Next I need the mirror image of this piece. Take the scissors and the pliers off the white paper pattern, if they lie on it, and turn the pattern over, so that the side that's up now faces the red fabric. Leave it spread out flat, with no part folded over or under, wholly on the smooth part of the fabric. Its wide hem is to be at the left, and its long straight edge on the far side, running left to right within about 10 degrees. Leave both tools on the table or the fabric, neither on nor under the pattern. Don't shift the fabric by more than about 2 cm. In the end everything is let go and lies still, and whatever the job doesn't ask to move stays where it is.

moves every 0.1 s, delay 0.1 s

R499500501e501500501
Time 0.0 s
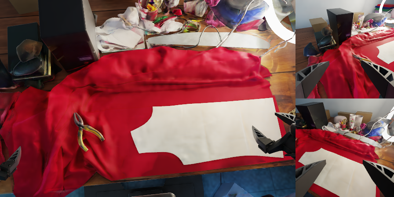C570 R593697304460558571587500549090e602667182 L394696284525557578595499470090e417700179

R497501503500497499500e505499505
R492503507500494497500e510498510
R489505511500492495500e514496515
R485506514500489494500e518495520
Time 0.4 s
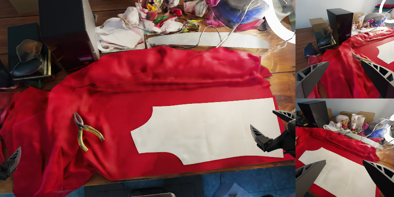C570 R591697306458559569584497554090e605666185 L394696284525557578595499470090e417700179

R481508516500486493500e521494526
R476510518500483492500e523493532
R472512519500481491500e523491537
R468513519501479490500e522490542
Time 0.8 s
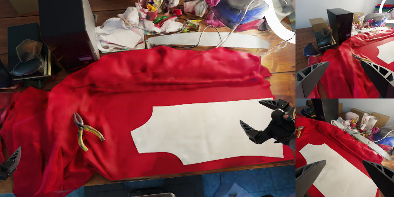C570 R583700313451564560570487571090e613664197 L394696284525557578595499470090e417700179

R464515518501477489500e521490547
R460518517501476488500e518490553
R455520515501474488500e514490558
R452522511501471487500e510489562
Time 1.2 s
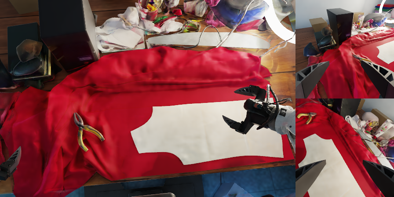C570 R568707321445571544539475589090e621660217 L394696284525557578595499470090e417700179

R451523509501470487500e504489565
R449525505502469487500e497490567
R448527501502468487500e491491567
R447526497502467487500e484492567
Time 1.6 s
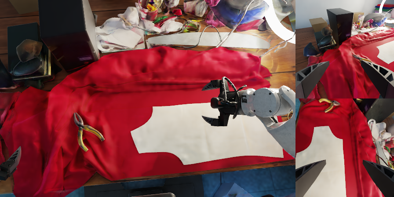C570 R548716325446581522492469595090e622655243 L394696284525557578595499470090e417700179

R448527494503467487500e477492566
R450528491504467487500e471493563
R452528487504466487500e465495559
R454528483504466487500e459496555
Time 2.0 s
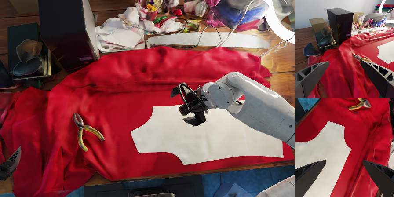C570 R527727323457590503443470577090e612652270 L394696284525557578595499470090e417700179

R456527482504467488500e455497550
R459527480504468489500e452498544
R462525480505469489500e451500538
R465523479505470490500e450501532
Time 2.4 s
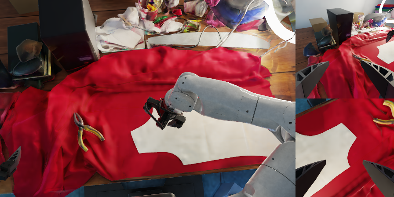C570 R509738316475596493410479539090e594651289 L394696284525557578595499470090e417700179

R467521479505472491500e451501526
R471519481505474492500e452501521
R473517481504476493500e455502516
R477515483505479493500e459503512
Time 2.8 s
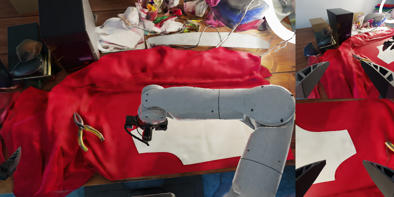C570 R496746308489599494401489498090e575651300 L394696284525557578595499470090e417700179

R480512485504481494500e463502508
R483510486503484495500e469502505
R487508490503488496500e476502503
R491506492502491498500e483501502
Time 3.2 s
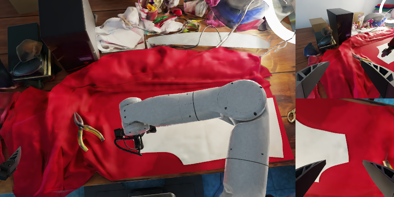C570 R488750303498600498404498473090e561652303 L394696284525557578595499470090e417700179

R495504496502495499500e490501501
R499502498e496501500
hold
hold
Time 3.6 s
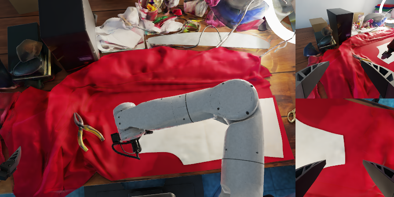C570 R486751301499600500406500467090e557652304 L394696284525557578595499470090e417700179

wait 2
R501506500499500500482
R501510501500500500482
R501507501500500499491
R500506500500500500482
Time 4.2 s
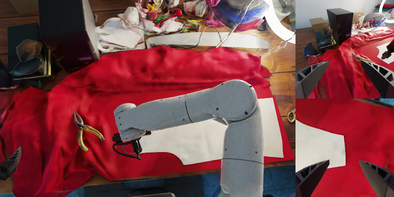C570 R486754301500600500406500466072e557654304 L394696284525557578595499470090e417700179

R500507501500500500482
R501508501500501500491
R500507501500500500482
R500507500500500500482
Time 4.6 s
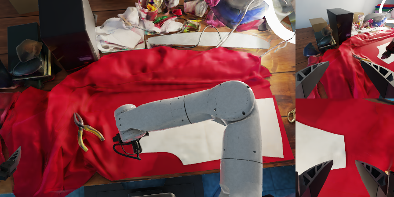C570 R486756301500600500406500467050e557655304 L394696284525557578595499470090e417700179

R500506501500500500491
R500505501
R500505501
R500505500
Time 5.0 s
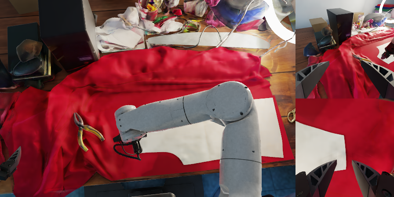C570 R486759301500600500406500467037e556656304 L394696284525557578595499470090e417700179

R500504500
R500504501
R500504501
R500504500
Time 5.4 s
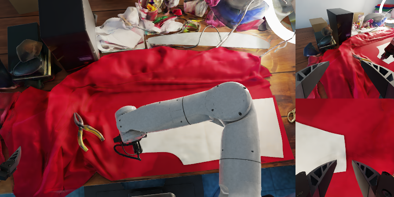C570 R486760301500600500406500466037e556657304 L394696284525557578595499470090e417700179

R499503500
R499503501
R500504501
R500504501
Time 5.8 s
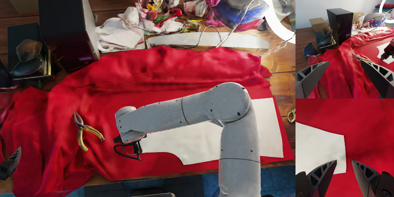C570 R486761301500600500406500466037e555658304 L394696284525557578595499470090e417700179

R500503501
R500502501
R500502500
R499503500
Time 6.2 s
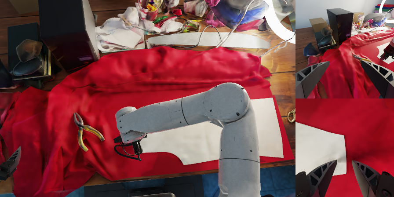C570 R486762301500600500406500466037e555659304 L394696284525557578595499470090e417700179

R499503501
R500502501
hold
hold
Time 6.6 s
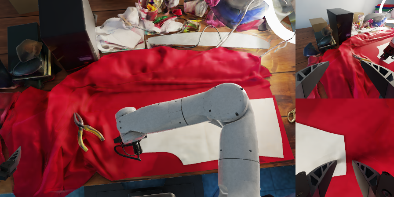C570 R486763301500600500406500466037e555659304 L394696284525557578595499470090e417700179

hold
hold
hold
R500502501
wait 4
R500501501500500500463
R500501501500500500463
R499501498499500501478
R503502499500500499492
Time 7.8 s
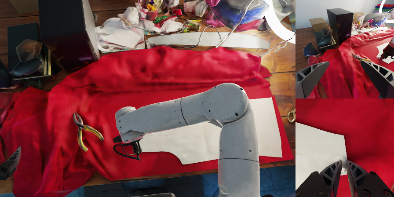C570 R485763302499600500406499466009e555659304 L394696284525557578595499470090e417700179

R503501499500500499493
R503501499500500499493
R502501499
R502501499
R502501499
R502501499
R502501499
R502501499
R502501499
R502501499
R502501499
R502501499
R502501499
R502501499
R502501499
R502495499
R501489499500500500493
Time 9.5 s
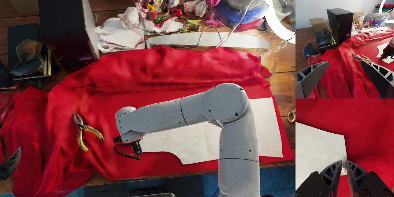C570 R486763302500600500406500467009e555659304 L394696284525557578595499470090e417700179

R499485500500500502493
R496482502
R496484501501500502493
R495484501501501503493
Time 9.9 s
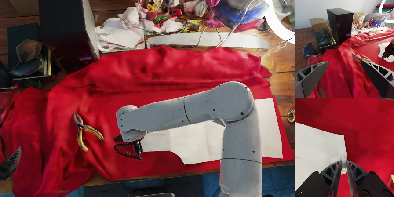C570 R487759301499600500406499467008e557656304 L394696284525557578595499470090e417700179

R495483501501501504493
R495482502502501504493
R495482501502501504493
R495482501501501504493
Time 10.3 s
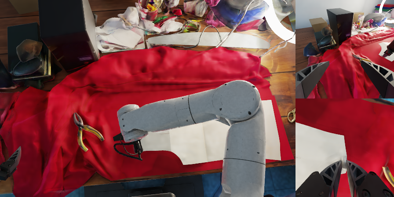C570 R486753302495600502405496468008e560653303 L394696284525557578595499470090e417700179

R495482502501501503493
R495482502501501503493
R495483501501501504493
R495483501502501504493
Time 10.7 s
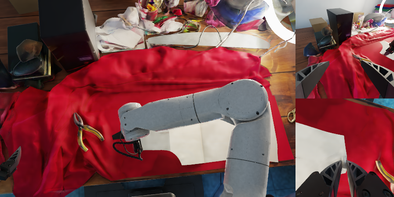C570 R485747302492600503405493470008e563651303 L394696284525557578595499470090e417700179

R495482501502501504493
R495482501501501504493
R495482501501501504493
R495482501502501503493
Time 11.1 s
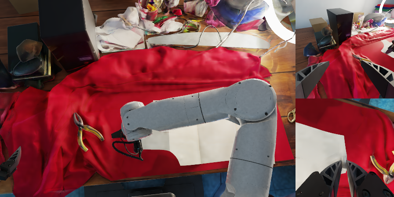C570 R484742302488599505405490471008e566648302 L394696284525557578595499470090e417700179

R495481501502501503493
R495481501501500504493
R496483502501500504493
R496483501502501504493
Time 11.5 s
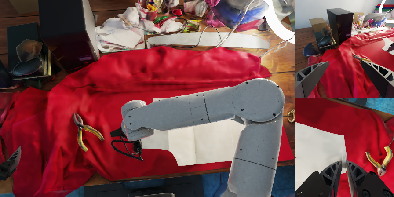C570 R483736303485599507405487472008e568645301 L394696284525557578595499470090e417700179

R495482501502501504493
R495482501501501504493
R496482501501501503493
R496481501502501503493
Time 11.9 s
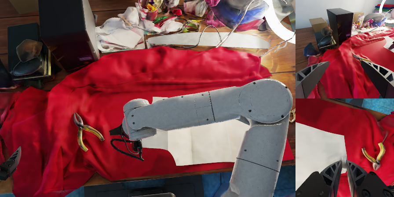C570 R483730303481598509405483474008e571643300 L394696284525557578595499470090e417700179

R495481501502501504493
R495482501502500504493
R496483501502500504493
R496482501501501504493
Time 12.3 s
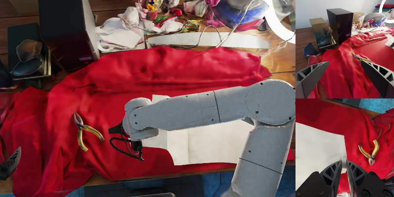C570 R482724303477597511405480475008e573641299 L394696284525557578595499470090e417700179

R495482501501501504493
R495481501502501504493
R496482500501501504493
R496482500501500504493
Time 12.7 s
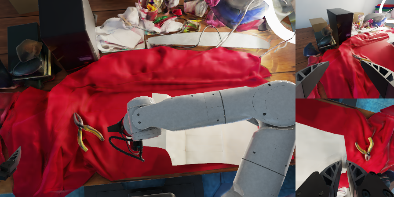C570 R481718303473596512406477476008e575639298 L394696284525557578595499470090e417700179

R496481501501500504493
R496481501501501504493
R496482501502501503493
R496483500501500503493
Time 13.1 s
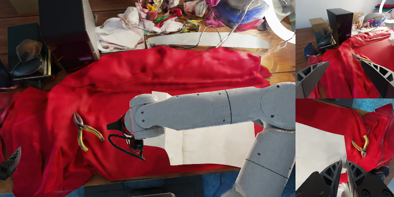C570 R480712304469594513406473478008e578638297 L394696284525557578595499470090e417700179

R496482500501500504493
R496481501501501505493
R496481500500501505493
R496482500500500504493
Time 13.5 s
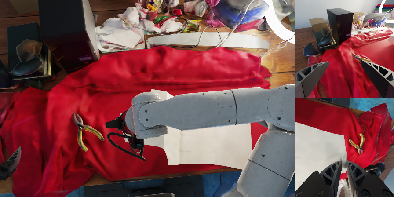C570 R479706304466593514407469479008e580636296 L394696284525557578595499470090e417700179

R496482500501500504493
R496481501501500504493
R496482500501500504493
R496482501501501504493
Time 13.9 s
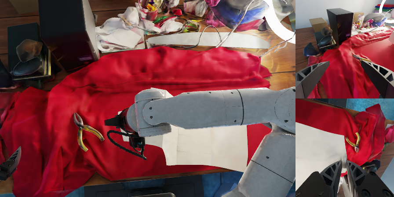C570 R479700304462591514409465479008e582635294 L394696284525557578595499470090e417700179

R496482500500501504493
R496481500500500505493
R496481501501500505493
R497481501501501504493
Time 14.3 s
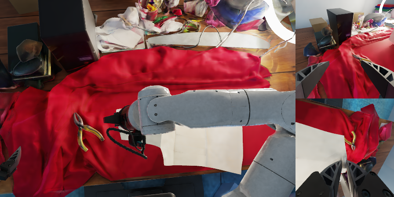C570 R478695304457589514410460481008e584634293 L394696284525557578595499470090e417700179

R496481500501501504493
R496481501501500504493
R497482500500500504493
R497482501500501504493
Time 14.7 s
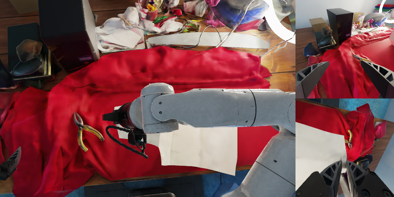C570 R477689304454587515412456482008e586633292 L394696284525557578595499470090e417700179

R496481501501501504493
R496481501501501505493
R497481501501500505493
R497481501501500504493
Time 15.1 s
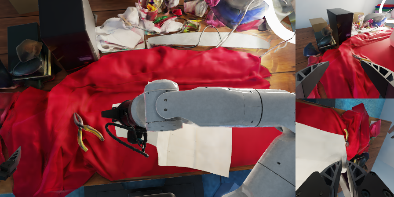C570 R476683305450585515414452483008e588632290 L394696284525557578595499470090e417700179

R496481501501501504493
R496481501501501504493
R497481500501501504493
R497481500501501505493
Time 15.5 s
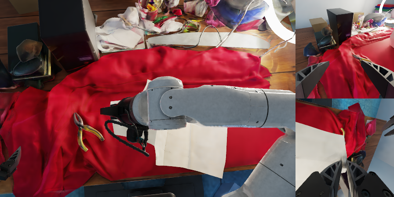C570 R475677305446583516416448484008e589632289 L394696284525557578595499470090e417700179

R497481501500500505493
R497481500500500504493
R497480501501501504493
R497481501501501504493
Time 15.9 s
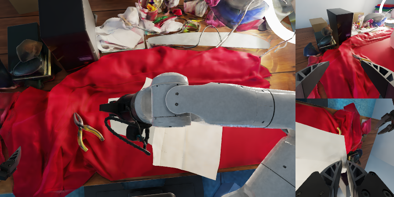C570 R475671305442580516419444485008e590631288 L394696284525557578595499470090e417700179

R497481501501501504493
R497481500501501504493
R497481500501500504493
R497481501500500505493
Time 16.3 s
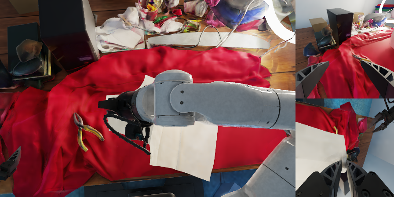C570 R474665305439577517421441486008e591630287 L394696284525557578595499470090e417700179

R497481500500501505493
R497481500501501504493
R496480500501500504493
R496480500500500504493
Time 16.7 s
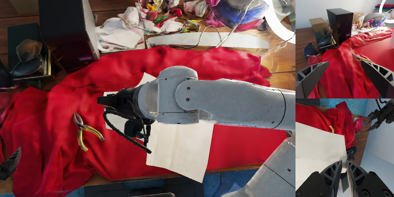C570 R473659306435574517424437488008e591629287 L394696284525557578595499470090e417700179

R497481499501500504493
R497481499501501504493
R497482499500501504493
R497481500501500504494
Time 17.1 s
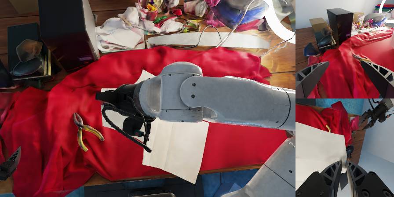C570 R472653306432572517426433489008e592628286 L394696284525557578595499470090e417700179

R497481500501500504494
R497480499500500505493
R497480499500500505493
R497480500501501504494
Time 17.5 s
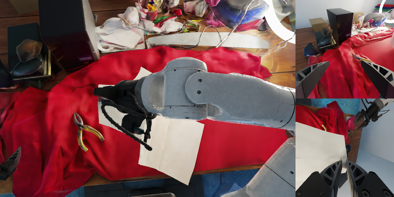C570 R471647306429568517430430490008e592628286 L394696284525557578595499470090e417700179

R497481500501501504494
R496481498500500504494
R496482498500500504494
R497481499501500504494
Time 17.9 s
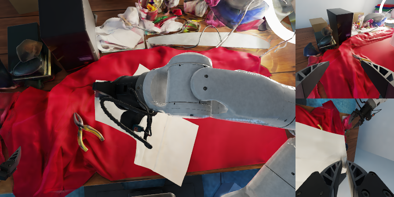C570 R470642306426565518433426491008e592627285 L394696284525557578595499470090e417700179

R497481499500500504494
R496480498500500504494
R496481498501500504494
R497481498501500504494
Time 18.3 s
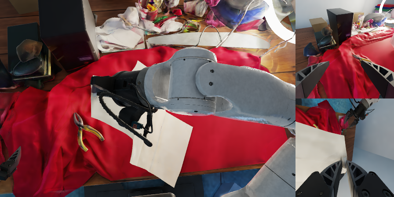C570 R470636307424562518436423492008e591626285 L394696284525557578595499470090e417700179

R497481498500500504494
R496480498500500504494
R497481498501500504494
R497481498501501504494
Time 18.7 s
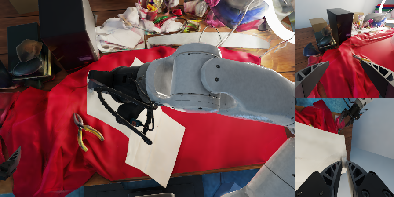C570 R469630307421559518440421493008e591625285 L394696284525557578595499470090e417700179

R497481498500501504494
R497481498500500504494
R497481498500500504494
R497480498501500504494
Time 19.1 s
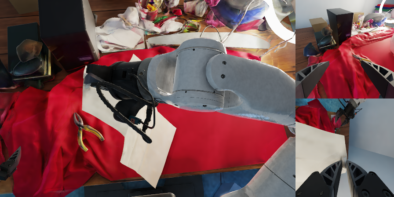C570 R468624307419555519443418495008e590624285 L394696284525557578595499470090e417700179

R497480498501500504494
R497483497500500504494
R498483497500500504494
R498482497501500503494
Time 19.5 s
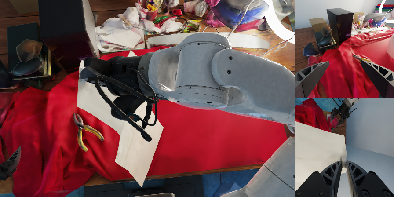C570 R467618307417552519447415496008e589623285 L394696284525557578595499470090e417700179

R498486497
R498486497501499502494
R499483497500499503494
R499486497
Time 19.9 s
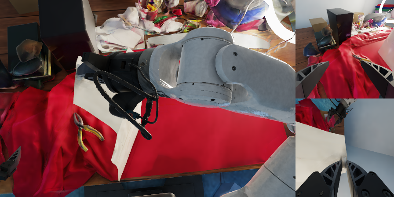C570 R467614307415549519449414496008e589622285 L394696284525557578595499470090e417700179

R499487497
R499484496501499502494
R499486496501499503494
R499486497
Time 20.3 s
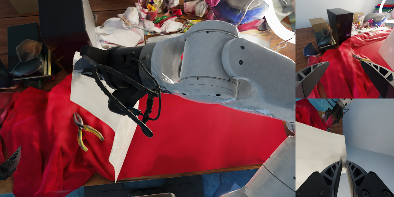C570 R466609307414548519451413496008e588621284 L394696284525557578595499470090e417700179

R499483497501500503494
R499486496
R499492496
R499495497
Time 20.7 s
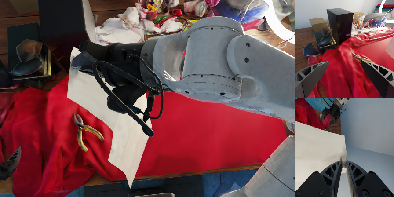C570 R466606307413546519453412496008e587620284 L394696284525557578595499470090e417700179

R499495497
R499496497
R499496497
R500497497
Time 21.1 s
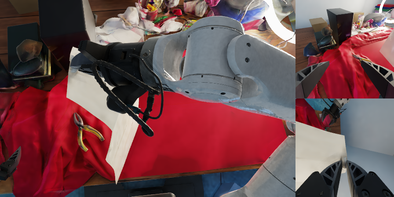C570 R466605307413545519453412496008e587620284 L394696284525557578595499470090e417700179

R500498498
hold
hold
hold
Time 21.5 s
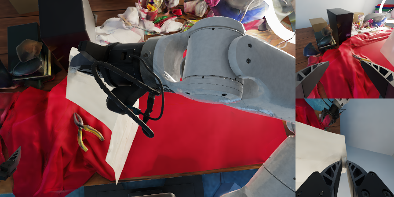C570 R466605307413545519453412495008e587620284 L394696284525557578595499470090e417700179

hold
hold
hold
hold
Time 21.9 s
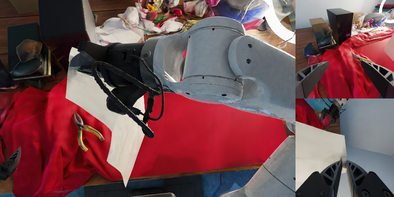C570 R466605307413545519453412495008e587620284 L394696284525557578595499470090e417700179

hold
hold
hold
hold
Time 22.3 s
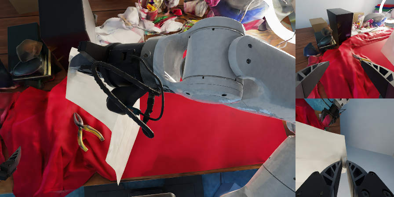C570 R466605307413545519453412495008e587620284 L394696284525557578595499470090e417700179

hold
hold
hold
hold
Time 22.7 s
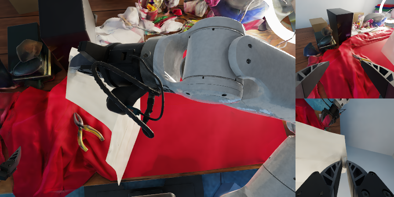C570 R466605307413545519453412495008e587620284 L394696284525557578595499470090e417700179

hold
hold
hold
hold
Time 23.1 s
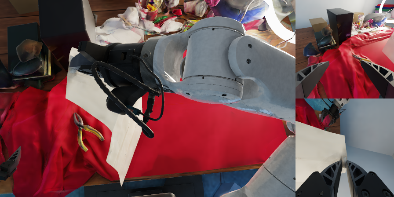C570 R466605307413545519453412495008e587620284 L394696284525557578595499470090e417700179

hold
hold
hold
hold
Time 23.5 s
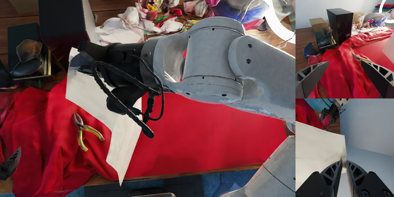C570 R466605307413545519453412495008e587620284 L394696284525557578595499470090e417700179

hold
R500500500500499501494
R500500500500498502494
R501501501500497504494
R501501500501496506494
R502501500502494508494
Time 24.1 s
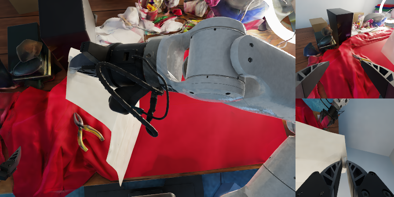C570 R466604306410541517457410493007e589622285 L394696284525557578595499470090e417700179

R503500500502493509494
R503501501502492510494
R503501500503492512494
R503502500503492512494
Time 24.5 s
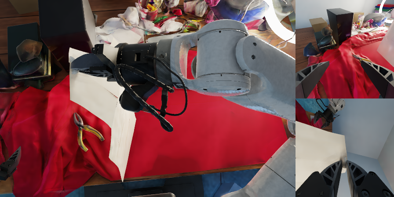C570 R467604306404527508472405485008e593629285 L394696284525557578595499470090e417700179

R504502499502491511494
R503501500502492510494
R503501501502493510494
R502501500502494508494
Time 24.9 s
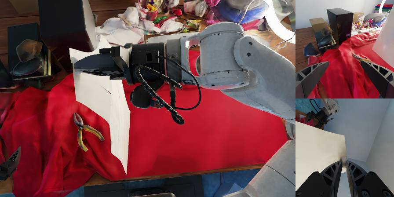C570 R468603305401511497490403478008e597637286 L394696284525557578595499470090e417700179

R502502500501495507494
R502501499501496505494
R502502500500497503494
hold
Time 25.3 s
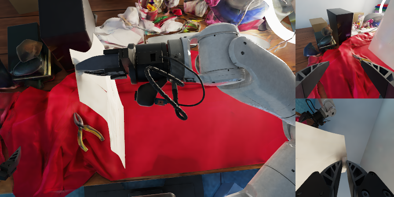C570 R468604305400503491499403476008e597642286 L394696284525557578595499470090e417700179

hold
hold
hold
hold
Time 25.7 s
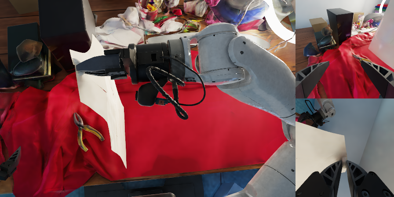C570 R468604305401502490501403476008e597642286 L394696284525557578595499470090e417700179

hold
hold
hold
hold
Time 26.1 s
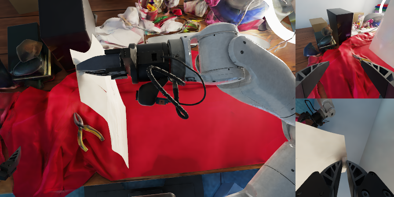C570 R468604305401502490501403476008e597643286 L394696284525557578595499470090e417700179

R495502503500500504494
R490504505499500507494
R487509504498500507494
R488509503499500507494
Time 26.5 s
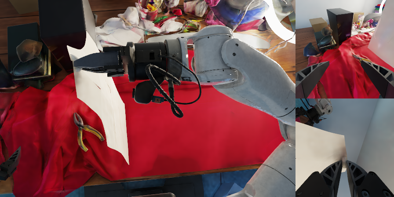C570 R466604307401494490508403476008e597645287 L394696284525557578595499470090e417700179

R498510502499499503494
R507510500
R512507501
R513507501
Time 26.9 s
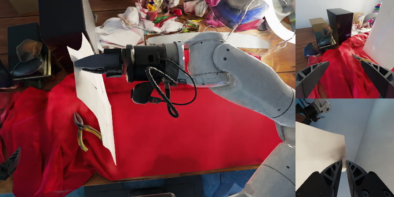C570 R467607308401490490512403477008e598648287 L394696284525557578595499470090e417700179

R513507501
R512507501
R512507501
R511506501
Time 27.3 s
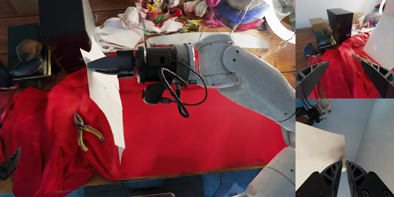C570 R472610309401490490512403477008e602650284 L394696284525557578595499470090e417700179

R511507500
R511508500
R511508501
R511508500
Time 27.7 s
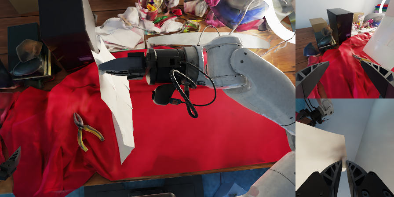C570 R477612310401490490512403477008e605652280 L394696284525557578595499470090e417700179

R512508500
R512508500
R512508501
R511508500
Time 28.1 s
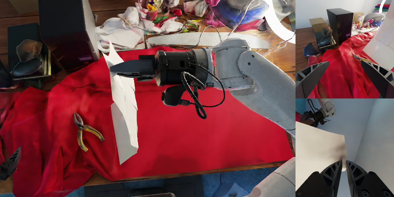C570 R482616310401490490512403477008e608653276 L394696284525557578595499470090e417700179

R510508500
R510509500
R511510501
R511510501
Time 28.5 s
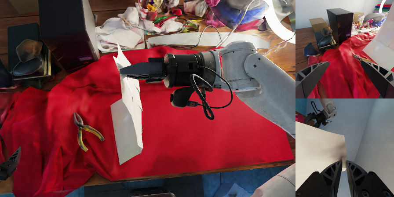C570 R487619310401490490513403477008e611654272 L394696284525557578595499470090e417700179

R511510501
R511510500
R511510500
R510510500
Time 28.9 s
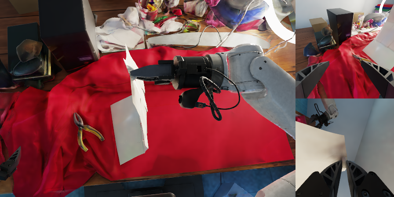C570 R492622311401489490513404477008e614655268 L394696284525557578595499470090e417700179

R510510501
R510510501
R510510501
R510511501
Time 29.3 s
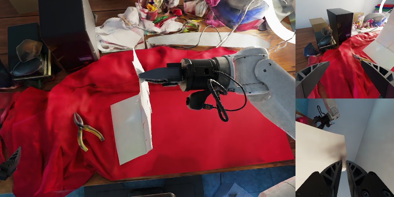C570 R496626311401490490513404477008e616656265 L394696284525557578595499470090e417700179

R511511502
R511511501
R511510502
R510510502
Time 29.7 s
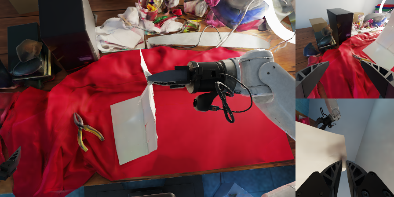C570 R501629311401490490513404477008e617656261 L394696284525557578595499470090e417700179

R510510502
R510511502
R511511502
R511511502
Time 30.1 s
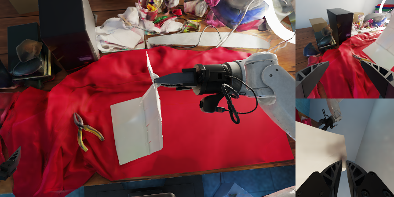C570 R505633312401490489513404477008e619657258 L394696284525557578595499470090e417700179

R510511503499501499494
R510512503
R511511502
R510511502
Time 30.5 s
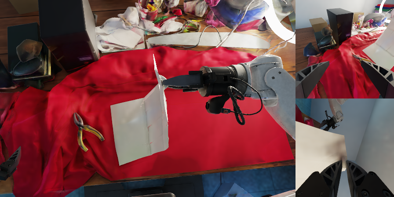C570 R509637312401490490512403477007e620656254 L394696284525557578595499470090e417700179

R510511502500500499494
R510511502
R510510502
R510511502499501499494
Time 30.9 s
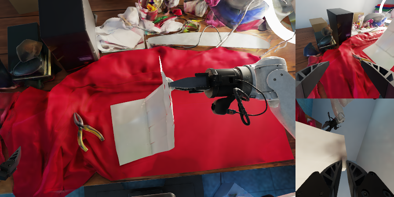C570 R514641313401491490511403476007e621656252 L394696284525557578595499470090e417700179

R510512502
R511511502
R511511502
R510510501500500499494
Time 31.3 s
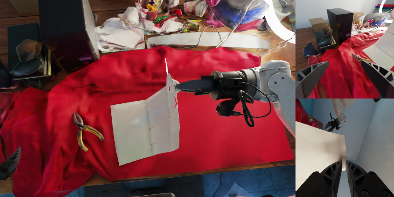C570 R518646313401491491510403477007e621656249 L394696284525557578595499470090e417700179

R509510501500502498494
R505506501
R501502500
hold
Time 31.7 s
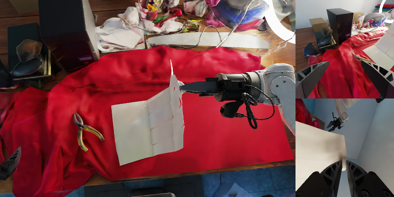C570 R521648314400493493509403476007e622655247 L394696284525557578595499470090e417700179

hold
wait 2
Re500499501
Re500497501
Re500495501
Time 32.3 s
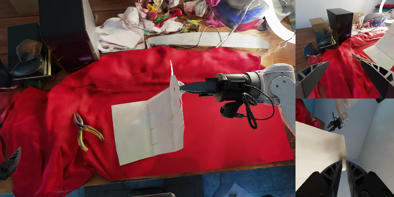C570 R521649314400493493508403476007e622655247 L394696284525557578595499470090e417700179

Re500493501
Re500490501
Re499483502
Re498471502
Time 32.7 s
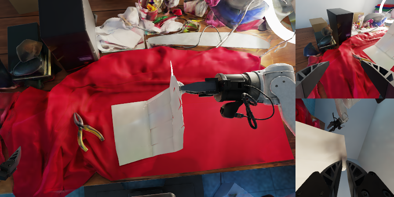C570 R521649314400493493508403476007e622654247 L394696284525557578595499470090e417700179

Re497457501
Re494443502
Re490429504
Re486415505
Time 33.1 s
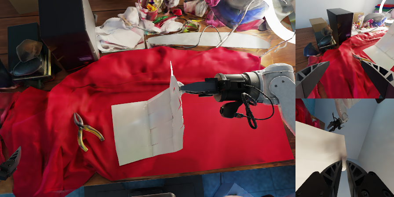C570 R521649314401493493508403476007e622654247 L394696284525557578595499470090e417700179

Re486416505
Re486417505
Re486418505
R502500501e486420504
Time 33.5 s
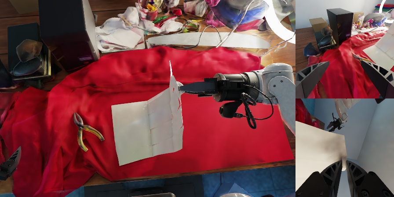C570 R520649314401493492509403476007e622652247 L394696284525557578595499470090e417700179

R503501501e486422503
R505501501e487424502
R508501502e487429499
R511502503501503499494e488434496
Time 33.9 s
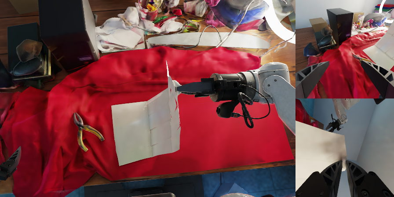C570 R518648313401491490511403477007e621648249 L394696284525557578595499470090e417700179

R514502504501504498494e490441493
R516502505501505498494e491449491
R518501505501505498494e493458489
R518501505501505498494e495466488
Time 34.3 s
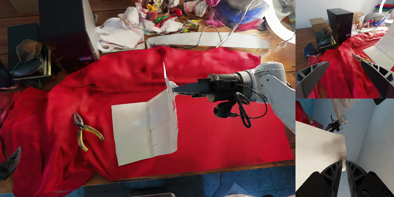C570 R516649312401491488511403478007e620641251 L394696284525557578595499470090e417700179

R517500506501505498494
R515500505501505499494
R511499504501504500494e498486492
R508499503e497484495
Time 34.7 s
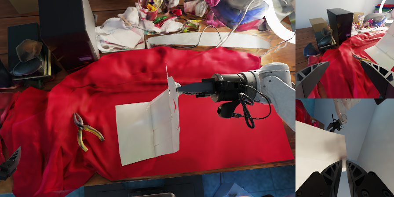C570 R519649313401492490510403477007e619636250 L394696284525557578595499470090e417700179

R508500503500503498494
R509499504501503499494
R509499503
R508498503
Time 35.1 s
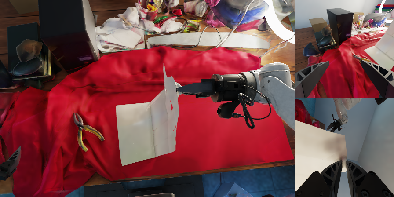C570 R519649313401493491509403477007e618633250 L394696284525557578595499470090e417700179

R506499503
R504500502
R502500501
hold
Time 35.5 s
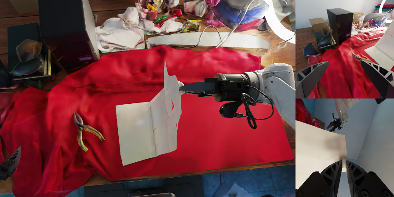C570 R520649314401493492509403476007e618633248 L394696284525557578595499470090e417700179

hold
hold
R504505500
R508510501500500498494
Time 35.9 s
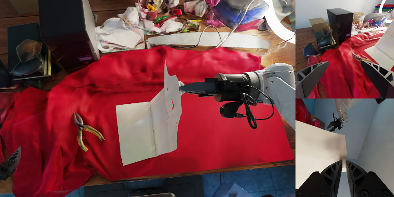C570 R521649314400494493508403476007e618632248 L394696284525557578595499470090e417700179

R510511502e497491501
R510510501500499498494e494485503
R509514501499499496494
R509513502499500497494
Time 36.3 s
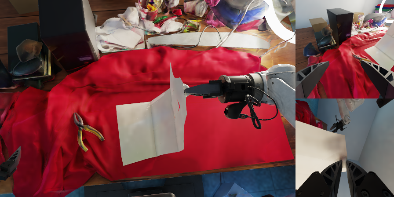C570 R525653314400496492506403475007e617630249 L394696284525557578595499470090e417700179

R509512501
R507509501499500499494e492484505
R507508501500500498494e490479507
R508514501500500495494
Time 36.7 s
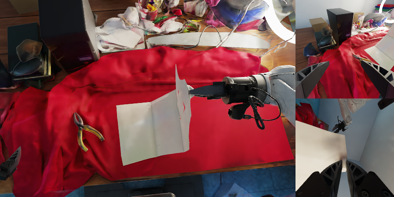C570 R528657314400498491504403475007e617629249 L394696284525557578595499470090e417700179

R509514501
R509513501499499498494
R509513501499499498494e497496505
R508511502500500498494e496494505
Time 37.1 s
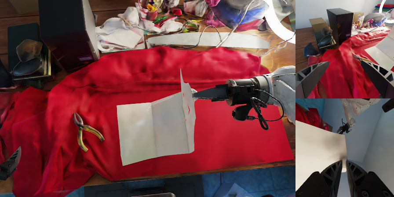C570 R531662314401503490500403476007e616627250 L394696284525557578595499470090e417700179

R508513501499500497494
R507510501
R506510501500500498494
R507512501500500497494
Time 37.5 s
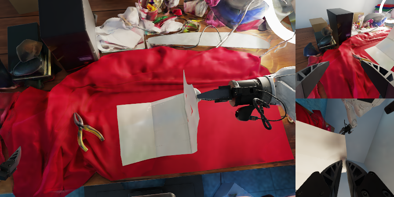C570 R534667315401506490497403475007e615626252 L394696284525557578595499470090e417700179

R507513501500500497494
R507514501
R507514501500500498494
R507513501500501497494
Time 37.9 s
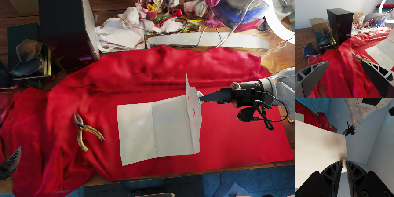C570 R537672315401510490493403475007e615627252 L394696284525557578595499470090e417700179

R506512501500501497494
R505510501
R505511501500500498494
R506512501500500498494
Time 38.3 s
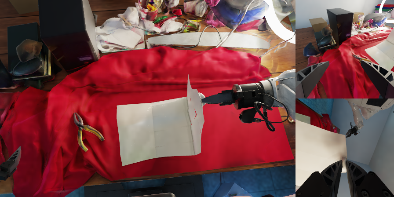C570 R540677315401514490489404475007e616628253 L394696284525557578595499470090e417700179

R506513501500500498494
R506513501500500497494
R506513501
R506513501501500497494
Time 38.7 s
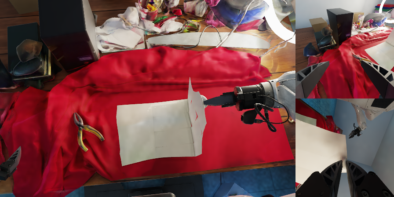C570 R542682315402518490485404475007e616629254 L394696284525557578595499470090e417700179

R506513501
R504510501500500498494
R504510501
R505512501500500498494
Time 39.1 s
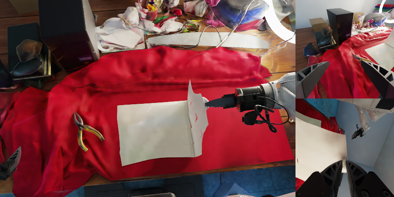C570 R544687316403521490482405474007e616631255 L394696284525557578595499470090e417700179

R506513501500500497494
R506513501
R507514501500500498494
R507514501500501498494
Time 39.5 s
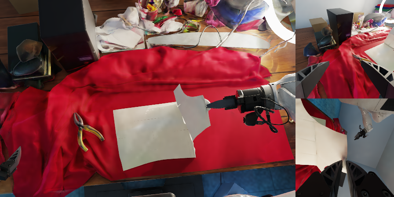C570 R547692316404525490479406474007e616632256 L394696284525557578595499470090e417700179

R506512501500501498494
R505510500500500498494
R505511501
R505512501500500498494
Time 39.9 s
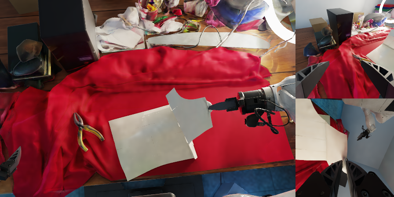C570 R550697316404528490476407474007e616633257 L394696284525557578595499470090e417700179

R506513501
R507513501501500498494
R507513501500500498494e503509499
R506513501500500498494e503509499
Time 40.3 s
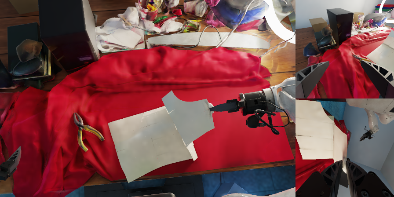C570 R552702316405531490473407473007e616635258 L394696284525557578595499470090e417700179

R506513502500501498494
R505510501
R505510501500500498495
R505512501
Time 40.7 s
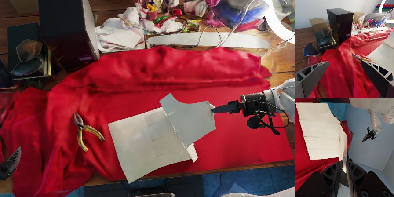C570 R555707317406533490470408474007e616638259 L394696284525557578595499470090e417700179

R506513501501500498495
R506514500e502508501
R506514501500500498495
R506514501
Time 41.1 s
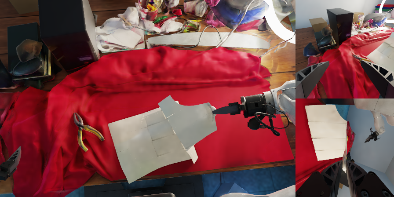C570 R557712317407536490468409473007e616640260 L394696284525557578595499470090e417700179

R506514501500500498495
R504511500
R504510500500500498495
R504511501
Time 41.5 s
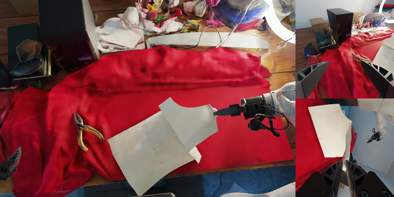C570 R559717317408538491466410473007e616641262 L394696284525557578595499470090e417700179

R504512501500500498495
R503511501e501506500
R503509501500500498495e501507499
R504508501
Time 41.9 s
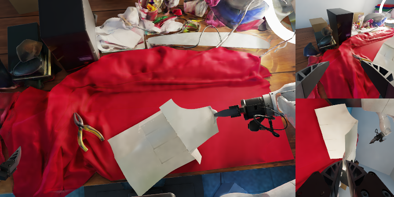C570 R561722317409540490464411473007e615643264 L394696284525557578595499470090e417700179

R503507501
R502507500
R502506501500500499495
R502506501
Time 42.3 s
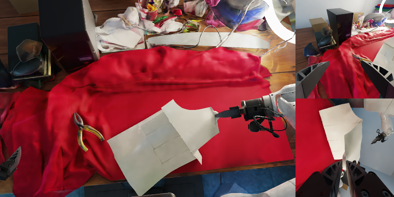C570 R562725317409541490463411473007e615644265 L394696284525557578595499470090e417700179

R501505501
R501505500500500499495
R501504500
R501504501
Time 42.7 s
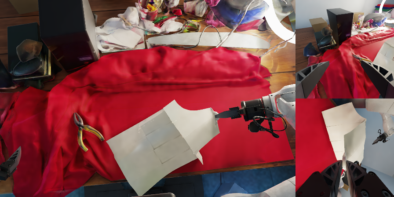C570 R563727317410542490462412473007e614645266 L394696284525557578595499470090e417700179

R501504501
R500503500e502504497
R500503500e503504496
R501503501
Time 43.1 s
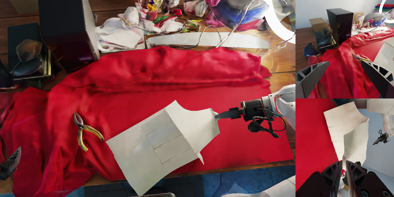C570 R563728317410542490462412472007e614646266 L394696284525557578595499470090e417700179

R501503501500501499495
R501503500
R500503500
R501504499
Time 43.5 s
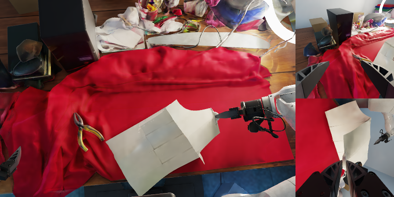C570 R563729318410543491461412472007e615647266 L394696284525557578595499470090e417700179

R501503500
R500503501
hold
hold
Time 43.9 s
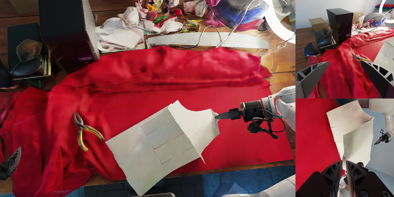C570 R564731317410543491460412473007e614647267 L394696284525557578595499470090e417700179

hold
hold
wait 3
R506498502500503497495
R511496504499507495495
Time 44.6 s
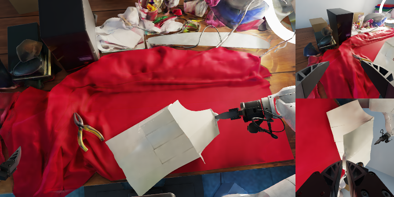C570 R564731318411544492459413473006e615647266 L394696284525557578595499470090e417700179

R512495504498509495495
R508496501498506497495
R508496502499506497495
R512497503498508495495
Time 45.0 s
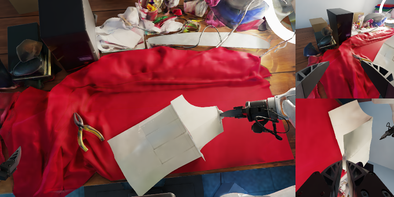C570 R569729320414550500451415480006e618647258 L394696284525557578595499470090e417700179

R512495503498508495495
R507496502500505497495
R506496502500505499495e500488497
R511498501498506497495e496472506
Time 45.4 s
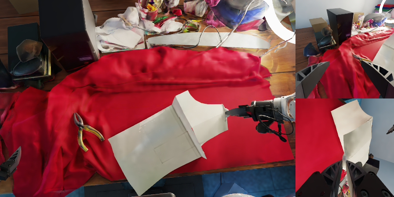C570 R573728321417555507444418486006e621649249 L394696284525557578595499470090e417700179

R516501499497506494495
R515500499498506495495
R510500498499503496495
R510500498499503497495e495484505
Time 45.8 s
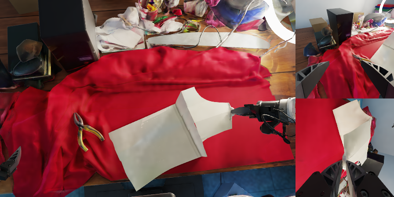C570 R579727322421560513439421493006e620640250 L394696284525557578595499470090e417700179

R512501498498504497495e494484506
R515503496497503496495
R515502497498504496495
R515501499499504496495
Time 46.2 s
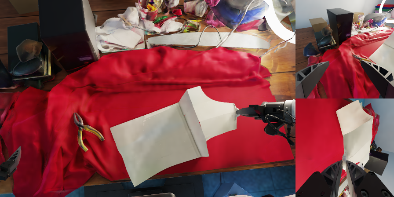C570 R584727322425564516435424498006e618634251 L394696284525557578595499470090e417700179

R514501498499504497495
R511501498499503498495
R512502498499502497495e496493504
R514503499499503497500e496493504
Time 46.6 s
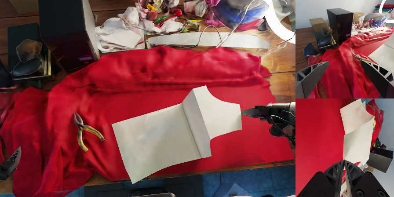C570 R589727321428567519432427502000e617631251 L394696284525557578595499470090e417700179

R515504498498503497500
R515504498498503497500
R515504498498504497500
R515504497499504497500
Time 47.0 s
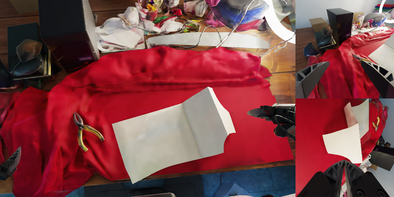C570 R595728321432570521429429507000e616629252 L394696284525557578595499470090e417700179

R514503498499503498500
R508502499
R507503499499501499500
R508505498
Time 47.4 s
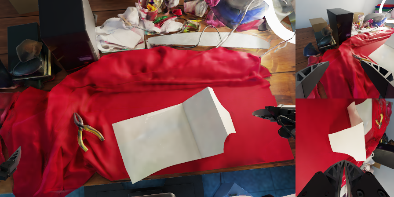C570 R599729321435572523428431510000e616629252 L394696284525557578595499470090e417700179

R508505498499502499500
R507504499e498498503
R507503498499501499500
R507503499
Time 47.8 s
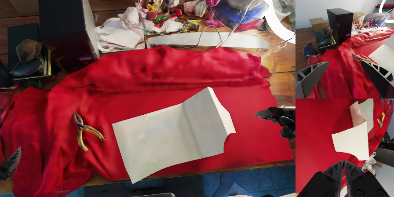C570 R602730321436573523427432512000e616630253 L394696284525557578595499470090e417700179

R506503499500501499500
R505503499
R505503498499501499500
R505503499
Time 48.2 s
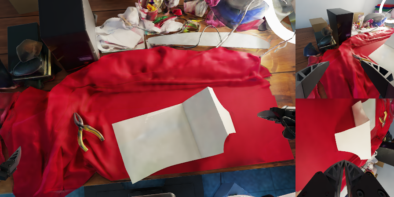C570 R605731321437574524427433513000e616630253 L394696284525557578595499470090e417700179

R504503498
R503502499500501500500
R503502499
R503502499499501499500
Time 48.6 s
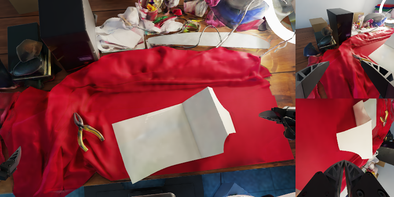C570 R606732321438574524426434513000e616630253 L394696284525557578595499470090e417700179

R503502499
R503502498
R503502498
R503502499500501500500
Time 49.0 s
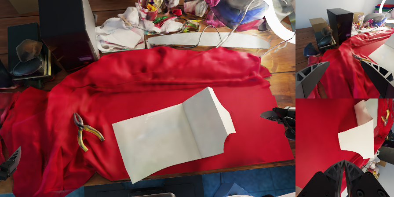C570 R607732321439575524426435514000e616630253 L394696284525557578595499470090e417700179

R503502499
R504503498
R504503499499501499500
R502502499e498498503
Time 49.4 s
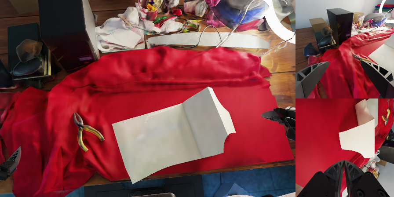C570 R609733321439575525426435515000e616631253 L394696284525557578595499470090e417700179

hold
hold
R499501498
R499501499
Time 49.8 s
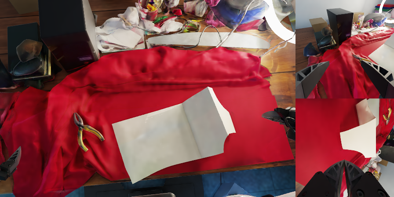C570 R609733320440576525425436516000e616630254 L394696284525557578595499470090e417700179

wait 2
R499498501501498498500e499497501
R498492507503492493500e494489506
R495483517505484487500e486479513
R488476527507477481500e478471521
R478472535509469476500e468466526
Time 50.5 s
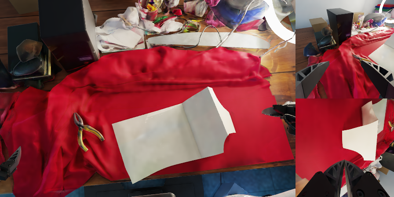C570 R608729325447583520416446500000e611624258 L394696284525557578595499470090e417700179

R464471539510462474500e459464530
R447475540510457474500e450466534
R430482537509452476500e442471535
R414492529507448478500e436478535
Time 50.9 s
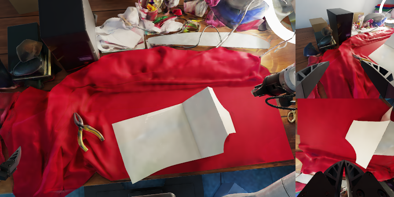C570 R592718341474596510419484444000e594611270 L394696284525557578595499470090e417700179

R402505517505447481500e432486532
R396516501503447485500e432493528
R398524485500450489500e435499522
R407528473498455492500e441504516
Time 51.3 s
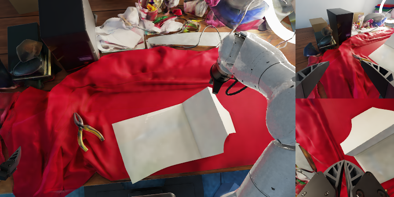C570 R553721346494600505480504402000e568606282 L394696284525557578595499470090e417700179

R423528468497462494500e451506511
R443523469497472497500e463506507
R467514479498483499500e478504503
R488506491499493499500e492502501
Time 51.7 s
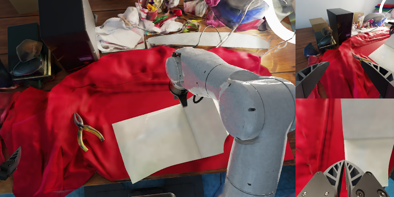C570 R525731335500600500529501404000e550608287 L394696284525557578595499470090e417700179

R497501498
hold
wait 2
L500500501e499499500
L501498503500502501500e495497501
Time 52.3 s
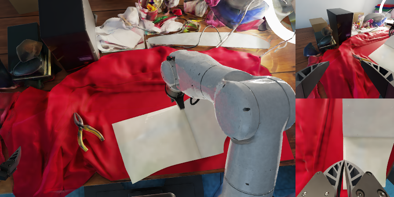C570 R523732334500600500532500405000e548608287 L394696284525557578595499470090e416700179

L502496507500504502500e489494502
L504495512499505502500e483490503
L505494515499506503500e478486504
L507493518499508504500e474483506
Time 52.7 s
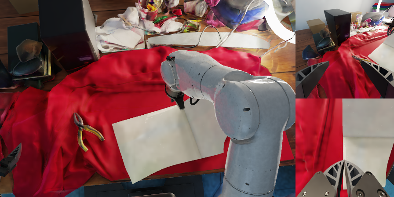C570 R523732334500600500532500405000e548608287 L395694287528558577593502465090e411697180

L510493521498509504500e471479509
L513493523497510505500e468475512
L516494525497511505500e466472516
L520495527496512505500e466468520
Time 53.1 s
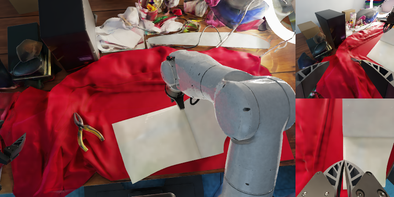C570 R523732334500600500532500405000e548608287 L400691296534561571588506453090e400688184

L523498528495513505500e466464525
L527500529495513505500e467462529
L530504529494513505500e470459534
L534508528493513505500e473457539
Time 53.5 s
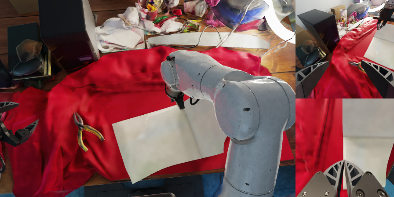C570 R523732334500600500532500405000e548608287 L410690308542568561578508438090e387674195

L537512526491513506500e478456544
L540516524491512506500e483456549
L541520522491512506500e489457552
L542526518489511507500e496459556
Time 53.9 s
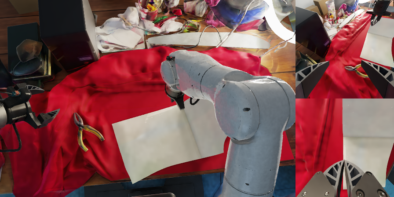C570 R523732334500600500532500405000e548608287 L425694319546576546565506424090e379656213

L543531515489510507500e502461559
L542531513490510508500e509462559
L539531511490509509500e516465559
L539536506490509509500e522470559
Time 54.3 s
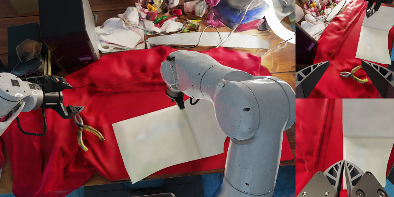C570 R523732334500600500532500405000e548608287 L443706325543586527554500416090e380641236

L537540502491508510500e527474556
L535540499491507511500e532479554
L532540496492507511500e536483551
L529540494493506511500e539486546
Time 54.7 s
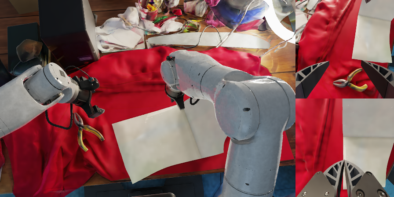C570 R523732334500600500532500405000e548608287 L458721326532594512546496411090e392631258

L525539493494506511500e541490542
L523536492495506511500e542493537
L520534492496505510500e542496532
L518531492497505510500e541498527
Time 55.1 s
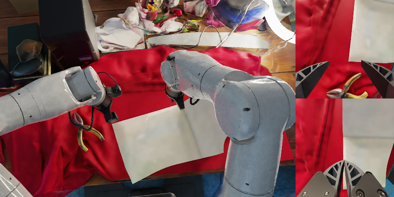C570 R523732334500600500532500405000e548608287 L468736323518598503540495408090e409627275

L515528492498505509500e538500523
L513525491499505508500e535502519
L510522493499504507500e531502515
L509518494500503506500e527503512
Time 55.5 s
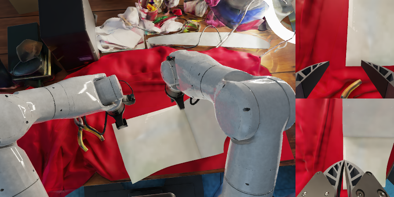C570 R523732334500600500532500405000e548608287 L474747320507600500535498406090e423627283

L506514496500502505500e522503508
L505510496500502504500e516502506
L503506499e509502503
L501502498e504501501
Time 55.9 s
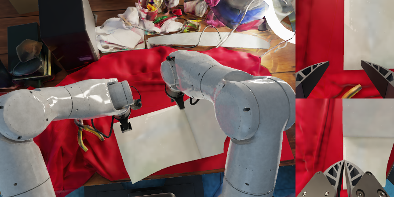C570 R523732334500600500532500405000e548608287 L476751319501600500532500405090e431628287

hold
hold
hold
hold
R500506500500501500514 L500502501500500500482
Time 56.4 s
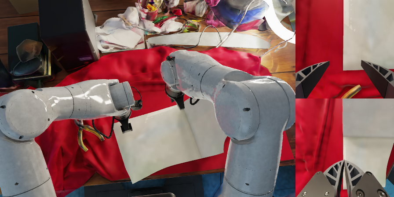C570 R523732334500600500532500405000e548608287 L476752319500600500532500405090e432628287

R500512501500501500511 L500504501500500500482
R500516500500500500507 L500505501500500500490
R500515501 L500505500e509497501
R501515501 L500504501e511496501
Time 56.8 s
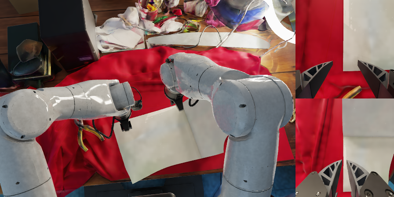C570 R522736334500600500532500405012e548611289 L477753318500600500532500405073e433628287

R502514501 L499502502
R502515501500500500511 L500503502500500500482
R502515501500500500511 L500504501499500500482
R501516501500501500505 L500505500499500500490
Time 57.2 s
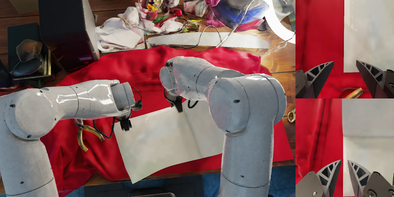C570 R522742334500600500532500405019e547614292 L477754319500600500532500405061e435628288

R501515501 L500505500
R501515501 L500505500
R501514501 L500504501e507499501
R501514501500500500511 L500504501500501500481e507499501
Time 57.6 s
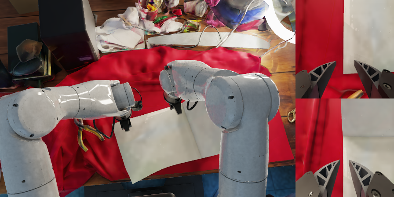C570 R522748334500600500532500405022e546618294 L477756319500600500532499405056e436629288

R502514501500500500511 L499503501500501500481
R502513501500500500506 L500503501501500500490
R501512501 L500503500
R501511501 L501503499
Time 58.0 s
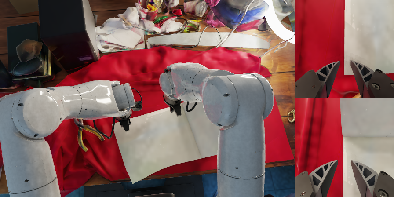C570 R522753334500600500532500405033e546622296 L476757320500600501531501405037e437629289

R501510501 L501503500
R501509501 L500503501
R501508501 L500502500
R501507501 L500502500e507498501
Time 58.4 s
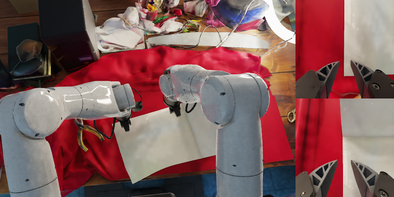C570 R522757334500600500532500405033e545625297 L477758319500600500531500405037e438630289

R501505501 Le508497500
R501504501 L499502501
R501505501 L500503501
R501506501 L500504500
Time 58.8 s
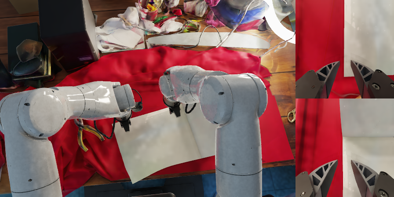C570 R522758334500600500532500405033e545626298 L477759319500600500531500405037e440629289

R501505501 L500504500
R501504501 L500504501
R501504501 L500504501
R501504501 L500504500
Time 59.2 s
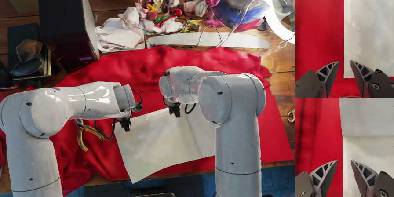C570 R522760334500600500532500405033e545627299 L477760319500600500531500405037e440630289

R501504501 L500503500e507499501
R501504501 L500503501e508499501
R501504501 L500502501
R501504501 L500502501
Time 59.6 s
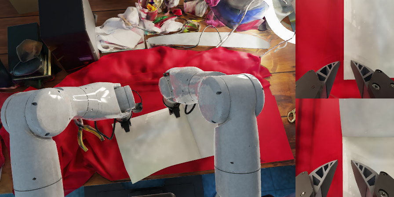C570 R522761334500600500532500405033e545628299 L477762319500600500531500405037e442630290

R501504501 L500502500
R501503501 L500502500
R501503501 L500503500
R501503501 L500502501
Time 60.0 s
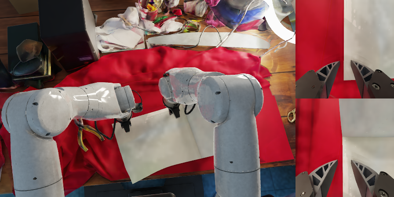C570 R522762334500600500532500405033e544629299 L477762319500600500531500405037e442631290

R501503501 L500502501e507499500
R501503501 L500503501e508499500
R501502501
R501502501 L500502500
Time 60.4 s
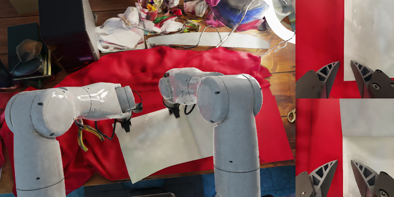C570 R522763334500600500532500405033e544630299 L477763319500600500531500405037e444631290

R501502501
R501502500
hold
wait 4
R501501500500500500468 L500501500500500500463
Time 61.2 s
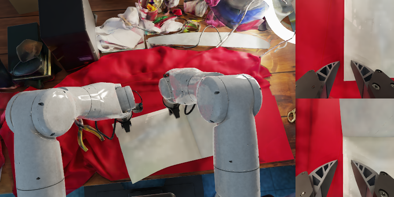C570 R522763334500600500532500405033e544630300 L477763319500600500531500405037e444631290

R501501500500500500468 L500501500500500500463
R499500502501500500482 L498501503500500500477
R499500500500500500493 L498502500500500500489
R499499500500500500493 L499502499500500500493
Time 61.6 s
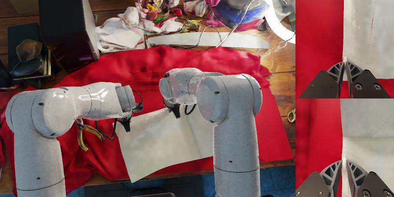C570 R523763334500600500532500405009e544630299 L477763320500600500531500405009e444631290

R499498500500500500493 L499501499500500500493
L499501499499500500493
L499501499
L499501499
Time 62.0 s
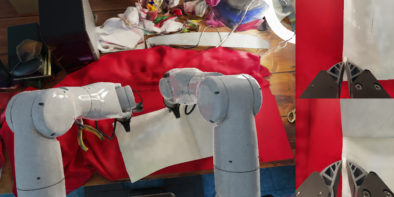C570 R523763334500600500532500405009e544630299 L477763320501600500531500405009e444631290

L499501499
L499501499
L499501499
L499501499
L499501499
L499501499
L499501499
L499501499
L499501499
L499501499
L499501499
R500496499500501500493 L499497500500501501493
R500491498500503500493 L499492501500502501493
R501493496500504500493 L499493503500505500493
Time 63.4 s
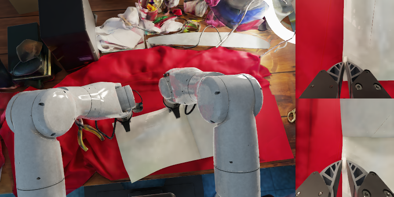C570 R523762334500600500531500405009e544629299 L477763320500600500531500405009e444630290

R502498496500505500493 L500496505500506500493
R502500496500506501493 L499498505500505500493
R502499498500505500493 L500498505500505500493
R502499498500504500493 L500498505500504500493
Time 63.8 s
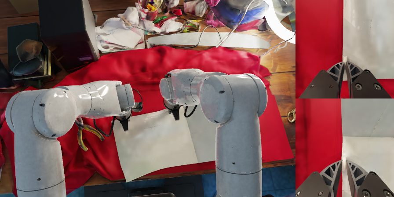C570 R523761332500600499523499403009e546627299 L476761321500600500523500403009e445629290

R502500498501504500493 L501499505500504500493
R502500498501503500493 L501499504501503500493
R501500498500503500493 L500499503501503500493
R501500498500503500493 L500499503
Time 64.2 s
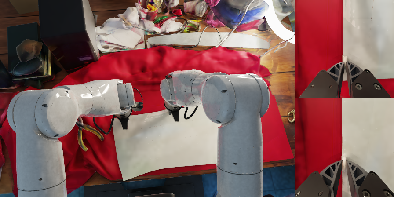C570 R523760331500600500519500402009e547627298 L476761322500600500518500402009e446629290

R502500498500503500493 L500499503500503500493
R502500498500503500493 L501498504500503500493e508497499
R502500498500503500493 L500499504500503500493e508497499
R502500499500503500493 L500498504500503500493
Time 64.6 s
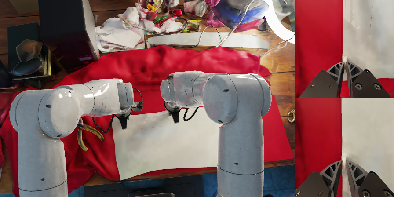C570 R524760329500600500514500401009e547626298 L476762323500600500514500401009e447629290

R501500499500503500493 L500498504500503500493
R502500499501503500493 L500498504500503500493
R502500498501503500493 L500499504500503500493
R502500498500503500493 L500499504501503500493
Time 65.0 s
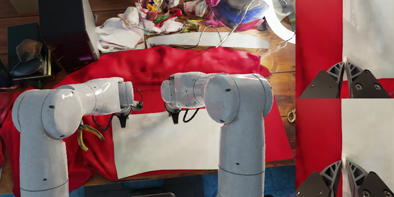C570 R524760329500600500510500401009e548626298 L476761324500600499510499400009e448629290

R502500498 L500499504
L500499502
L500499502
L500499502
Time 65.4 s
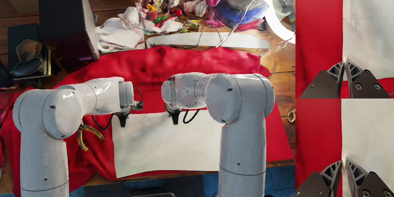C570 R524760328500600500508500400009e549626298 L476761325500600500508500400009e449629290

L500498502
L500499502
L500499502
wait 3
R504501504 L503499505
R508500509 L507499509
R510501511 L509500510
R510501511 L509501509
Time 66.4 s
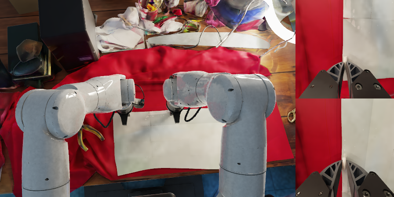C570 R526760330500600500508500400009e549626298 L478761327500600500508500400009e450630290

R508501508 L507501506
R507501508 L506501505
R507501508 L506501505
R507501508 L507501505499499500493
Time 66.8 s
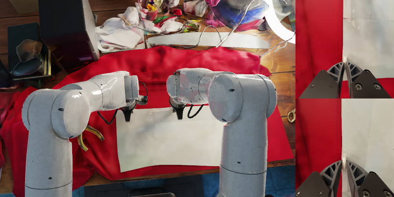C570 R529760334500600500508500400009e550627299 L481761331500600501508501400009e452632290

R507501507500499500493 L506502504
R506500507 L506502504
R506500506 L505501503
R505501505 L504501503
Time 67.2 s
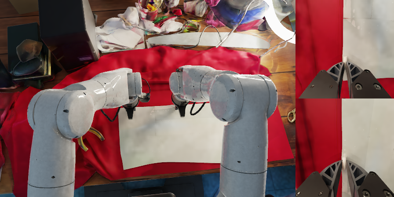C570 R531760336499600500509500400009e551628299 L483761333500600500508500400009e454634291

R505501505 L504501502
R504501504 L503501501
R503501504 L503501501
R503501504 L503502501
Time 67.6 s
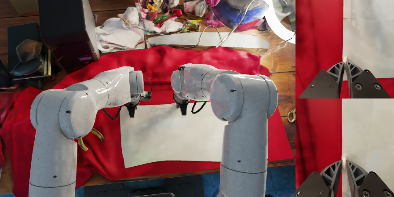C570 R532760338499600500509500400009e552629299 L484761334500600500508500400009e455635291

R503501504 L503502501500499500493
R503502503 L502502500
R503502503 L503502501
R503501503 L503502501
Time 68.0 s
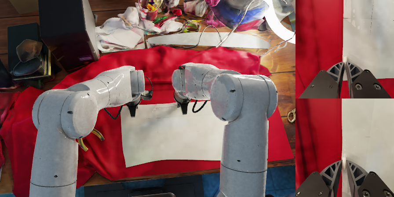C570 R533761339499600500509500400009e552629300 L485761335500600500509500400009e456636291

R503501503 L502501500
R502501503500499500493 L502501500
R503501503 L502502500
R503501503 L502502500
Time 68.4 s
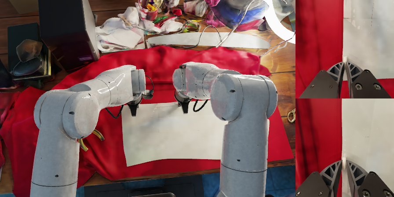C570 R534761340500600500510500400009e552630300 L486761336500600500509500400009e456636291

R502501503 L502502500
R502501503 L502501500
R502501503 L502502500
R502501503 L502502500
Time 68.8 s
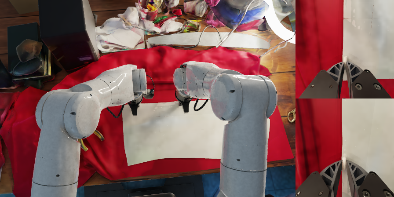C570 R534761340500600500510500400009e552630300 L487762337500600500509500400009e457637291

R502501503 L502502500
R501501502
L500501498
L500501498
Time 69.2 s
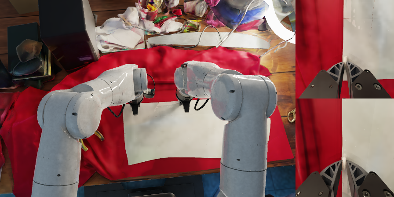C570 R535761341500600500510500400009e552631300 L487762337500600500509500400009e457638292

L500501498
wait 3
R500500500500500500523 L500501499500499500523
R501500500500500500523 L500501499500499500523
R500500500500500500515 L501500499500500500516
hold
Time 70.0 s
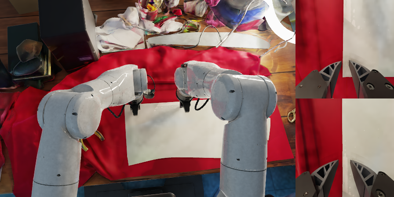C570 R535762341500600500510500400030e552631300 L487762337500600500510500400029e457638292

hold
hold
hold
R500494500 L499494500
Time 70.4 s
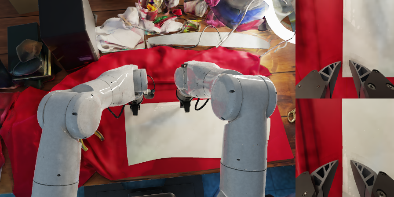C570 R535762341500600500510500400030e552630300 L487762337500600500510500400030e457637291

R501488500 L499488500
R502484500 L498484500
R503485499 L498484500
R504485499 L498485500
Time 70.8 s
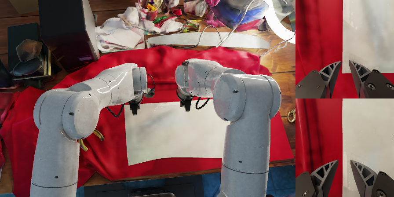C570 R535757341499600500510500400030e553627299 L487758336500600500510500400030e457634291

R504485499 L498485499
R503485500 L497484499
R503486500 L498485500
R504487499 L497486499
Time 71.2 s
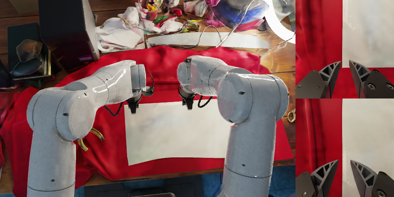C570 R536751341500600500510500400030e554623297 L486752336500600500510500400030e455629289

R506487498 L495486497
R507486498 L494485497
R507486498 L495485498
R506486498 L495486498
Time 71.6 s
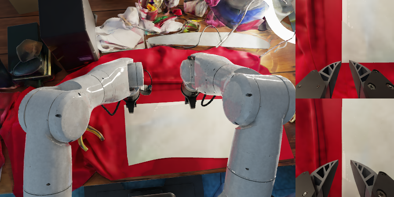C570 R539746340500600500510500400030e556618294 L484747335499600500510500400030e454624288

R506486498 L495486498
R507486498 L495486498
R507487498 L495486498
R504492499 L497491499
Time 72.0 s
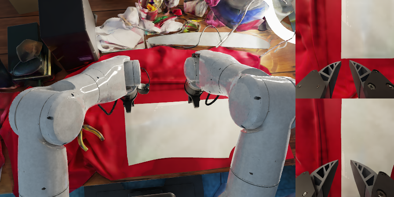C570 R541740339500600500510500400030e557614292 L482741334500600500510500401030e452620286

R501497500 L500496500
hold
hold
hold
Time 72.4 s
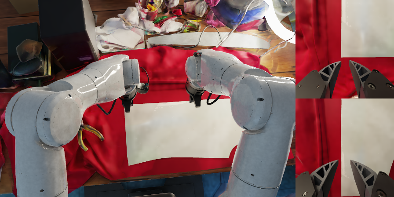C570 R541739339500600500510500400030e558613291 L481740334500600500510500401030e451618285

hold
hold
hold
hold
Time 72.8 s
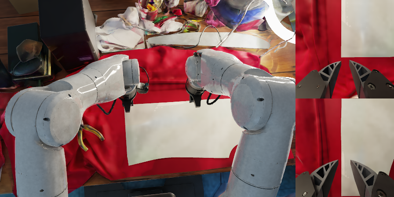C570 R541739339500600500510500400030e558613291 L481740334500600500510500400030e451618285

hold
hold
hold
hold
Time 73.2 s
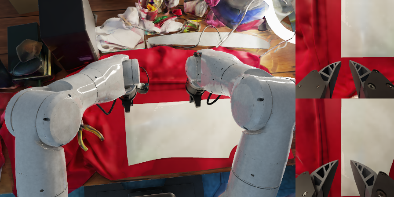C570 R541739339500600500510500400030e558613291 L481740334500600500510500400030e451618285

hold
hold
hold
hold
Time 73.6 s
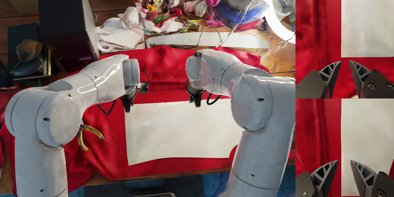C570 R541739339500600500510500400030e558613291 L481740334500600500510500400030e451618285

done
